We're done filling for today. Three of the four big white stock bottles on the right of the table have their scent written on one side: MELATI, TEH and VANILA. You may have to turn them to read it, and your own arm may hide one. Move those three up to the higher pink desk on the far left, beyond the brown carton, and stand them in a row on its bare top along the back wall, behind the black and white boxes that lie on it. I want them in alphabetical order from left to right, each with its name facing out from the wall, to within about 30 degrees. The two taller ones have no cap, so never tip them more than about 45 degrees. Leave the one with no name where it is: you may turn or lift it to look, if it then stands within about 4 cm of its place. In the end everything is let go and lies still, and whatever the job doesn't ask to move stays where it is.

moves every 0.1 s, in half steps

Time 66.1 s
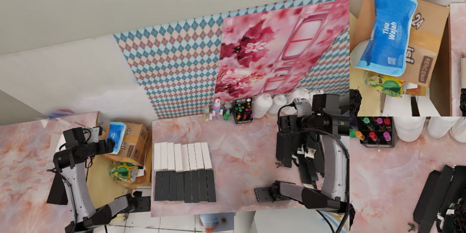C560 R606679332498588547600500505094 L383679318498588547600499505094

R497506508506504501500
R494514518514506499500
R491526533528512501500
R485522549544518500500
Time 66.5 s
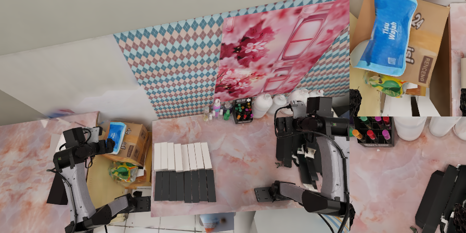C560 R605686334498587549600500503094 L383679318498588547600499505094

R486514565558522498500
R488506579569526497500
R491502590573530497500
R495496594575532497500
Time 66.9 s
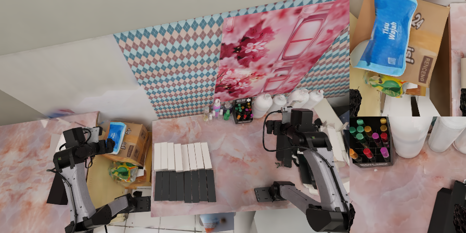C560 R601697340505576565600497495094 L383679318498588547600499505094

R497486594575532495500
R499478590577530495500
R500466580573530495500
R503460573571528497500
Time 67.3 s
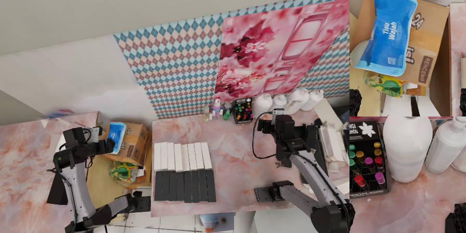C560 R599705350516558580599495484094 L383679318498588547600499505094

R504450561562524498500
R505458549550520499500
R507460535536514501500
R506460523528510503500
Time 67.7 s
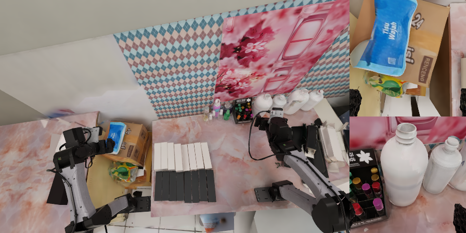C560 R599703356523542588597495477094 L383679318498588547600499505094

R503466514522508504500
R501476508516506504500
R499484506512504503500
R500488504510504503500
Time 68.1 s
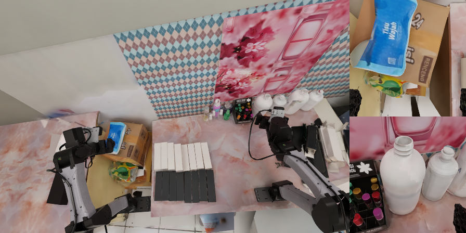C560 R599700357524538589597497475094 L383679318498588547600499505094

R500490504508502503500
R500492502
R500496502
hold
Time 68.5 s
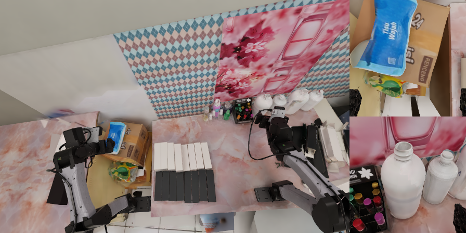C560 R599699357525535590597499474094 L383679318498588547600499505094

hold
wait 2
R503500512
R506498525
R511492555
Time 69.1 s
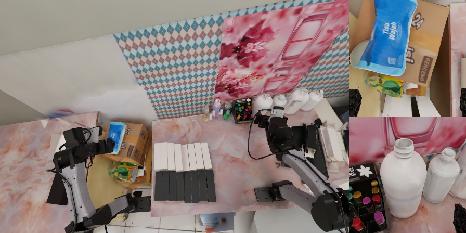C560 R600702359525537589596498474094 L383679318498588547600499505094

R514476582
R518454608508498501493
R517444620510494501493
R513450612510492499495
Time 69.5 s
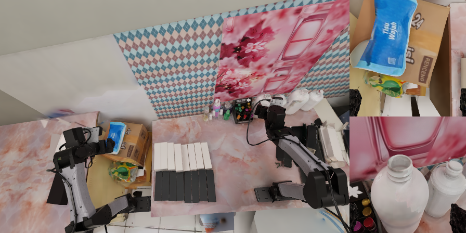C560 R604701374528539588595498470088 L383679318498588547600499505094

R513462600508492499500
R508476579506490499500
R508484567506490499500
R505492549506492497495
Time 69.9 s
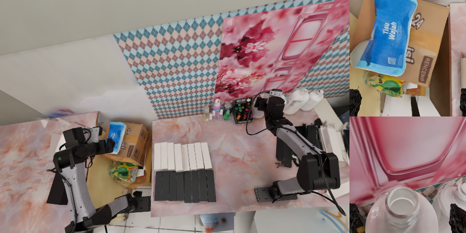C560 R606703384528539588596499470086 L383679318498588547600499505094

R502496538506492497495
R499488528506492497500
R498478522508492497500
R500474518506492499500
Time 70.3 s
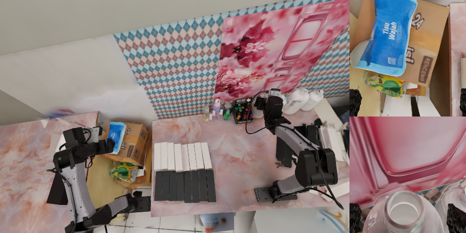C560 R606704386527538588596499471082 L383679318498588547600499505094

R500476516506494499500
R501480514504494498500
R501480514504494496500
R501480514504494496500
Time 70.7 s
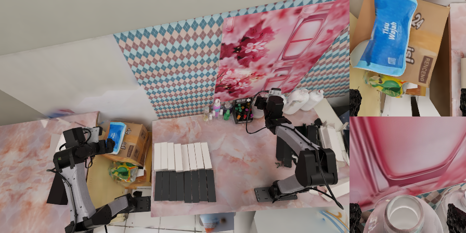C560 R606703387526537589596499472082 L383679318498588547600499505094

R499484512
R497492508
hold
hold
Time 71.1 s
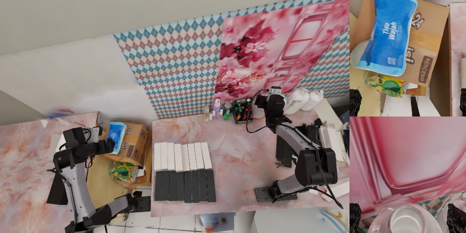C560 R606702388525536590597498474082 L383679318498588547600499505094

hold
hold
hold
R500500498500502502460
R500500498500502502460
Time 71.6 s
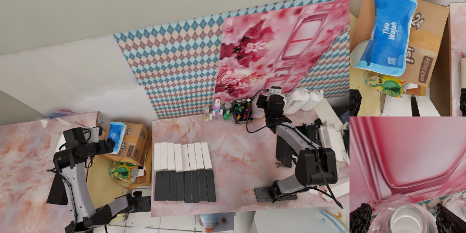C560 R606702388525536590597498474053 L383679318498588547600499505094

R500500498500502502460
R500500498500502502460
R500500498500500500468
R500500498500500500473
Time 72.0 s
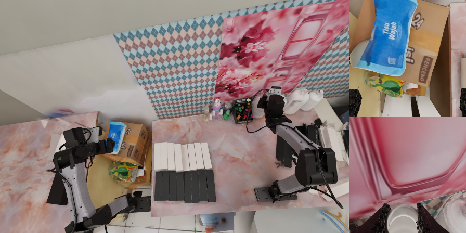C560 R606702388525536590597498474027 L383679318498588547600499505094

R500500498500500500474
R500500498500500500474
R503486494
R505474488
R509450465
R516428441
R521410406
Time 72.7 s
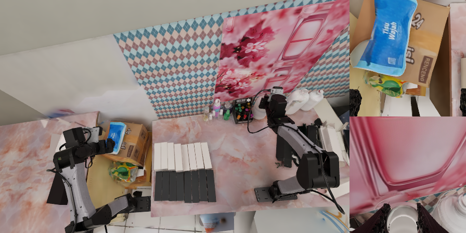C560 R607698385525537589596498474027 L383679318498588547600499505094

R523402382
R503420368500484500490
R479456363492468499490
R443492384486446497490
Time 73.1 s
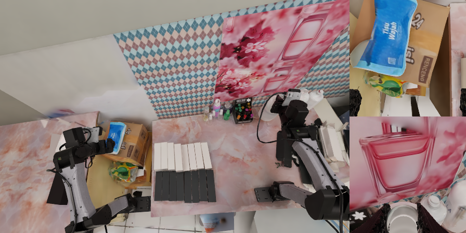C560 R609678367519530593598501479027 L383679318498588547600499505094

R415516405484430496490
R395530426486420495490
R386532433488416497490
R382530434490414497490
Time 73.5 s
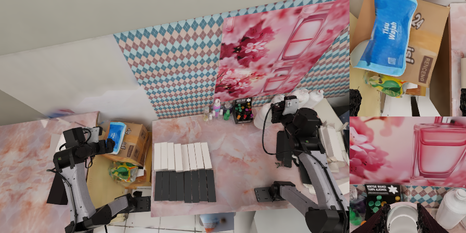C560 R596679357488534593599500513027 L383679318498588547600499505094

R380522434494412497490
R378522436498412498490
R378522436498412498490
R377524438500412498490
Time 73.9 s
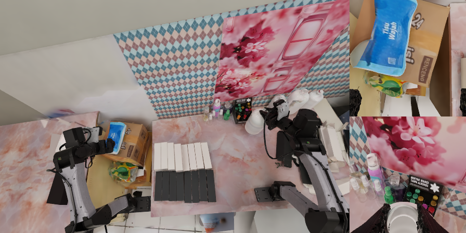C560 R581680351454535582587500549027 L383679318498588547600499505094

R377528442498410500490
R372530448498410500490
R374522448500410502490
R379512446504410502490
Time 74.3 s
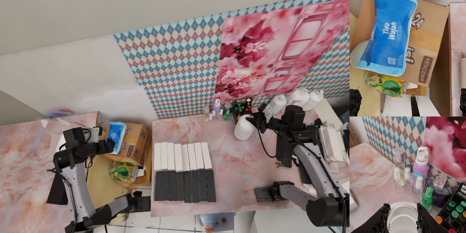C560 R564687347426538556561502579027 L383679318498588547600499505094

R383510445506412505490
R395514444503418506490
R405518443501426506490
R427520447499440506490
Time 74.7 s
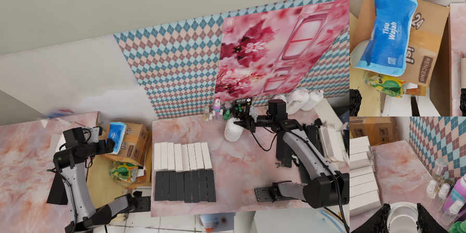C560 R548691344411538527529500596027 L383679318498588547600499505094

R442522450499450508490
R464532454497464508490
R478538462495474508490
R487536465495482508490
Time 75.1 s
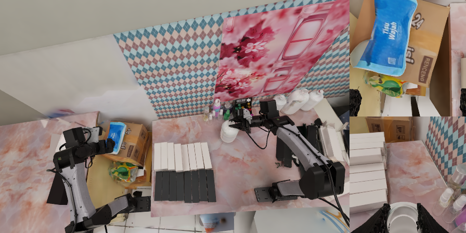C560 R543695342409538515516497599027 L383679318498588547600499505094

R489540465493486507490
R489540467491488507490
R489534471493488507490
R486522475493488507490
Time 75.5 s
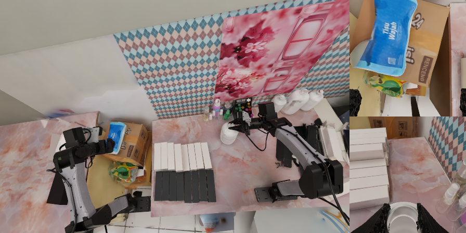C560 R543700341409538514515498599027 L383679318498588547600499505094

R482516474493488507490
R481512472493488509490
R481512472493490507490
R485512472491490507540
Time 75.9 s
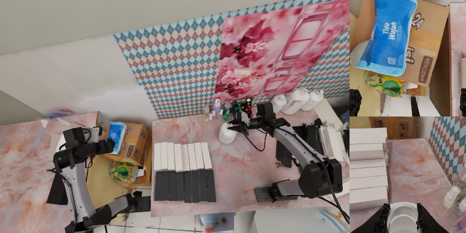C560 R542700341408538514513495599030 L383679318498588547600499505094

R489512471489492507540
R491512473487492507537
R493514471485492507506
R493514469483492506500
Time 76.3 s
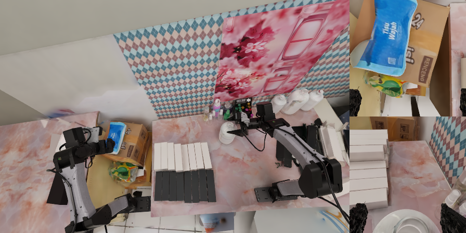C560 R541700341408536513512495599070 L383679318498588547600499505094

R495514473485494505500
R496510480488496503500
R499506488492498501500
R501504492
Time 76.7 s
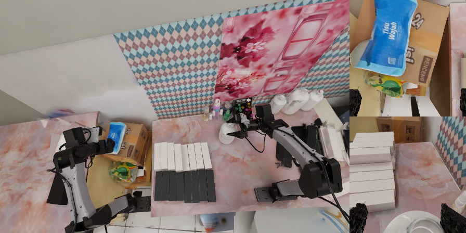C560 R540701338407534509509499600070 L383679318498588547600499505094

R501504494
R500504496
R502504498
R500502498
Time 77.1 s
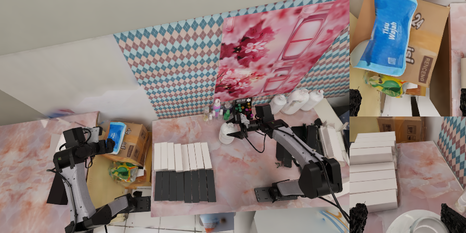C560 R540701338407535508509501600070 L383679318498588547600499505094

hold
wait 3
R510488505 L514502501502504500500
R519478510 L528504505506508503500
R543460516502500500509 L557510510512518503500
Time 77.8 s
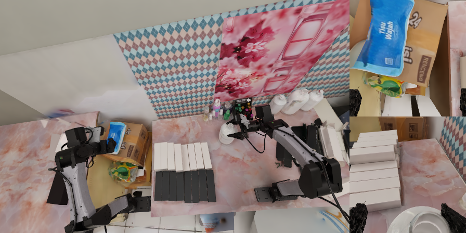C560 R541701337407536507509504599072 L385681318500589546600499502094

R562440524506500501509 L581506514520524502500
R580442520508500501508 L609500518530532499500
R588458504 L626496526538538498500
R603478496500510502505 L641500534541542492500
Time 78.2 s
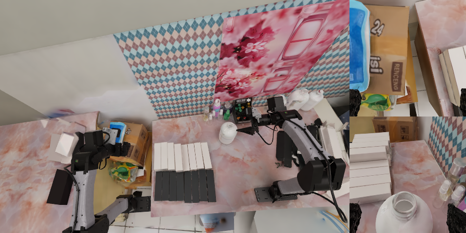C560 R554693342408536512513500599083 L405686319512584552598500479094

R615488497500524504500 L647498540543542490500
R610498505502540504500 L648496546546542484500
R598500509504550502500 L650490547546542480500
R587498516508558501500 L652486549546542476500
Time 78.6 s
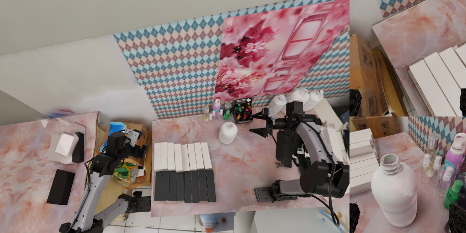C560 R572696341412536530535507594085 L429692322530576557588500453094

R589492539512566497500 L658480549547542472500
R601498556513574493500 L664480548545546468500
R612500565513580493500 L670484548539548466500
R620498570513584491505 L675486545538552463500
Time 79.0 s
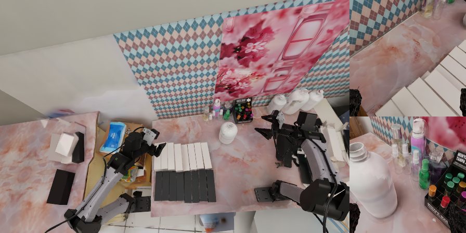C560 R584701343427537557564508577086 L453696328551563558575499434094

R624492568515586491505 L679482539538554461500
R628488569515588489500 L682478534536558459500
R632484565517590490500 L682476530536560459500
R637482563517592488500 L678472527534560457500
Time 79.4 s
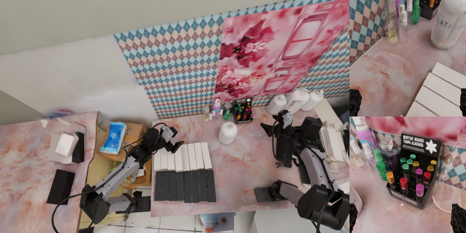C560 R598706350454541579588509547090 L478704333572551546556495417094

R641478560517594488500 L679460523535560453500
R641474556517592486500 L667440522535556451500
R638470551519588486500 L653434517533554451500
R624470544519578486505 L624436508528546457500
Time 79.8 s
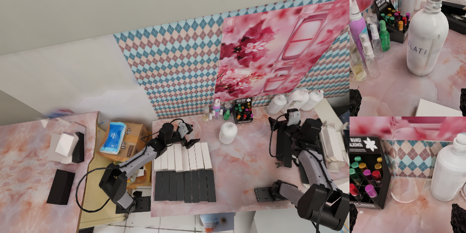C560 R614708355488542590599505511091 L502706338589535530534494406094

R605474538517566488505 L602444502524540464500
R584474530515552489500 L577450495519532470500
R570470525515542489500 L563454494514526475500
R554466519517532490500 L549462493512522479500
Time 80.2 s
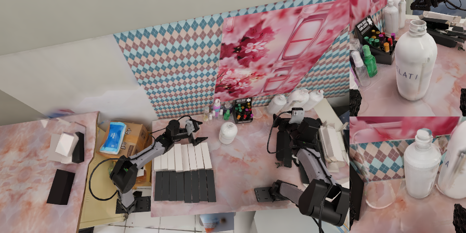C560 R622710357507543590599504491094 L513704339595524520521497402094

R542464518517522488500 L543468494508518483500
R535462515517516490500 L533472495507514487500
R529464515515514489500 L523474494505512488500
R527466515515512489500 L517474494505508490500
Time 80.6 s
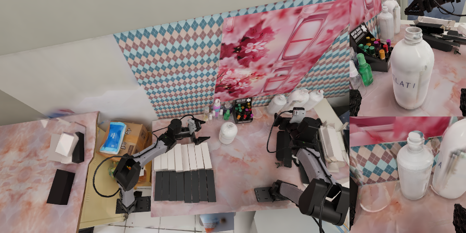C560 R624710358511542590599503487094 L516703339597520516517498401094

R527466515515512489500 L515476493505508490500
R523468512515510491500 L515478495505506490500
R517472510513506493500 L515478495505506490500
R509478507509504495500 L513482495503506492500
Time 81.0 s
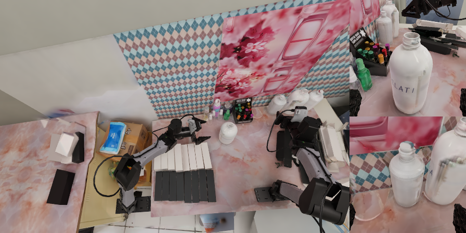C560 R626707359516537591599500483094 L517702339597517515515498401094

R506486505 L509488495502504496500
R504494502 L502494498
hold
hold
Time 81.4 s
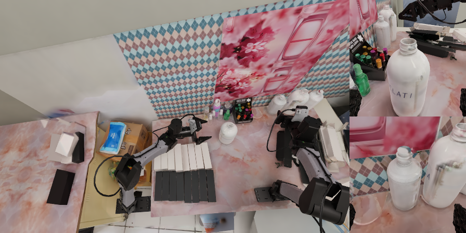C560 R627706359517536592598500482094 L518700338598516513513499401094

hold
R512498501500498500500
R526498502500496500500
R554496503500492500500
R574488507502486498500
R597478513504478496500
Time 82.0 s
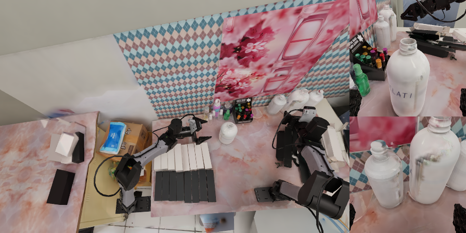C560 R639708359519538590598501479094 L518700338598516513513499401094

R607476516506470497500
R615478515504466496500
R615484513504462496500
R600490510502460498500
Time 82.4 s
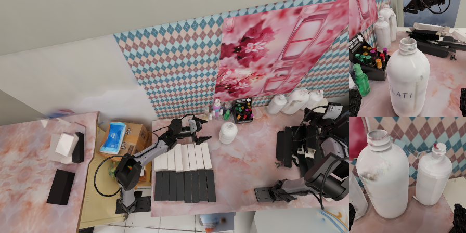C560 R665705361515535592599500484094 L518700338598516513513499401094

R588498506500460500500
R564504504498462504500
R548508503495466506500
R528510499495470508500
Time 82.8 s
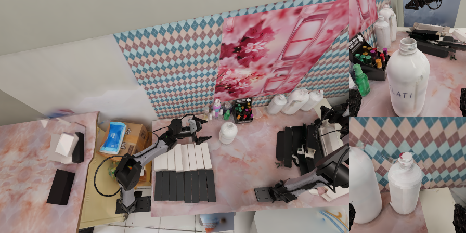C560 R682704362506534594600497494094 L518700338598516513513499401094

R516512498495476510500
R503514494495480510500
R499514494497482510500
R490514495497484510500
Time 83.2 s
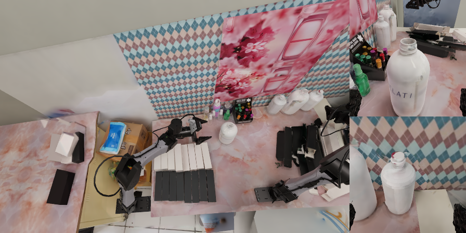C560 R686705363501534594600497500094 L518700338598516513513499401094

R486512495497488510500
R484510494497490510500
R484508494497490510500
R484508494497490510500
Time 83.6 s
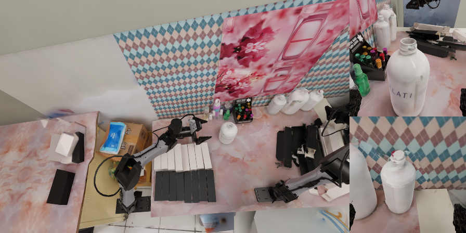C560 R686705363500535594600497501094 L518700338598516513513499401094

R484506494499490510500
R486506495499492508500
R490508495497494508500
R494508497
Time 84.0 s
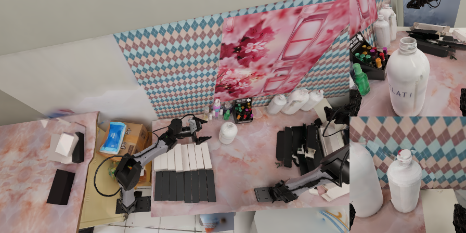C560 R685705362495535593600501505094 L518700338598516513513499401094

R498504500
hold
hold
hold
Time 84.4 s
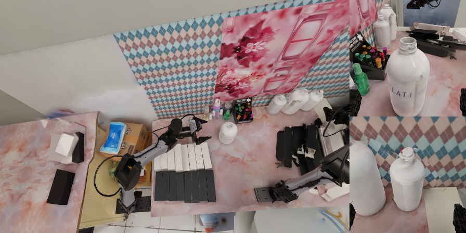C560 R684706362494536593600502505094 L518700338598516513513499401094

hold
R501498514500504498500 L514496501500500496500
R500498526500508498500 L528494505501500492500
R497498556500514498493 L559488510502500482500
R496498584500520498493 L586482508503500472500
R495498612502524498490 L608472510505500464500
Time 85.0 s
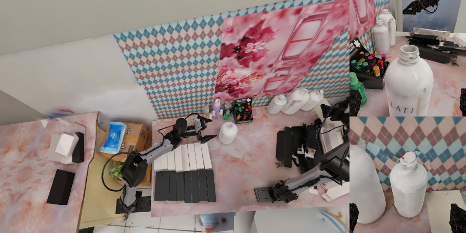C560 R682707369496537593600503503086 L527701340599511512512498401094

R502494623502528496494 L617464511506498460500
R518488610505528494494 L605460514505498466495
R527484597505526494500 L591464515502496474495
R533490574507522495493 L565476514502496484500
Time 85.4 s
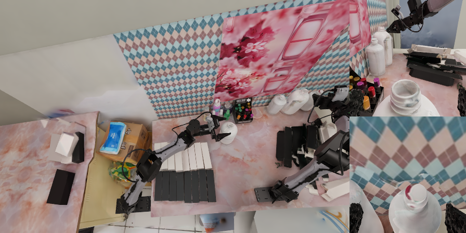C560 R680708387501538592600502498078 L545699341599497511511500401090

R530498559506518497495 L551492513499494490500
R522510540504514496493 L533518509496496496500
R515514532504512496495 L525540506494496499500
R510502523507510495500 L516542504492498501500
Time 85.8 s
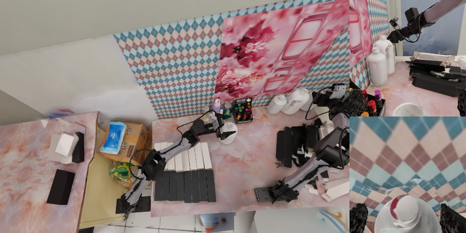C560 R683713391504539592600503494070 L550699343599493512512501401090

R510490519507510495500 L510530503494498501500
R509482515509508495500 L506510501
R509482515507508495500 L504500500
R509482515507508495500 L504500498
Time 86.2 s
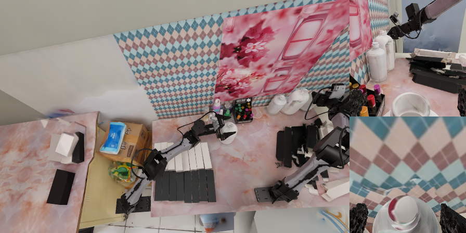C560 R683713392505539592600503493070 L550701343599494513513501401090

R507484515507508495500 L504502498
R507486513507506495500 L504502498
R505490509504504496500 L504502498
R504494504
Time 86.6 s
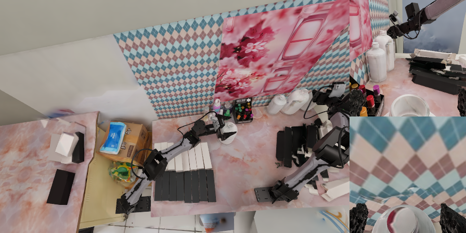C560 R684711393508536593600501491070 L551701343599494513513499401090

R504500500
hold
hold
L498496500
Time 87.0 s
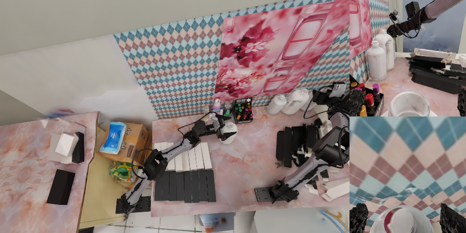C560 R684711393509536593600501490070 L551702343599495513513499401090

L498494500
L498496500
L498496500
hold
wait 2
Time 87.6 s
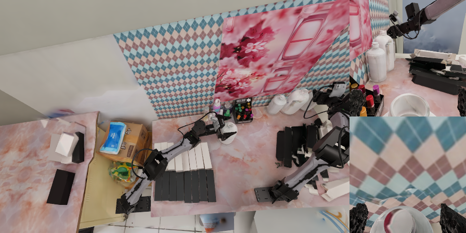C560 R684711394509536593600501490070 L551701343599494513513499401090

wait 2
R496502502500500500492 L498500500500500500490
R494502503500500500492 L496500500500500500490
R494502503500500500460 L496500500500500500460
R496502504500500500460 L496502500500500500460
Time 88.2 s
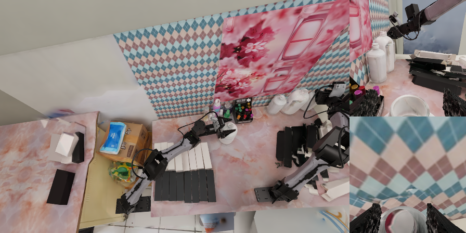C560 R684711394509536593600500491036 L551701343599493513513500401053

R496502502500500500460 L496504500498500502460
R500504500500500500474 L496502500498500502460
R500504500500500500475 L498498498500500500468
R500504500500500500475 L498496498500500500473
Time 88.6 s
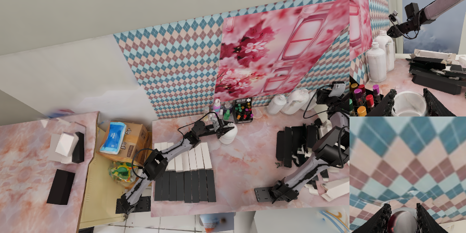C560 R684710394508536593600500491026 L551702343599493513513500401027

L498498498498500502474
L498498500498500502474
R498494496 L498480500
R501486494 L498462500
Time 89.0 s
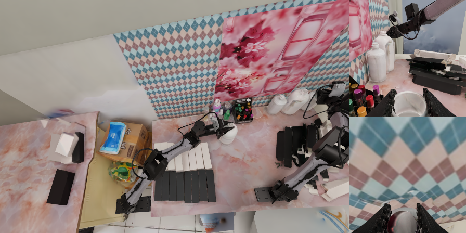C560 R684710394508536593600500491026 L551702343599493513513500401027

R500472484 L486426501498498502490
R500460474 L474390503498494502490
R500442458 L431362507500484500490
R497426445 L390338516505474494490
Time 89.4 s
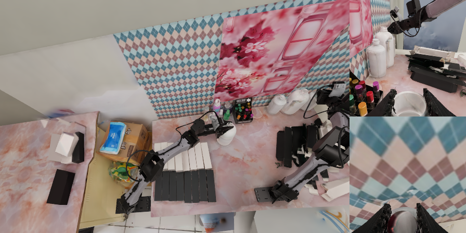C560 R684710393509537593600501490026 L547697342599500516516495401027

R497410423 L349334528509464491490
R495392407 L329336542513456487490
R481376404507492495490 L321356545513452489490
R465366406511486491490 L323372541513452491490
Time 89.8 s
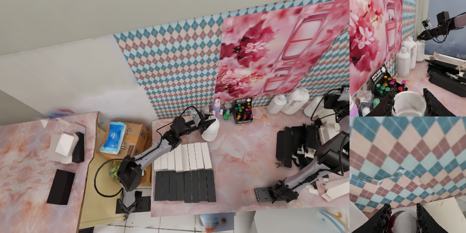C560 R687706381510541590599505486026 L521679347593499536536496407027

R442368412513478489490 L326384535513454491490
R426378417513472489490 L324392531513454493490
R400398430511464491490 L322400529513454495490
R381416440511458493490 L321406527510454497490
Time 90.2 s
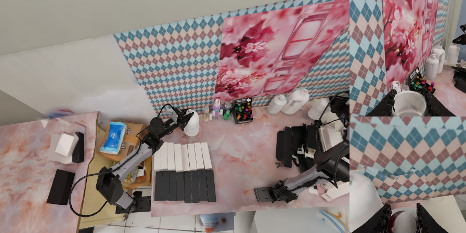C560 R680696371504540592600504494026 L493667352583497556556496417027

R362430451511454493490 L319412525510454499490
R356438454511452495490 L317420523510456499490
R351438458511450493490 L317426521508456501490
R345438461513448493490 L319434519508458501490
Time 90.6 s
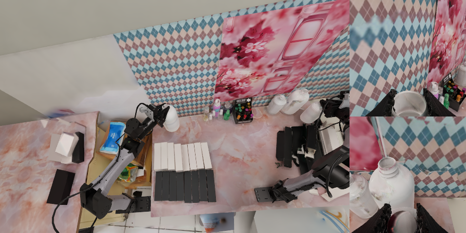C560 R664694366488541591599505511026 L463657356567495574574497433027

R341438459513446495490 L322436515506458503490
R344442455512448497490 L324438513506458503490
R346446453512448497490 L324438511506460503490
R344450451512448499490 L324438509506460503490
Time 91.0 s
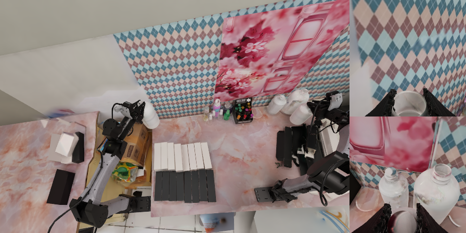C560 R645691363470540586595503531026 L433651361546496589589497454027

R344454449512448501490 L326432507506462503490
R346456447512448503490 L331418504510462503490
R349458445512450503490 L333404500514466503490
R351458443512450505490 L338400496516466506490
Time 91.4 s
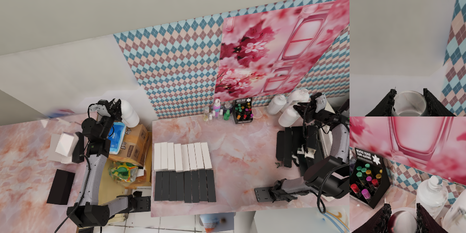C560 R627690360453541578586502550026 L402646364522498598597496478027

R351462441511452507490 L337412498512468505490
R355464442511452507490 L339432507510468505490
R357468440511454509490 L336456514504468504490
R361470440511454509490 L334474516502468504490
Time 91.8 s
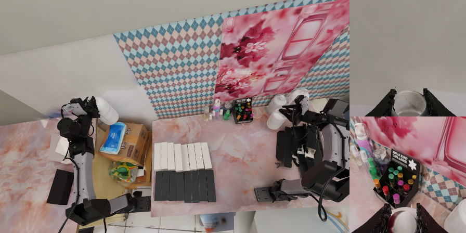C560 R608691356439541567574501567026 L372639365500495600600497500027

R365472439511456511490 L332478512502466504490
R369474439509456511490 L333476506505466507490
R375476440509456511490 L337474502507468507490
R379478442509458513490 L339474501507466509490
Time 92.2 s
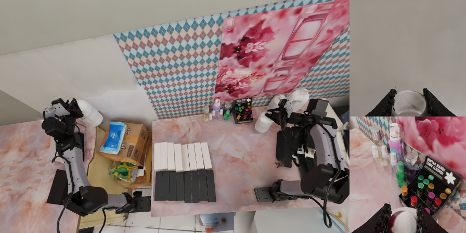C560 R590693353427542554560501580026 L344642366480499598598496520027

R381480440509458513490 L343470499509468509490
R383482441509460513490 L348466497509468511490
R389478445513460513490 L354462494509468511490
R395478448513460513490 L356462492509466513490
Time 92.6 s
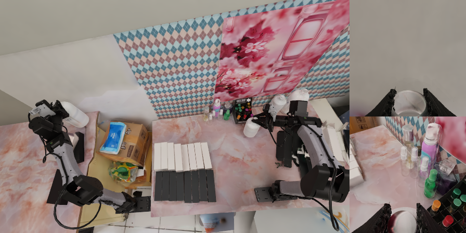C560 R573698348418543539545504589026 L319643366464498593593496536027

R398476452513462513490 L362466491507466511490
R400478454513462515490 L362472491505466511490
R404486457511464515490 L362476489503468508490
R409492459507466515490 L363480487501468508490
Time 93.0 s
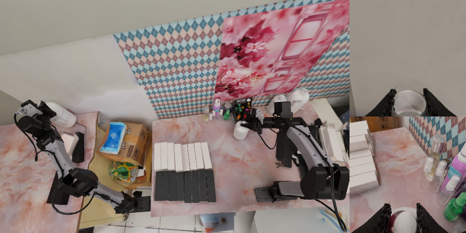C560 R558699344413542526528500596026 L298642366450496586586497550027

R419494464502468516490 L375484488501470508490
R425496467500470516490 L387490487499472508490
R439494468499474514490 L412502492499476506490
R447488469499478514490 L432510495497482506490
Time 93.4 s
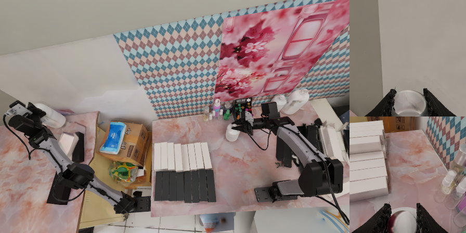C560 R547702341410541515516500599026 L282642365439496579579497561027

R458484472499480514490 L456518498497486506490
R464482474499482514490 L470516497499490508490
R470480477499484514490 L480512494501494508490
R474474477501486514490 L486510495503496510490
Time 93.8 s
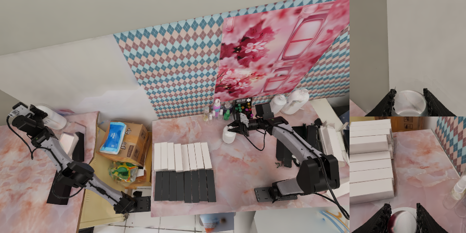C560 R542705340410542509511502599026 L278648367437497577577497563027

R480468480502488516490 L491494491503496510490
R486466483502490516490 L491492489501496508490
R490468481501492514490 L489492489499496506490
R492470479499492514490 L489492489500496504490
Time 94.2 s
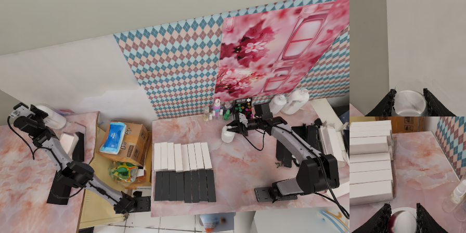C560 R541705340409541509510500599026 L278648367437495577577498563027

R492470477499490514490 L489494489498496504540
R492470477499490514490 L489492489498496504540
R492472479499492514490 L489492489500496504536
R494474481499492512490 L489492489500496504506
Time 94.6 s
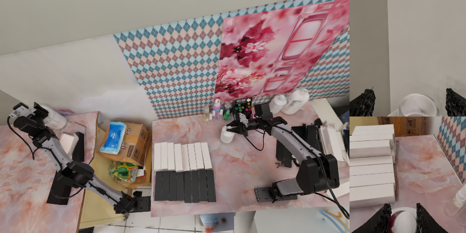C560 R541703339408538507508501600026 L277648366436495577577498564069

R496480483499494508490 L491492491500496504500
R497484488499496506490 L495492493
R499488492 L498492498
R501492494 L502492500
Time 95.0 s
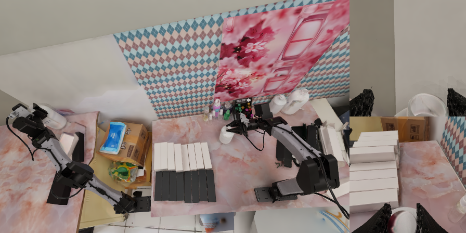C560 R540702338406535505506501600026 L276648365435495576576499565070

R501494494 L502494502
R502498496
hold
R502504498
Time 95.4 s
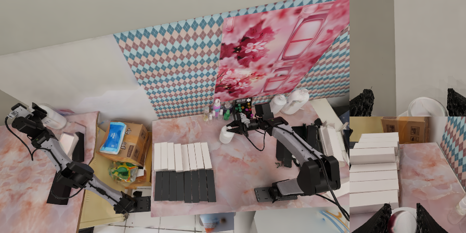C560 R540700338406534505506501600026 L276647365435494576576500565070

R502504500 L500504502
R500504500 L500504502
L500504502
L500504502
L500504502
L500504502
L500504502
L500504502
hold
L510492499
L519482494
L541462474500500500510
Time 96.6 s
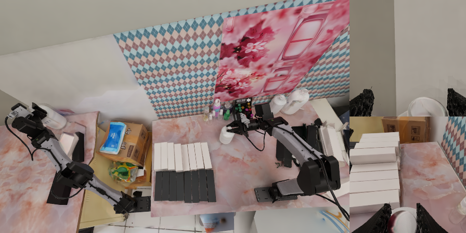C560 R540701337406535505506501600026 L276647365435495576576500565073

L563444454498500500510
L598428421500504502509
L631402396505508507500
L662404403505522509500
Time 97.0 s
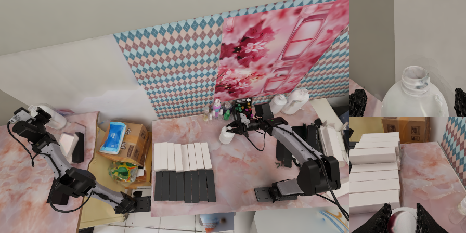C560 R540701337406535505506502600026 L288646355435502576576498565084

L680410425509536511500
L687438454505548509500
L690472472502556504500
L694500489498562500500
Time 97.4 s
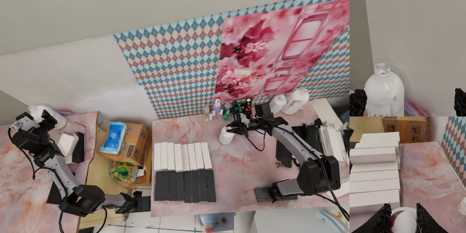C560 R540701337406535505506502600026 L313638345450499587587499550084

L700514491496564500500
L700524491494564499500
L700530489494562499500
L696542489492562499500
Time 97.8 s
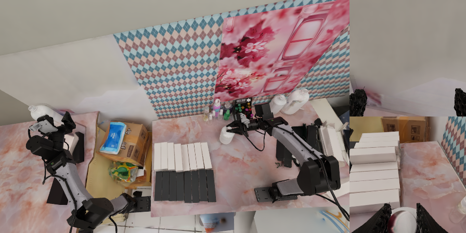C560 R540701337406535505506502600026 L342642345478501597597499523084

L692554490492562499500
L686560490490560499500
L684564488490558501500
L682560485492558503505
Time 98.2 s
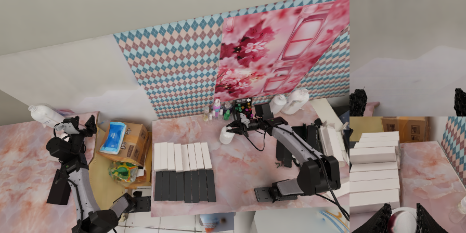C560 R540701337406535505506502600026 L369651345507505600600498494085

L681560481494558503505
L679560481494556503500
L675558481494556503500
L673554478497554506500
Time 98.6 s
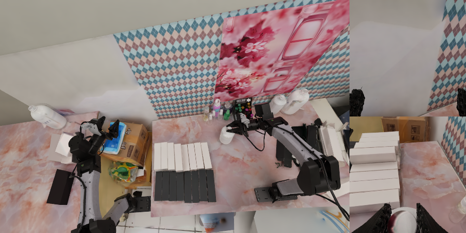C560 R540701337406535505506502600026 L398662345535512593594497465088

L667550478499554506500
L667548476501552506500
L663544477503552506500
L660550483503552506500
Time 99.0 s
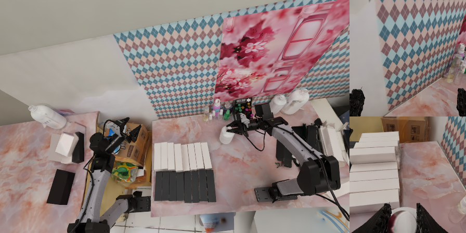C560 R540701337406535505506501600026 L425671343560515579580497440088

L656560491499550506500
L656564491499550506500
L656560487501550506500
L654554485504550504500
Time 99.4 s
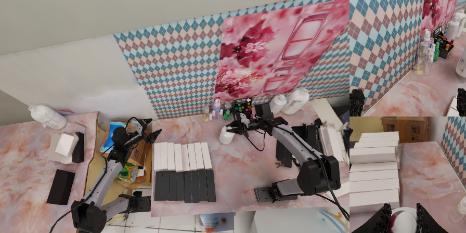C560 R540701337406535505506501600026 L451684342578522559561496421088

L656546485506552503500
L658532485508554501500
L660518485512554499500
L658516483512556499505
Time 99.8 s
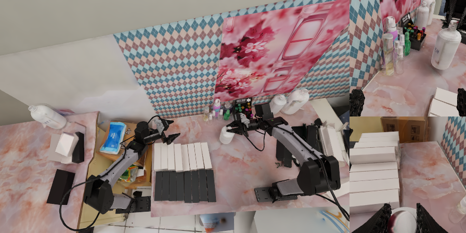C560 R540701337406535505506501600026 L477696342589526537539495408089

L659522481512556499505
L647526480508554501500
L635530477506552501500
L607526476504544500500
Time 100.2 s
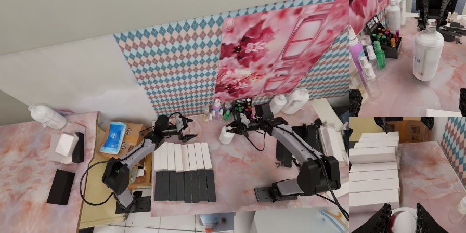C560 R540701337406535505506501600026 L501701342595526515516499401093

L587528472500538502500
L561526472496530504500
L547522474496526504500
L537520475493522505500
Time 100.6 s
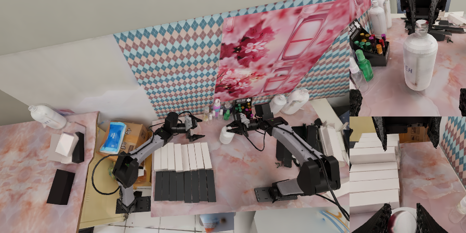C560 R540701337406535505506501600026 L511704342597526505505501400093

L531520475493520505500
L523518474493518505500
L513516473492514503500
L506514476492512503500
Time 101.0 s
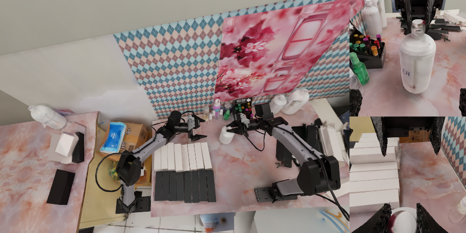C560 R540701337406535505506501600026 L514705341596527501501502400093

L506512478492510503500
L506512478492510503500
L506510478492510501500
L506510482494508501500
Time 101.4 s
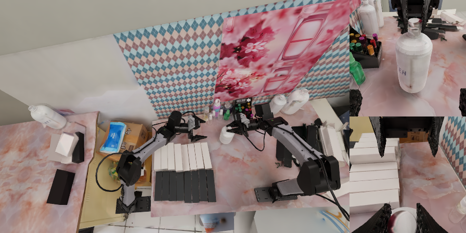C560 R540701337406535505506501600026 L514706340596527498498500400093

L503506486496506502500
L501504492
hold
hold
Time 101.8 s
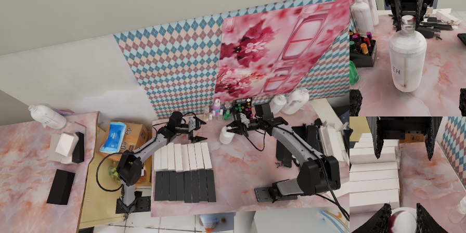C560 R540701337406535505506501600026 L514707338596528496496498400093

hold
hold
R500512500
R500522500
R500534500
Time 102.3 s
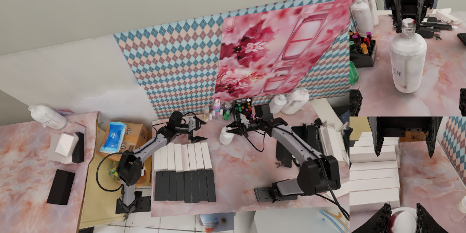C560 R540703337406535505506502600026 L514707338596528496496498400093

R500540502
R499536506
R499532508
R499528508
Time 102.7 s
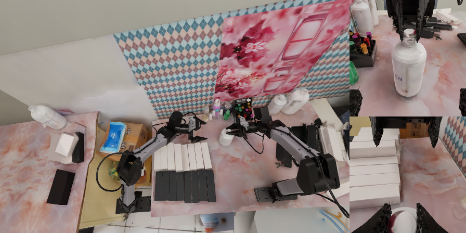C560 R541707337406535505506501600026 L514707338596528496496498400093

R499528506
R499522506
R499516506
R499510506500500500540
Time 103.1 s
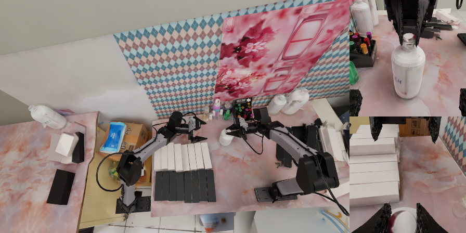C560 R540709337406535505506500600030 L514707338596528496496498400093

R500510504500500500540
R500510504498500500537
R500512500494500497507
R500514498494500497500
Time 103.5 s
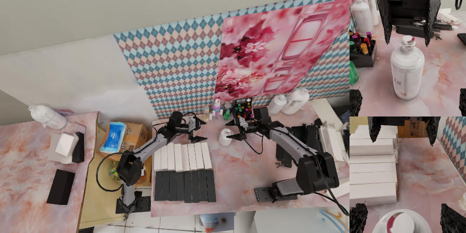C560 R540709338406534506506498600071 L514707338596528496496498400093

R500514498494500497500
R500512498494500497500
R500508498
R500504498
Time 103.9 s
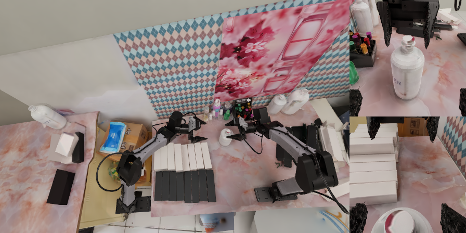C560 R540710338406535506506500600071 L514707338596528496496498400093

R500502498
R500502498
hold
hold
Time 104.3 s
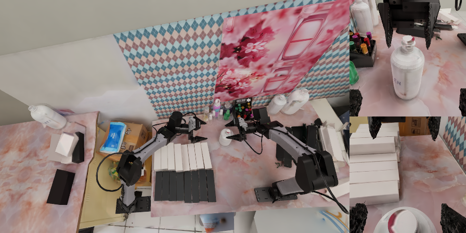C560 R540710337406535505506501600071 L514707338596528496496498400093

hold
hold
hold
R510488503
R520478502
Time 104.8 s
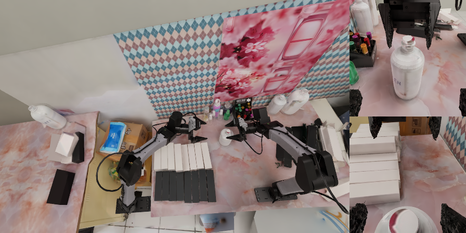C560 R540710337407535504505502600071 L514707338596528496496498400093

R540460502502502500509
R558448500504502500509
R577446497504500502508
R582450486
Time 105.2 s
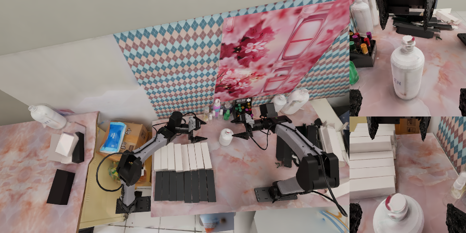C560 R550704339408537508508499600082 L514707338596528496496498400093

R596462483499506506500
R610474480495516506500
R622478490495534508500
R624474504499548508500
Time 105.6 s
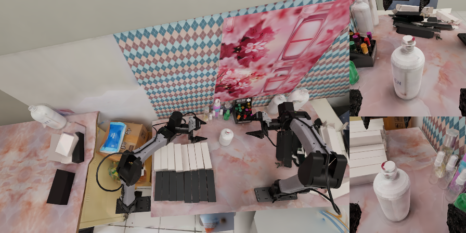C560 R569703341410538520522501598082 L514707338596528496496498400093

R621472512503558506505
R615472513505564507505
R616472525508568505500
R621476536506572503500
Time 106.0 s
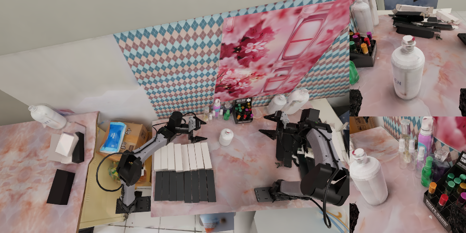C560 R588701342421537549553503585087 L514707338596528496496498400093

R629478542506574501500
R634480545506576499500
R638480545506578499500
R640478546506578497500
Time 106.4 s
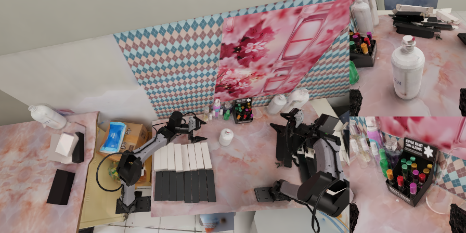C560 R607701348443537573580505560087 L514707338596528496496498400093

R644474544509580495505
R649470542511582493505
R651468539511584491500
R651464537511584491500
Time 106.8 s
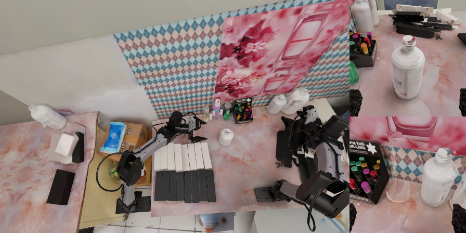C560 R626701353473540588596505527091 L514707338596528496496498400093

R642464532511578491500
R632468529511572491500
R614472523511560491500
R601468520513550491500
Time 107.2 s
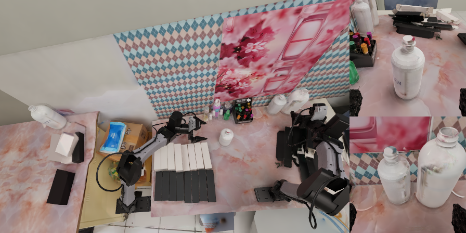C560 R641702357499542591600505499091 L514707338596528496496498400093

R581460516515540489500
R571452513515532487500
R557448512517524488500
R547446511517518488500
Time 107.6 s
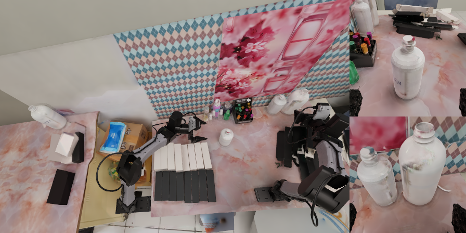C560 R646703358508543590599505488091 L514707338596528496496498400093

R539446510517516488500
R537448508517514488500
R535448509517512486500
R533448509517510486500
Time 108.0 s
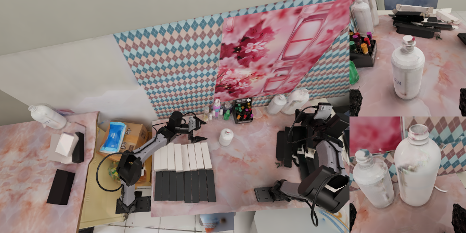C560 R647702358512542590599504485091 L514707338596528496496498400093

R529452509515508487500
R520460506513506491500
R510476505509504493500
R504488502
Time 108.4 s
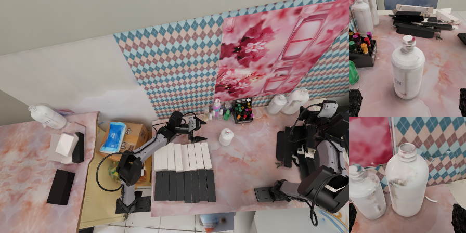C560 R651697359516536592598501482091 L514707338596528496496498400093

R500494500
hold
R496502498
R496502498
R496502498
R496502498
R496502498
R496502498
R496502498
R496502498
R499502512 L514500499
R502502524 L528500501
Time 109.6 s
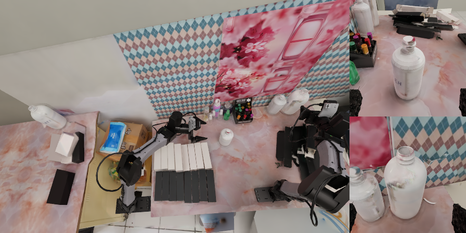C560 R651697359517535592598500482092 L515706339596527496496499400093

R509502555 L560500500
R516500588 L589510494
R523502615 L611520491494500503500
R526504623 L619528491489498507500
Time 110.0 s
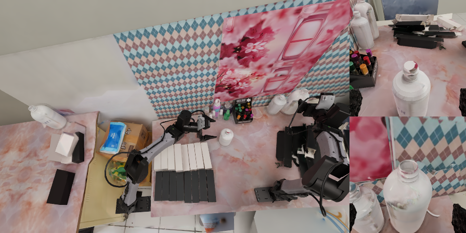C560 R653697372515536592599500484092 L530702338597524495494505400093

R527504613500504502494 L605532496487496509500
R524506601500504502494 L589538498485494511500
R521514578500504502494 L564550500483492512495
R516526564 L550558503483492514495
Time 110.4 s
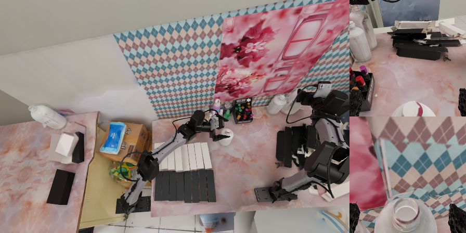C560 R656696386516535592599499483085 L545702338597522495494506400090

R512542545 L532568501483494514500
R509546535 L520572500485496515500
R506534525 L508564499485496513500
R504520520 L504548498487496511500
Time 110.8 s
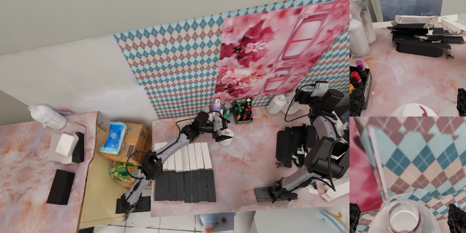C560 R656700389516536592598500483084 L548707338597525496495504400088

R502516518 L502536498487498509500
R502516516 L502534496489498509500
R502518516 L502534496489498509500
R502518516 L502534496489498509500
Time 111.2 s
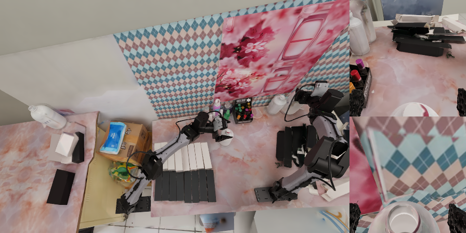C560 R657700390516536592598500482084 L548708338597525497496503400088

R501516514 L503530494489498507500
R501506508 L502526496491500505500
R502496504 L502514496
R502492502 L500508498
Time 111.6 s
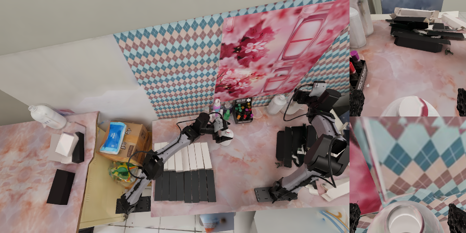C560 R657702391516536592598500482084 L548711338596528496496498400088

R502496502
L500494500
L500494500
L500494500
L500494500
L500494500
L500494500
L500494500
L500494500
L500494500
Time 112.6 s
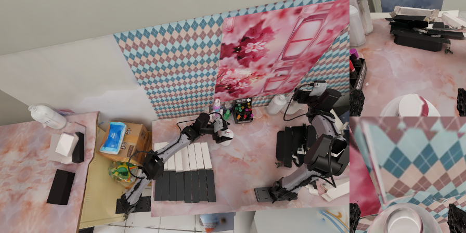C560 R657702392516536592598500482084 L548712338596528496496498400088

R500500498500500500460 L500494500502500500460
R500500498500500500460 L500494500502500500460
R500500498500500500460 L500496500502500500460
R500500498500500500460 L498502500500500500460
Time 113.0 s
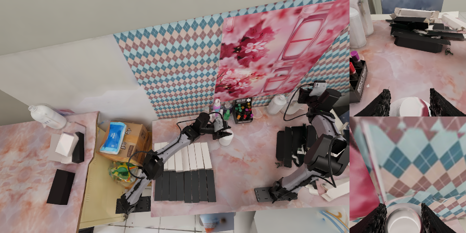C560 R657702392516536592598500482031 L548711338596528496496499400033

R500500498500500500466 L498502498500500500461
R500500498500500500473 L498506498500500502475
R500502498500500500474 L498504500500500502475
R500500498500500500474 L498504500500500502475
R501490492 L498490498
R501478486 L500476498
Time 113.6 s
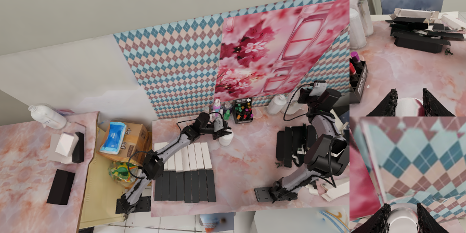C560 R657702392517536592598500482027 L548711338596528496496499400026

R501458468 L494442499500498502490
R497440449 L488408501500496500490
R494422419 L457382508502486496490
R490406397 L428360513507476493490
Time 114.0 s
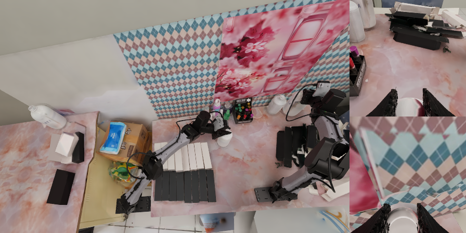C560 R658697386518537591598501480027 L546710337594534497499494400026

R467408384502492498490 L388348517509464489490
R445424382500488498490 L362316531516456483490
R412450395498480500490 L345302545522448478490
R389468405496476500490 L344298557527444472490
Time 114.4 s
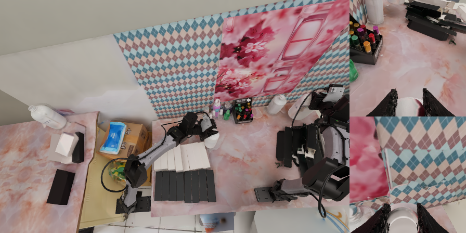C560 R653684370518534592598500481027 L525700338590541513518491402026

R365484423496472502490 L342312553527444474490
R349492435496468500490 L343330547524444478490
R334496446496464500490 L341344543524444480490
R336498448496466500490 L337354541522444482490
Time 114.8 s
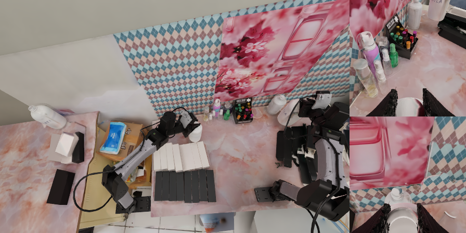C560 R631681362505535594600501494027 L501686344584539539543496410026

R342500447498468500490 L332364538520444482490
R351502445496472500490 L328372536519444486490
R358504448496476500490 L324384531517444488490
R364506451496480500490 L325392527515444489490
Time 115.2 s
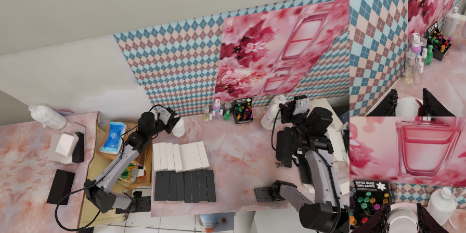C560 R605679356488534593599499513027 L476675350570536561566499425026

R366508453496482502490 L323398525515444489490
R372510456494484501490 L321402523515444491490
R377508460496486502490 L321406521515446491490
R381508464496488500490 L322406517517446492490
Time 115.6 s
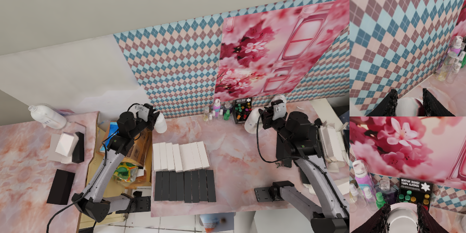C560 R579679352472535590595499530027 L449668356551536578584499445026

R382506471498490500490 L324406515517446494490
R384504477498490500490 L326400511519446494490
R387502487498492500490 L328392512521448494490
R384494497502492500490 L328376510525448494490
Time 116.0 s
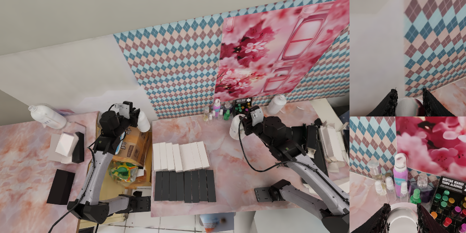C560 R555684347462541583591499542027 L421666360528540587595499470026

R381472503508490505490 L326366507528448497490
R379456508511490507490 L328370508526446499490
R376450514515488509490 L328388510524446500490
R374452516515486511490 L328408516520446500490
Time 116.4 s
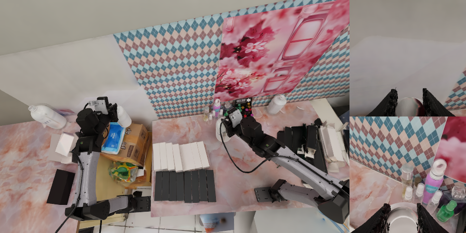C560 R533685346454543578585498552027 L394654363504535594600501496026

R376460518513486511490 L326430515516446500490
R375464522511486511490 L324438513514446501490
R377468528511484511490 L325438507518446504490
R378472533511482513490 L325434503520446504490
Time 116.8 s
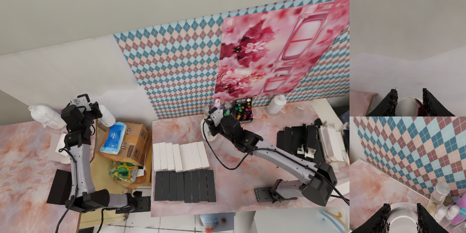C560 R512687350446542573580498560027 L367654366479538590597501522026

R382478535511482513490 L325438499522446506490
R380482535511478511490 L325440497522446506490
R380482533509476511490 L332442494521448508490
R381484531509474511490 L336440494521448510490
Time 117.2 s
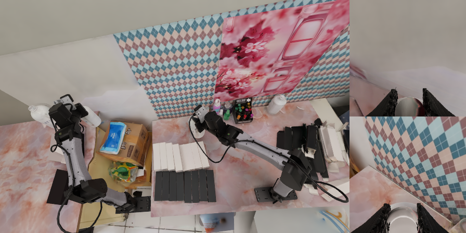C560 R495691357441542569576499565027 L340656368457539582589502546026

R393484526509474509490 L344436489521450510490
R404486521511476509490 L353436486521452512490
R420490512509478507490 L361436483521456512490
R431490509509480507490 L369438479519456512490
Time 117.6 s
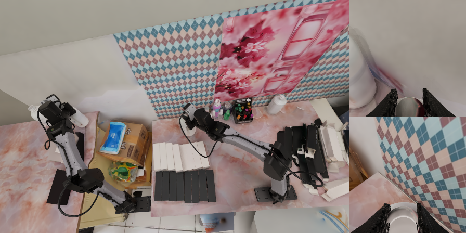C560 R482695362435541564571500571027 L318657368440537571578503563026

R445496503509482507490 L387442479519462510490
R456498502509484507490 L406448479517466510490
R466504497509488507490 L433464482517474510490
R472508495509488507490 L451474485517478510490
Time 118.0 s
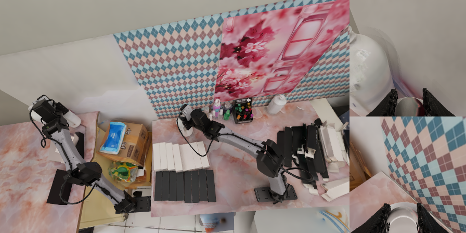C560 R477700364433541562568501573027 L306657368432536564569504572026

R478504494511490507490 L467480487515484509490
R483510492510490505490 L471490487513486509490
R487520491508492503490 L479496484509490507490
R487526491506492501490 L484504482508490505490
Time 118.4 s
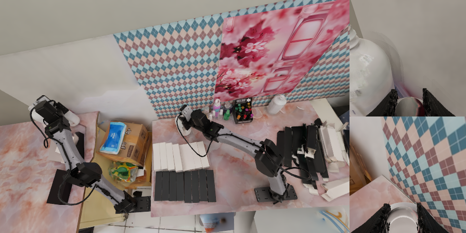C560 R477701364432538563568501574027 L304657369429530564567502574026

R483520490504492500490 L484504482506490503490
R479514490504492500490 L484502482504492500490
R475510488504492498490 L483504484502492500490
R473510487504492498490 L484504482500492498490
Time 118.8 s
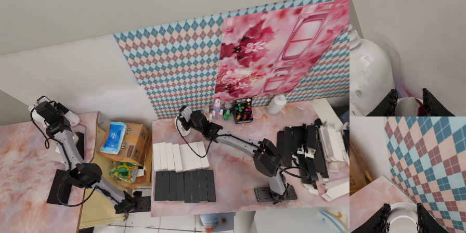C560 R475701364431536562567500574027 L304657369428528564567502574026

R477508490502494498540 L484504482500492498538
R483508492502494498540 L484502482500492498538
R486508495500496498537 L485504485500492500530
R490506497502496498506 L491498489
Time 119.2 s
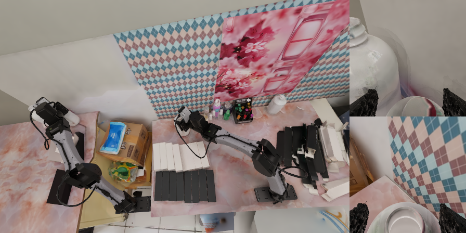C560 R474702363430536562566500575069 L302659367427530561565502576063

R490504497 L498492496
R492504497 L502484496
R492502497 L502484496
R492498495 L502484498
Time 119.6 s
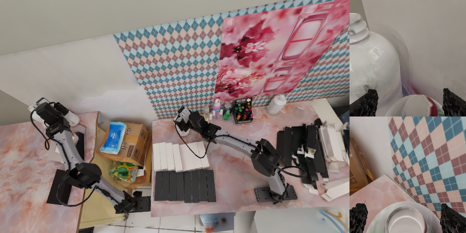C560 R473703363430537562566500575070 L302660367427530561564502577063

R494496495 L502486498
R496496498 L502486498
L502486498
L502486498
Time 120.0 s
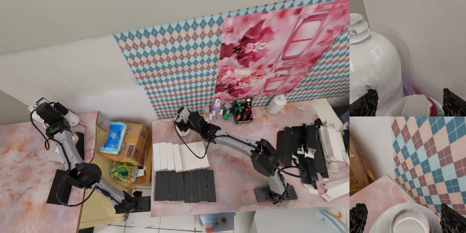C560 R472703363430536561565499576071 L301660367426530560564502577063

L504486498
L504486500
L504488500
L504488500
L502488500
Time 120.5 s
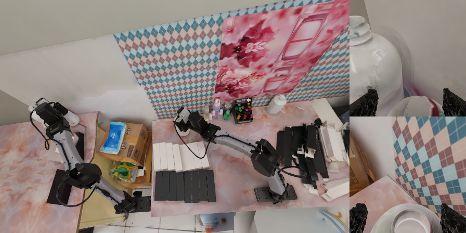C560 R472703362429536561565499576071 L301659367426529560563502577063

L502492500
L502496502
hold
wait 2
R508492497 L510490499500502500506
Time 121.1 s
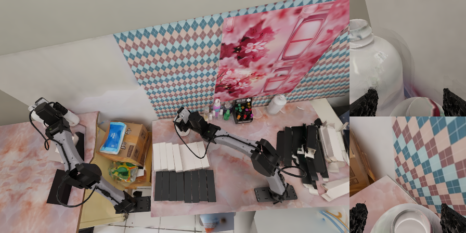C560 R472703362429536561565499576071 L301658367425529560563502577064

R517482494 L518480496500502500506
R532468481498500500508 L540460480500502498514
R549454469498500500508 L563444468500502498511
R572448445498498498505 L596442441500504498510
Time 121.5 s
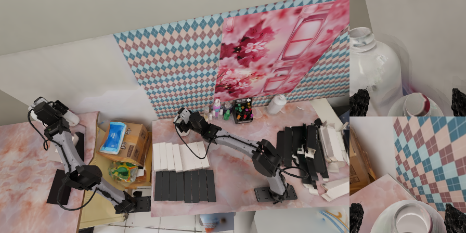C560 R474702361429537560564499577078 L306652364426527562564502577080

R587440426498498498500 L618452419500506498505
R589454410495494493495 L631486408496520498505
R582476401491490489494 L633506416496532498500
R564516396484484478482 L635524437498546500500
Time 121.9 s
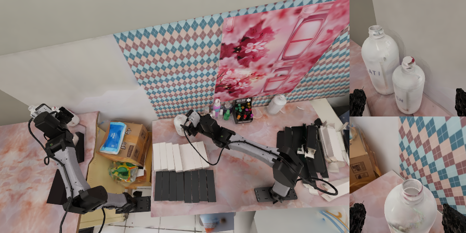C560 R485693350428537558563499578070 L328645346431525568570501571085

R549550390479480470485 L643534455500558500500
R533572387475476465478 L653544475500566502500
R529582384476474461485 L660548485500570502500
R528582394476474461480 L665556496502572502505
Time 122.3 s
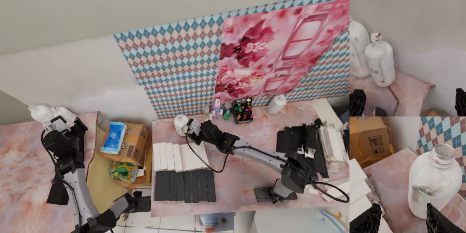C560 R487701337427551547554499584042 L351649337453523585587500549087

R527580402478476462487 L667564500502572502505
R526580414480476462484 L662570504502572502505
R523584424482476462490 L660570505502570502500
R518590435482478462487 L642562506502562502500
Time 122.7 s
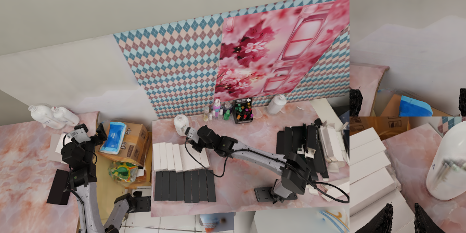C560 R487710327430563535544499590021 L376659334483521596598499518092

R511598445482478462492 L628554506502554502500
R507602452484478462490 L600544506502544502500
R504592458485480464494 L582538506502536502500
R504576462487480469495 L560530508500528500500
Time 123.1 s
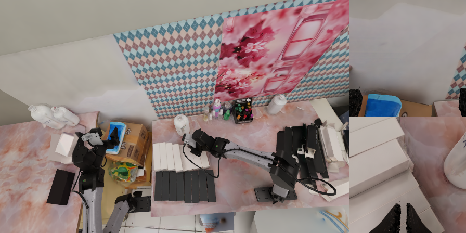C560 R485723323437574525535498594008 L391665334503519598600500497092

R503568464489482471500 L546526506500522500500
R509558467488484475494 L529520509498516500500
R513552467488486477500 L521520508496512502500
R517538471490490481500 L515518508496508502500
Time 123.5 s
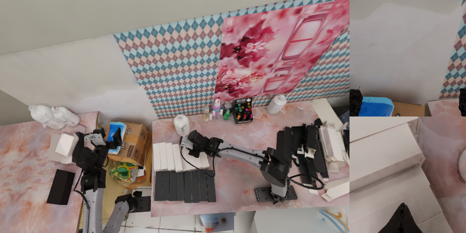C560 R483730322442579519529498596000 L394665334507518598600500493092

R519526474491494485500 L513520507496508502500
R521518474493496487500 L511520507496508500500
R520516476493496487500 L511520509494506499500
R520516476493496487500 L509518507494506499500
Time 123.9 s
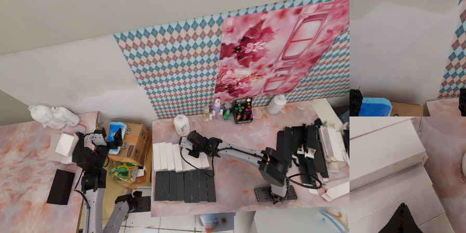C560 R483731321443580518528498596000 L395665334509517598600500491092

R520516478493496487500 L507516507496504500500
R518514480493498489500 L503514506
R513508485495498491500 L501512506
R511504491 L500506504
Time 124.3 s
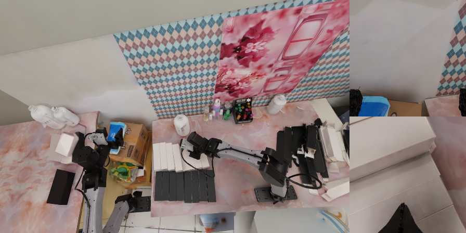C560 R485733319446583515526499596000 L396667334510519598599500490092

R506500497
R500496500
R498494502
R498494502
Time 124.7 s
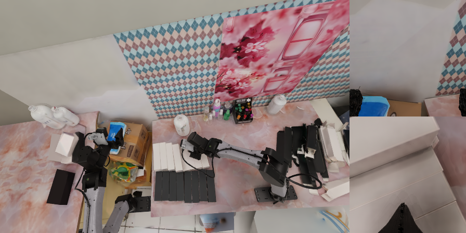C560 R485734318447584515526500597000 L396667335510519598599500489092

R498494502
R498494502
R498494502
R498494502
R498494502
R498494502
R494504501
R490512501
R486524503
R482532502
R484534502
R486540503
R490542503
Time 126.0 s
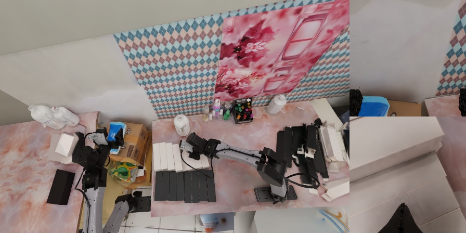C560 R483735318446583515525499597000 L396667335510519598599500489092

R492540503
R494542501
R498544500
R500548500
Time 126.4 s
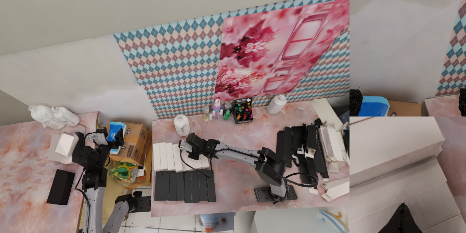C560 R482735318445582515525499597000 L396667335510519598599500489092

R502552498
R506552497
R509552495496502496500
R509548495496502496500
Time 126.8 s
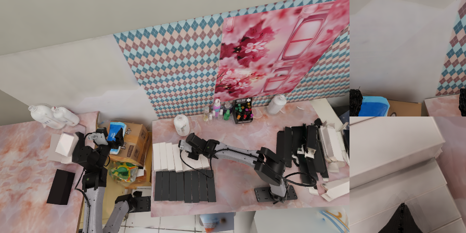C560 R482736319444582516525498597000 L396667335510519598599500489092

R509548495496502496500
R509544495496502496500
R509544495497502494500
R509540495497502494500
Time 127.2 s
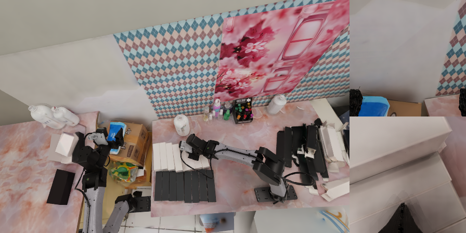C560 R482740318445582515525499597000 L396667335511519598599500489092

R504524498
R504514498
R506514499
R508514497496502496500
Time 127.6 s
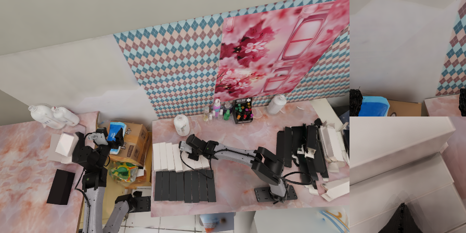C560 R481740319444582516525499597000 L396667335511519598599500489092

R508514497496502496500
R508514497496502496500
R508514497496502496500
R508512497
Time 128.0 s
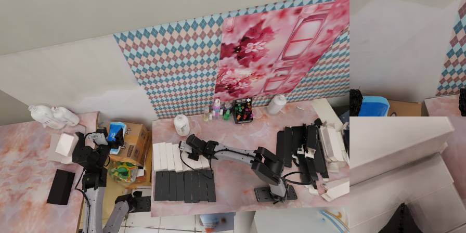C560 R481740319444581516526499597000 L396667335511519598599500489092

R508512497
R508512497
R508512497
R513514495
R515518495
R521518494
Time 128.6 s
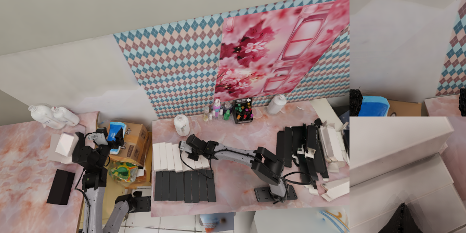C560 R481740319443581516526499597000 L396667335511519598599500489092

R527518495499500494500
R533518493499502492500
R535516493497502490500
R539516492495502487500
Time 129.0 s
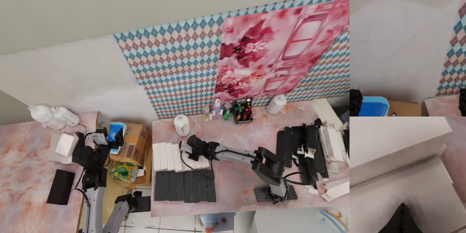C560 R481740319441579517526499597000 L396667335511519598599500489092

R543516492495502485500
R547516490495500485500
R547516488495500485500
R548516486493500485500
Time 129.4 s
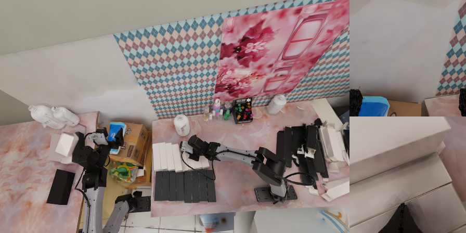C560 R481740319440578518526498597000 L396667335511519598599500489092

R546516484494500483500
R544516486494500483500
R544516486494500483500
R544518486492500483500
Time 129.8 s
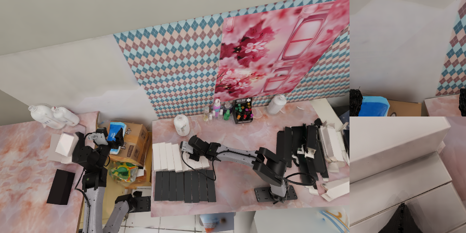C560 R482740319439577518526498597000 L396667335511519598599500489092

R544516486492500483500
R544516486492500481500
R544516486492500481500
R544516486492500481500
R544516486492500481500
R542516486492500483500
R539516488494500483500
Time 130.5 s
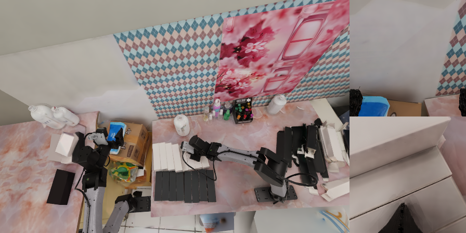C560 R484740318441579517526499596000 L396667335511519598599500489092

R531518489493500485500
R523516492495498487500
R517516494497500490500
R515516493497500492500
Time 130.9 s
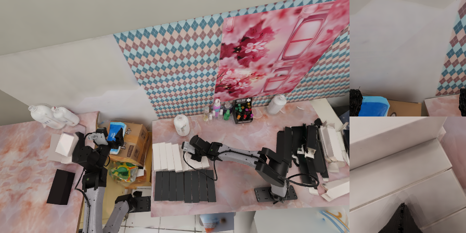C560 R485740318442580517526499597000 L396667335511519598599500489092

R517516494497500492500
R515516493497500492500
R515516493497500492500
R515516493497500492500
R515516493497500492500
R515516493497500492500
R515516493497500492500
R515516493497500492500
R515516493497500492500
R519518494497500492500
R521520494497500492500
R525520494497500492500
R525520494497500492500
R527520495497500492500
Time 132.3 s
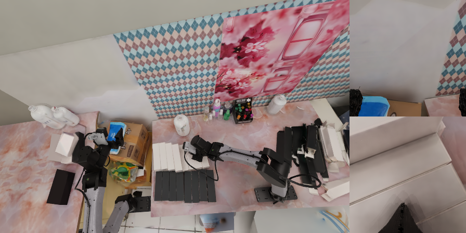C560 R487740317443580516526499596000 L396667335511519598599500489092

R527520495497500492500
R527520495497498492500
R524520496499498492500
R522520496499498494500
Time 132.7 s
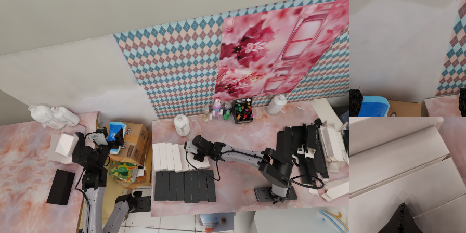C560 R489740317443581516526499597000 L396667335511519598599500489092

R523520494499500494500
R518520496497500494500
R511520495499498494500
R505518494499498494500
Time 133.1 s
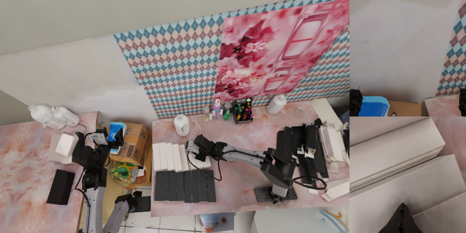C560 R491740317444581516527499596000 L396667335511519598599500489092

R505518492499498494500
R505518494499498494500
R505518494499498494500
R505518494499498494500
R505518492499498494500
R505518494
R505518494
R505518492497498494500
R505518492
R505518492
R503518492
R503518492
R503518492
R501512494
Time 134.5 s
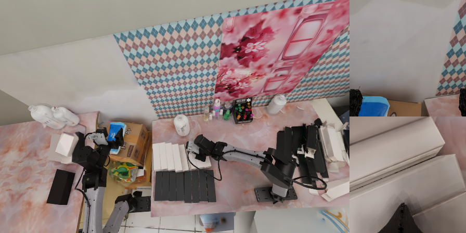C560 R491740317444581516527499596000 L396667335511519598599500489092

R498504496
R496498498
R492490499
R486470501
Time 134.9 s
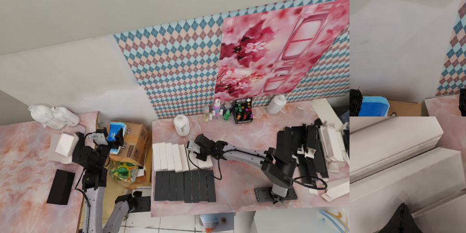C560 R494741317448584514527501596000 L396667335511519598599500489092

R480448502
R469410511507498511500 L512506501500502500500
R454370524514498519500 L524510500500504500500
R468340535521506532514 L550522501500510500500
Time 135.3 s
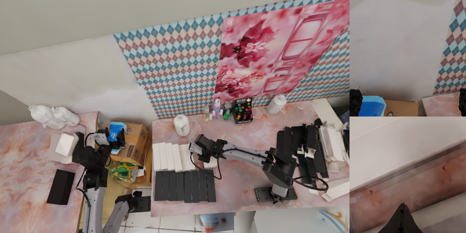C560 R500741313459591507528505596002 L399669334514520597599500486092

R492320541526514541509 L568528503500512502500
R538320542530524547520 L592538505502514500500
R576336549531534551513 L604544506502514500500
R596360549531542549523 L614548507504514498500
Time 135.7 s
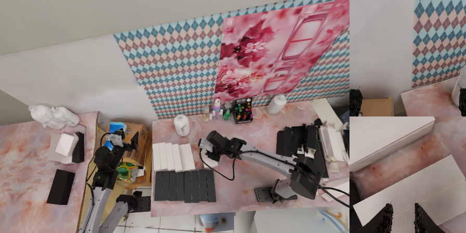C560 R515727314454587515538503593027 L417677333527522594596501472092

R593366555535544552515 L613546511506512497500
R587362559541544554523 L617548517506510497500
R586354565545542555516 L617552519504510496500
R588350567549542555523 L611544519507508495500
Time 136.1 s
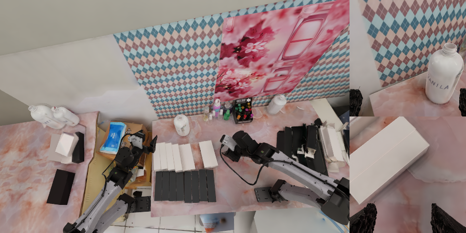C560 R539720316452581532558502581057 L440689333540524589591502458092

R592350565551542551515 L605536518507508493500
R591358555548536547520 L589524519509506493500
R586364546546530543513 L577518517509504493500
R568376541545522536514 L555512515507502493500
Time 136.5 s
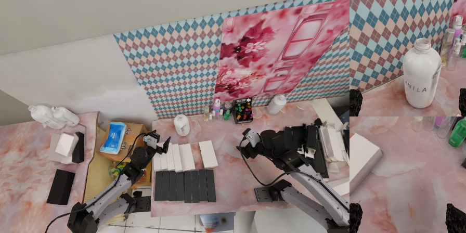C560 R561710321454570554578502563082 L455695334547523585587503451092

R555386533543514528508 L545510512505502492500
R533392529542506524509 L531506511505500494500
R521394528542500520505 L525504508503500494500
R505400527543496516500 L515502508
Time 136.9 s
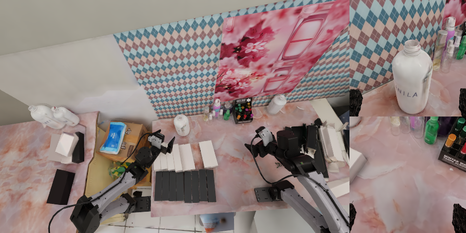C560 R571707322456566561584505554092 L460697335549521585586502449092

R500402526543494514500 L509502509
R489404527543492512500 L505502509
R485406529541492512500 L505504509
R481408528541492510500 L505506507
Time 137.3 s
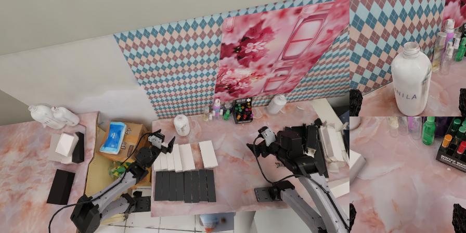C560 R573706322456565562584506554092 L461696335549520585586502449092

R483408529541492510500 L505506507
R485410529541494510500 L503504506
R483410529541494508500 L502498504
R487412531539494508500 L500494502
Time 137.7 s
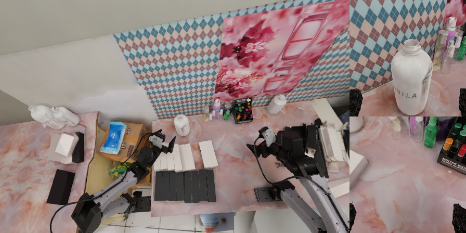C560 R572704321454563563583506555092 L461698335548521585587501450092

R489420533535496507500 L500494502
R491428535534498505500 L502494502
R493436533530498505500 L502494500
R495450528524500504500 L502496500
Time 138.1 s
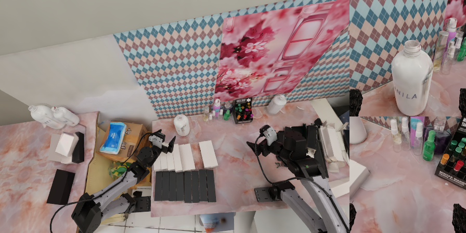C560 R571699323452556567582503557092 L461698335548520585587501451092

R498464520518500502500 L502496500
R499478514512500501500 L502496500
R499488508506500501500 L500496502
R500494504 L500496502
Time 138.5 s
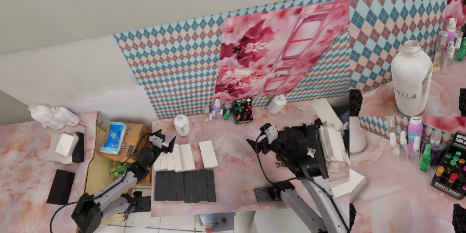C560 R570695325451551570582500557092 L461697335548520585587501451092

L500496502
hold
R502504500
R502506500
R500504500
R500504500
R500504500
R500506500
R500504498
R500504498
R490514497498494498500 L507500507
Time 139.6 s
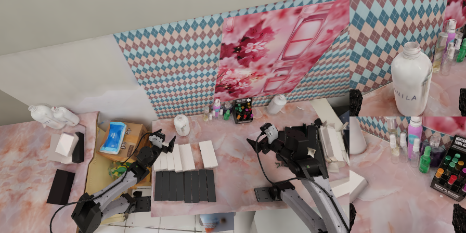C560 R570694325451551571582500557092 L461697336548520585587501451092

R482524494496486498500 L513500515
R465544491494474495500 L521500532
R449562485491462493500 L526500543
R435580482489452491495 L535498554
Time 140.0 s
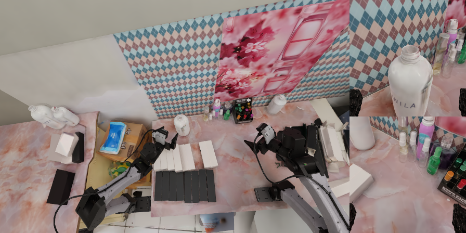C560 R566697325444553564575499567091 L466698341548521585587501451092

R434590478489448491495 L536496562
R432590475491448491495 L537494570
R432586473493446491500 L539494574
R452558477499460494500 L525496551
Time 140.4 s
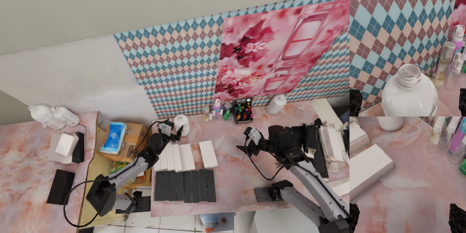C560 R556710323434560544556501583086 L473697352547521586587501451092

R454560477499460494500 L522500542
R452568475499458492500 L520502540
R444586473493452489494 L524506546
R445592469493450489494 L522514544
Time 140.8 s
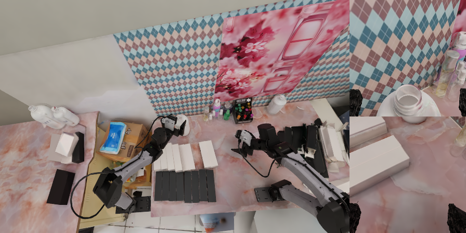C560 R548718322429564529538500592082 L477697359548520586587500451092

R453586469495452489495 L515520534500502502495
R458576472499452492500 L511520529500502502495
R464568474499456492500 L508520521
R468556479501462494500 L504520517
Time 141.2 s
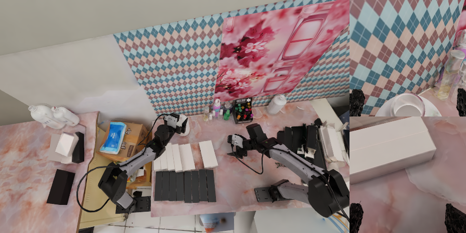C560 R543731320429569511518502598079 L479700363547521586587500451088

R475532484502470498500 L501516510
R479524486502474500500 L499510508
R481524484500478500500 L497504506
R482528482498478498500 L498504504
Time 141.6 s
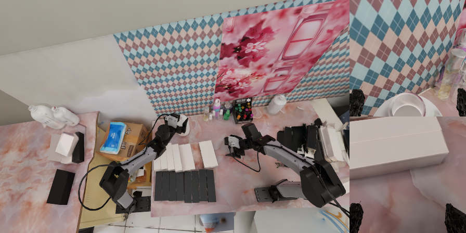C560 R540735320429570505506499600079 L479701363548520586587500451088

R484526480496480498500 L498506504
R488518483496484500500 L498506504
R490518481496486500500 L498508504
R490520479494486499500 L498508502
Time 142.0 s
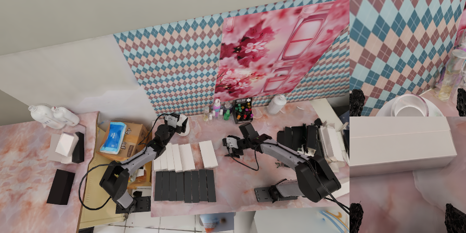C560 R538737320430571502500498600079 L479701364548520585587500451088

R488524479492486497500 L500506500
R488522479492486497500
R492516479492490499500
R496512478492492499500
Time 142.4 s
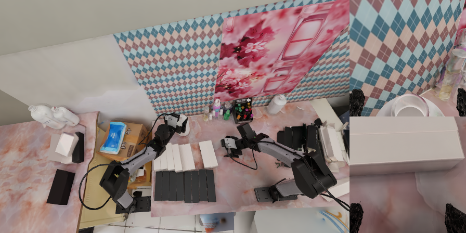C560 R537739320430572499496497600079 L479701364548520585587501451088

R498510478492494499500
R498510478492496499500
R498510478490496499500
R498510478490496499500
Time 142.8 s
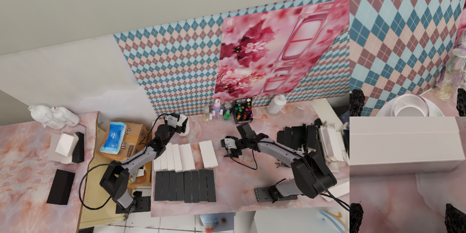C560 R537739319430571499495497600079 L479701364548520585587501451088

R500510480490496499500
R502510484492498499500
R503508486492498499500
R503506488494500497500
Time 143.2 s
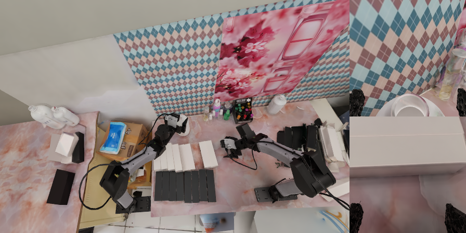C560 R536740318429571497494498600079 L479701364548520585587501451088

R503506488
R505506492
R505506494
R504504496
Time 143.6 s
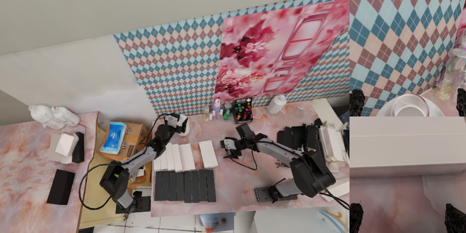C560 R536740317430571495493499600079 L479701364548520585587501451088

R504504498
R504504498
R504504498
R504504498
R504504498
R502502500
R502500500
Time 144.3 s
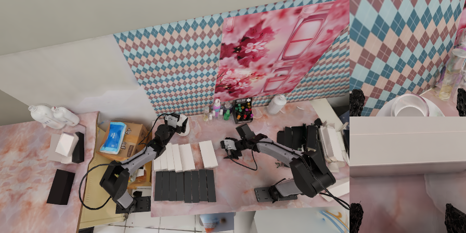C560 R536741317430571495493500600079 L479702364548520585587501451088

hold
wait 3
L498502500500500500460
L498502500500500500460
L498500500500500500460
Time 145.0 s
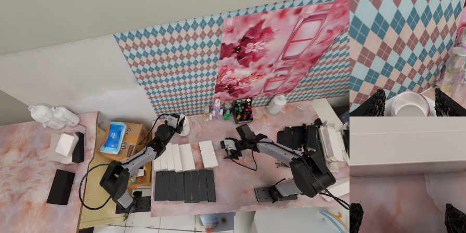C560 R536741317430571495493500600079 L479702364548521585587501451044

L500498500500500500460
L500496500502500500462
L500496500500500500472
L500496500500500498473
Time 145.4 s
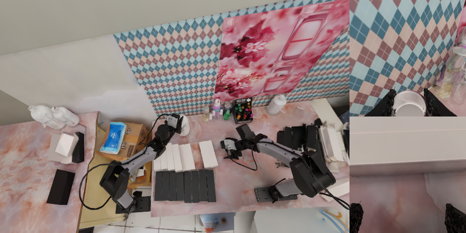C560 R537741317430572495494501600079 L479702364548521585587501451028

L500496502500500498473
R494504501 L500484500
R488510501 L500470500
R482518500 L494444499500498500490
R476522502 L488416501
R475524508 L470394499502492498490
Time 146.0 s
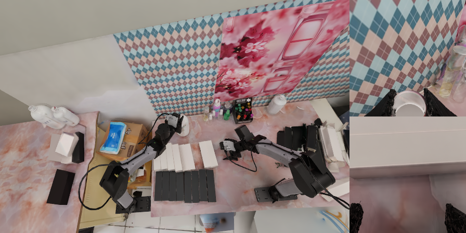C560 R535742315431572494493501600079 L479702364548524585587502451028

R475528510 L448376497504488496490
R479526510 L442368496509488493490
R479524510 L432368499511484493490
R479520508 L424376499511482493490
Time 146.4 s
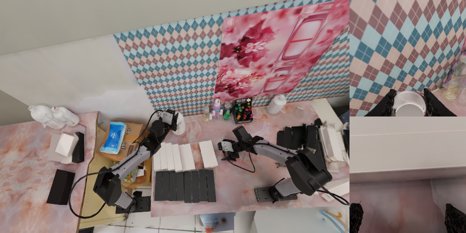C560 R533744315431572495494501600079 L472692365544524587589502455028

R479522508 L414386496509480495490
R483520508 L432400495509482495490
R483518508 L428398495509482493490
R483516508 L424398493511480493490
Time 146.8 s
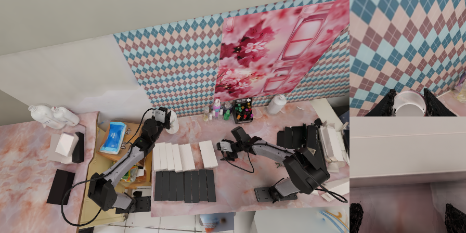C560 R531745316431572495494501600079 L462686365537526589592503461028

R479516506 L410394493511478493490
R481516506 L422396493511480493490
R483516508 L423394491511480491490
R483514508 L421394488511480493490
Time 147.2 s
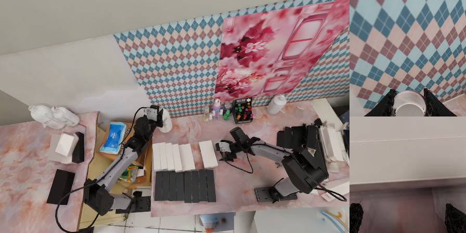C560 R530746315431572495494501600079 L451681366529526592595503469028

R481514508 L409392487511478493490
R483512508 L421398486511480493490
R483512508 L421396486513480491490
R483510510 L421398484511480493490
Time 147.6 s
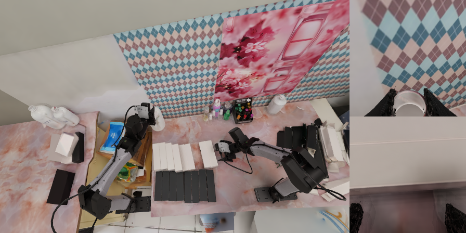C560 R529746315431572495494502600079 L440675367521525594597503477028

R479510510 L409396483511478493490
R481510510 L423402483511480493490
R481508512 L424398479513480493490
R479506514 L422400478513480493490
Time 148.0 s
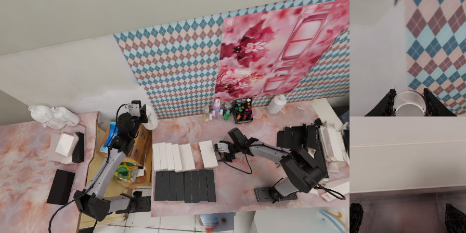C560 R528747314431572494494502600079 L429669368513525596599504486028

R477506512 L410398479513478493490
R479506514 L422404476513482493490
R478504516 L424400473513482493490
R478504518 L424400473513482495490
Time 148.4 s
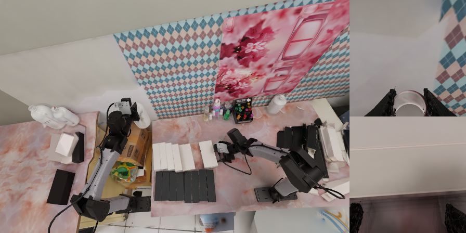C560 R527747314432573494494503600079 L418664368504525597600504495028

R474504516506498505500 L414394474513480495490
R476502518506498505500 L430404471513484495490
R474502518506498505500 L432408471511484495490
R474500518506500505500 L432416471509484495490
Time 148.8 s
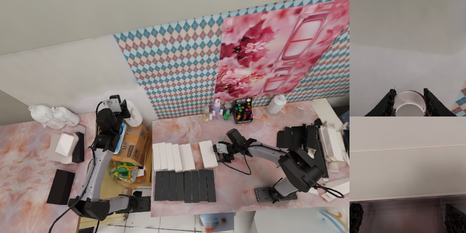C560 R527748313432573493494503600079 L406656368494524597600504505028

R472500517506498505500 L418410472511482495490
R474498520506498505500 L438422476511486495490
R474500522506500503500 L438432478508486497490
R470498521508500505500 L438440480504486496490
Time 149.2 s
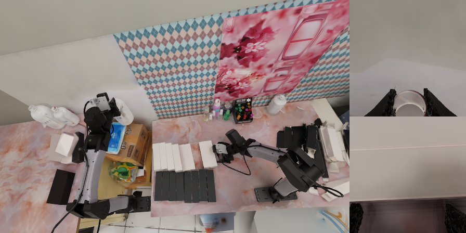C560 R526748313432573493494504600079 L394649367485522597599503514028

R468496523508498505500 L423438485504484496490
R468494523508498505500 L415440488504482496490
R467494525508500505500 L419450488504482496490
R468494523508500505500 L427456489502484496490
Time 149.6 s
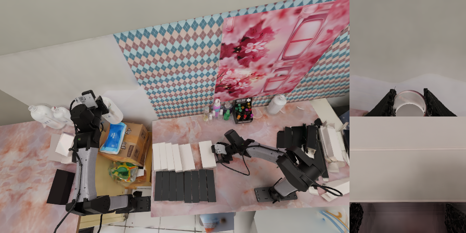C560 R524748313432573493494504600079 L379643367474521594597503526028

R466494523508500505500 L427460489504484498490
R465494525508498505500 L423460489504484498490
R465494525509498507500 L431462487504486498490
R465494525509498507500 L429462487506486499490
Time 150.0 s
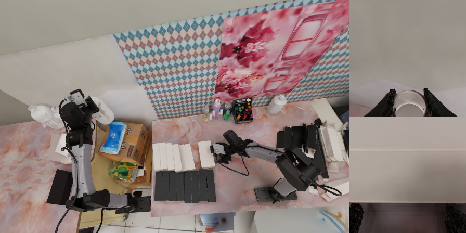C560 R523748313432573493494504600079 L366642367465522591593503536028

R466494523507500507500 L427464489506486499490
R466496523508500505500 L439466488506488499490
R465494525508500505500 L435470490506488499490
R463494525510498505500 L433474490506488499490
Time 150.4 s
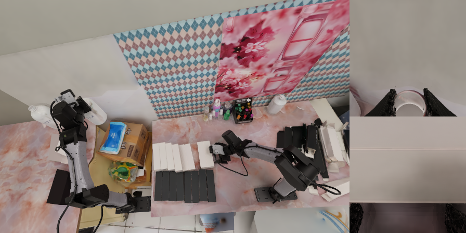C560 R521748312432573493494504600079 L353642367457522588590503543028

R465492525509498507500 L443472490506490501490
R469494525509498507500 L437474490506488501490
R471494525507500507500 L436472492508488501490
R473494526507500507500 L449470491508490501490
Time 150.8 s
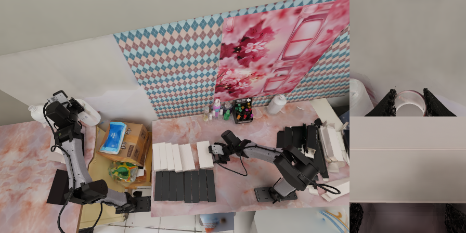C560 R521748312432573493494504600079 L341644367451524584586502550028

R474494524507500507500 L447470491508490501490
R474494524509498507500 L448470493510490503490
R478494520508498505500 L463466492510492503490
R487494513506498503500 L466472495510492503490
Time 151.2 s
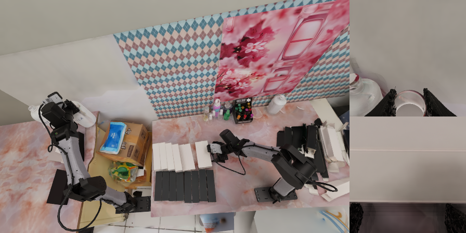C560 R518748315431572494494502600079 L333647367446525580583503555028

R493496507 L472470497512494503490
L478464496514494505490
L480466496514494505490
L484470496514496505490
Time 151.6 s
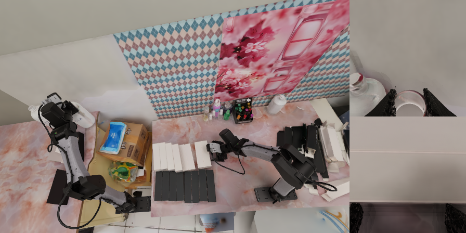C560 R517748315431572495494501600079 L330648368445525579582503557027

L488476499514496505490
L490486499512498505490
L494490499510498503490
L496488496510498503490
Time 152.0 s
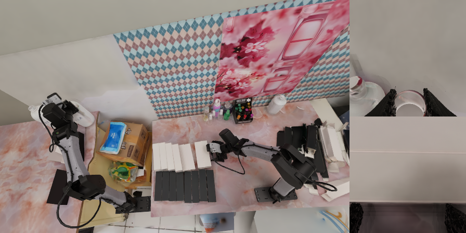C560 R517748316431572495494501600079 L328649369444522580582502557027

L499494492506498503490
L499500490
L501500486
L502500484
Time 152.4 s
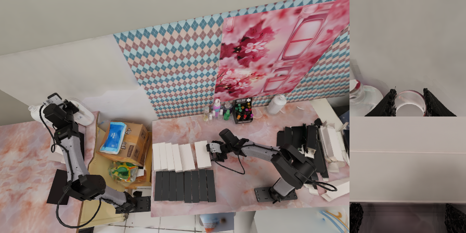C560 R517748316431572495493500600079 L328649370444519581582502557027

L502500484
L499500486
L497500486
L497500486498498498540
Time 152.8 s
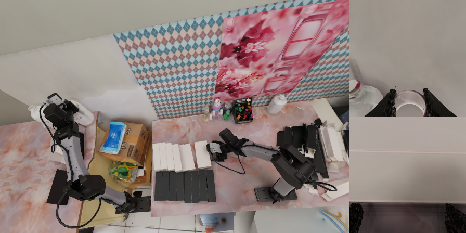C560 R517748316431572495493500600079 L328649370444519580582502557031

L497500486498498498540
L499500486498498498536
L503492486500498498506
L503490486
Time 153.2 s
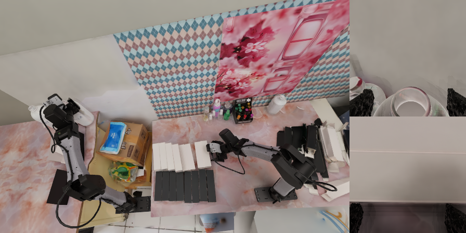C560 R517748316431572495493500600079 L327650369443520580582502558070

L505490488
L505490488
L505488488
L505486490
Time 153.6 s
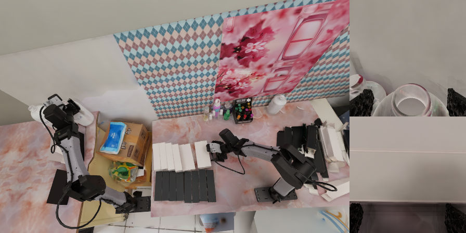C560 R517748315431572495493500600079 L328650368443521580582502558071

L503488494
L500496498
hold
hold
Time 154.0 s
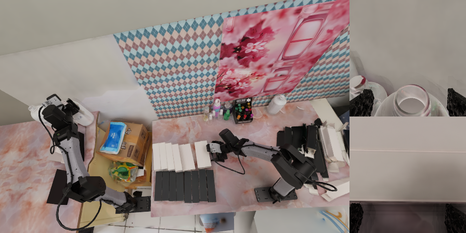C560 R517748315431572495493501600079 L328649368443520580582501558071

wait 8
R512496501 L504494496
R524494502 L509486491
R536490503 L518476480500500500506
R546484502 L527460466500500500506
R556472501500502504500 L541446448502500500509
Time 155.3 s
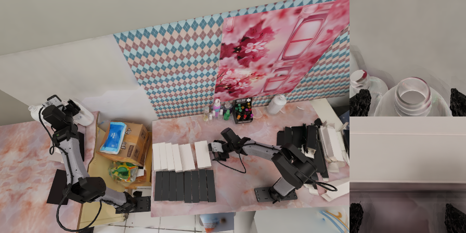C560 R522748317432574495494501600079 L329649366444523579582501558077

R559460494499502506500 L550436435502500502506
R559446488499504508500 L558442423502500500508
R558440481497504508500 L562462422498500500505
R546450478495504508500 L552490443494500497500
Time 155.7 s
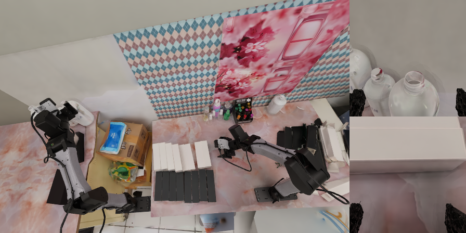C560 R529740320431572501498498600079 L337638353443520580582501558086

R548446477493506507506 L545508452492500495500
R552442477491508507506 L538516455490500495500
R542452478493506505500 L529520469490500495500
R540446480495508508505 L529508471492500497506
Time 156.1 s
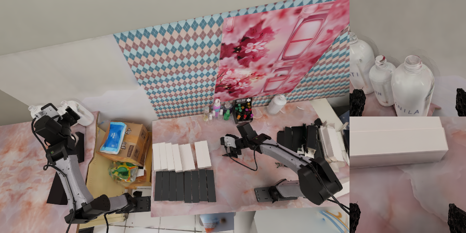C560 R536733320430571504504498600085 L341638346444523579582501558088

R534446481495506508505 L527502474494498497506
R536440485495508508500 L527506474494498497500
R531440491497508508500 L524506478
R523444492499504510500 L520506480
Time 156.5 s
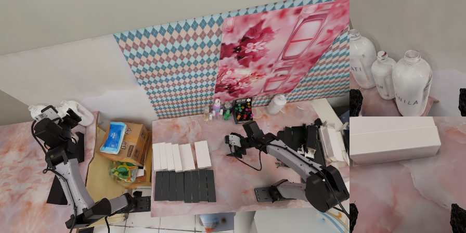C560 R541727319430571506509500600089 L344638342444524579582501558092

R519450492499504510500 L517506486
R517456492499502510500 L515508489
R513458491501502508500 L513506493
R507462491503500508500 L511504495
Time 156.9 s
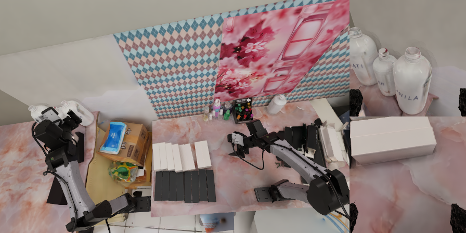C560 R543724319430571507511502599089 L346638340443525579581501558092

R507462493503500508506 L511504495
R509462495503502508506 L513502493498500498500
R510460497503502510500 L515502491
R509460495503502510500 L515502491
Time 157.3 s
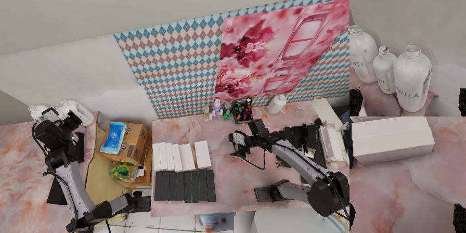C560 R545722319430571507512502599094 L346638340444526578581501558092

R505466494503500510500 L513500493
R503470494503500508500 L510500497
R501472494505500509500 L508502499
R501472494505500509500 L508504501
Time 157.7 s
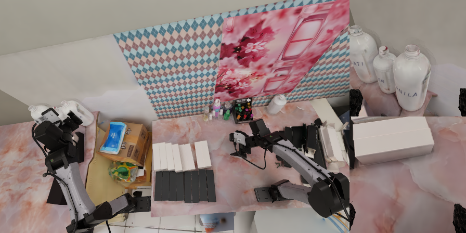C560 R545721319430571507513502599094 L347638339444526579581500558092

R500472496505500509500 L506504501
R500474496503500508500 L504502500
R500480496503500506500
R498488496
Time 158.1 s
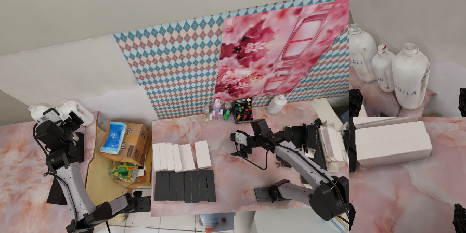C560 R545718319428569509513500599094 L348638339444526578581501558092

R498494498
hold
hold
hold
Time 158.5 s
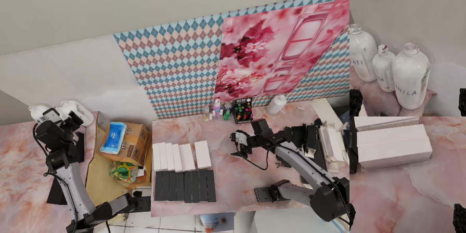C560 R545718318427568509512500599094 L348638339444526578581501558092

hold
hold
hold
hold
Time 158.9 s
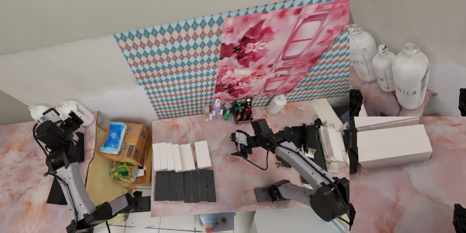C560 R545718318427568509512500599094 L348638339444526578581501558092

hold
hold
hold
hold
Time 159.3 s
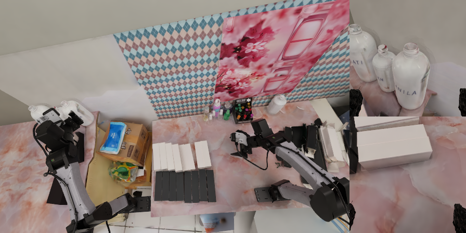C560 R545718318427568509512500599094 L348638339444526578581501558092

hold
hold
hold
hold
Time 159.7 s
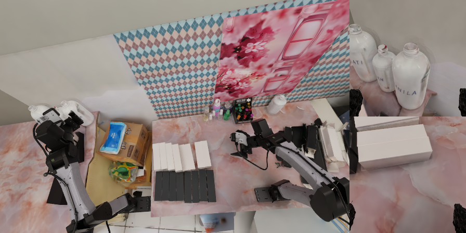C560 R545718318427568509512500599094 L348638339444526578581501558092

done
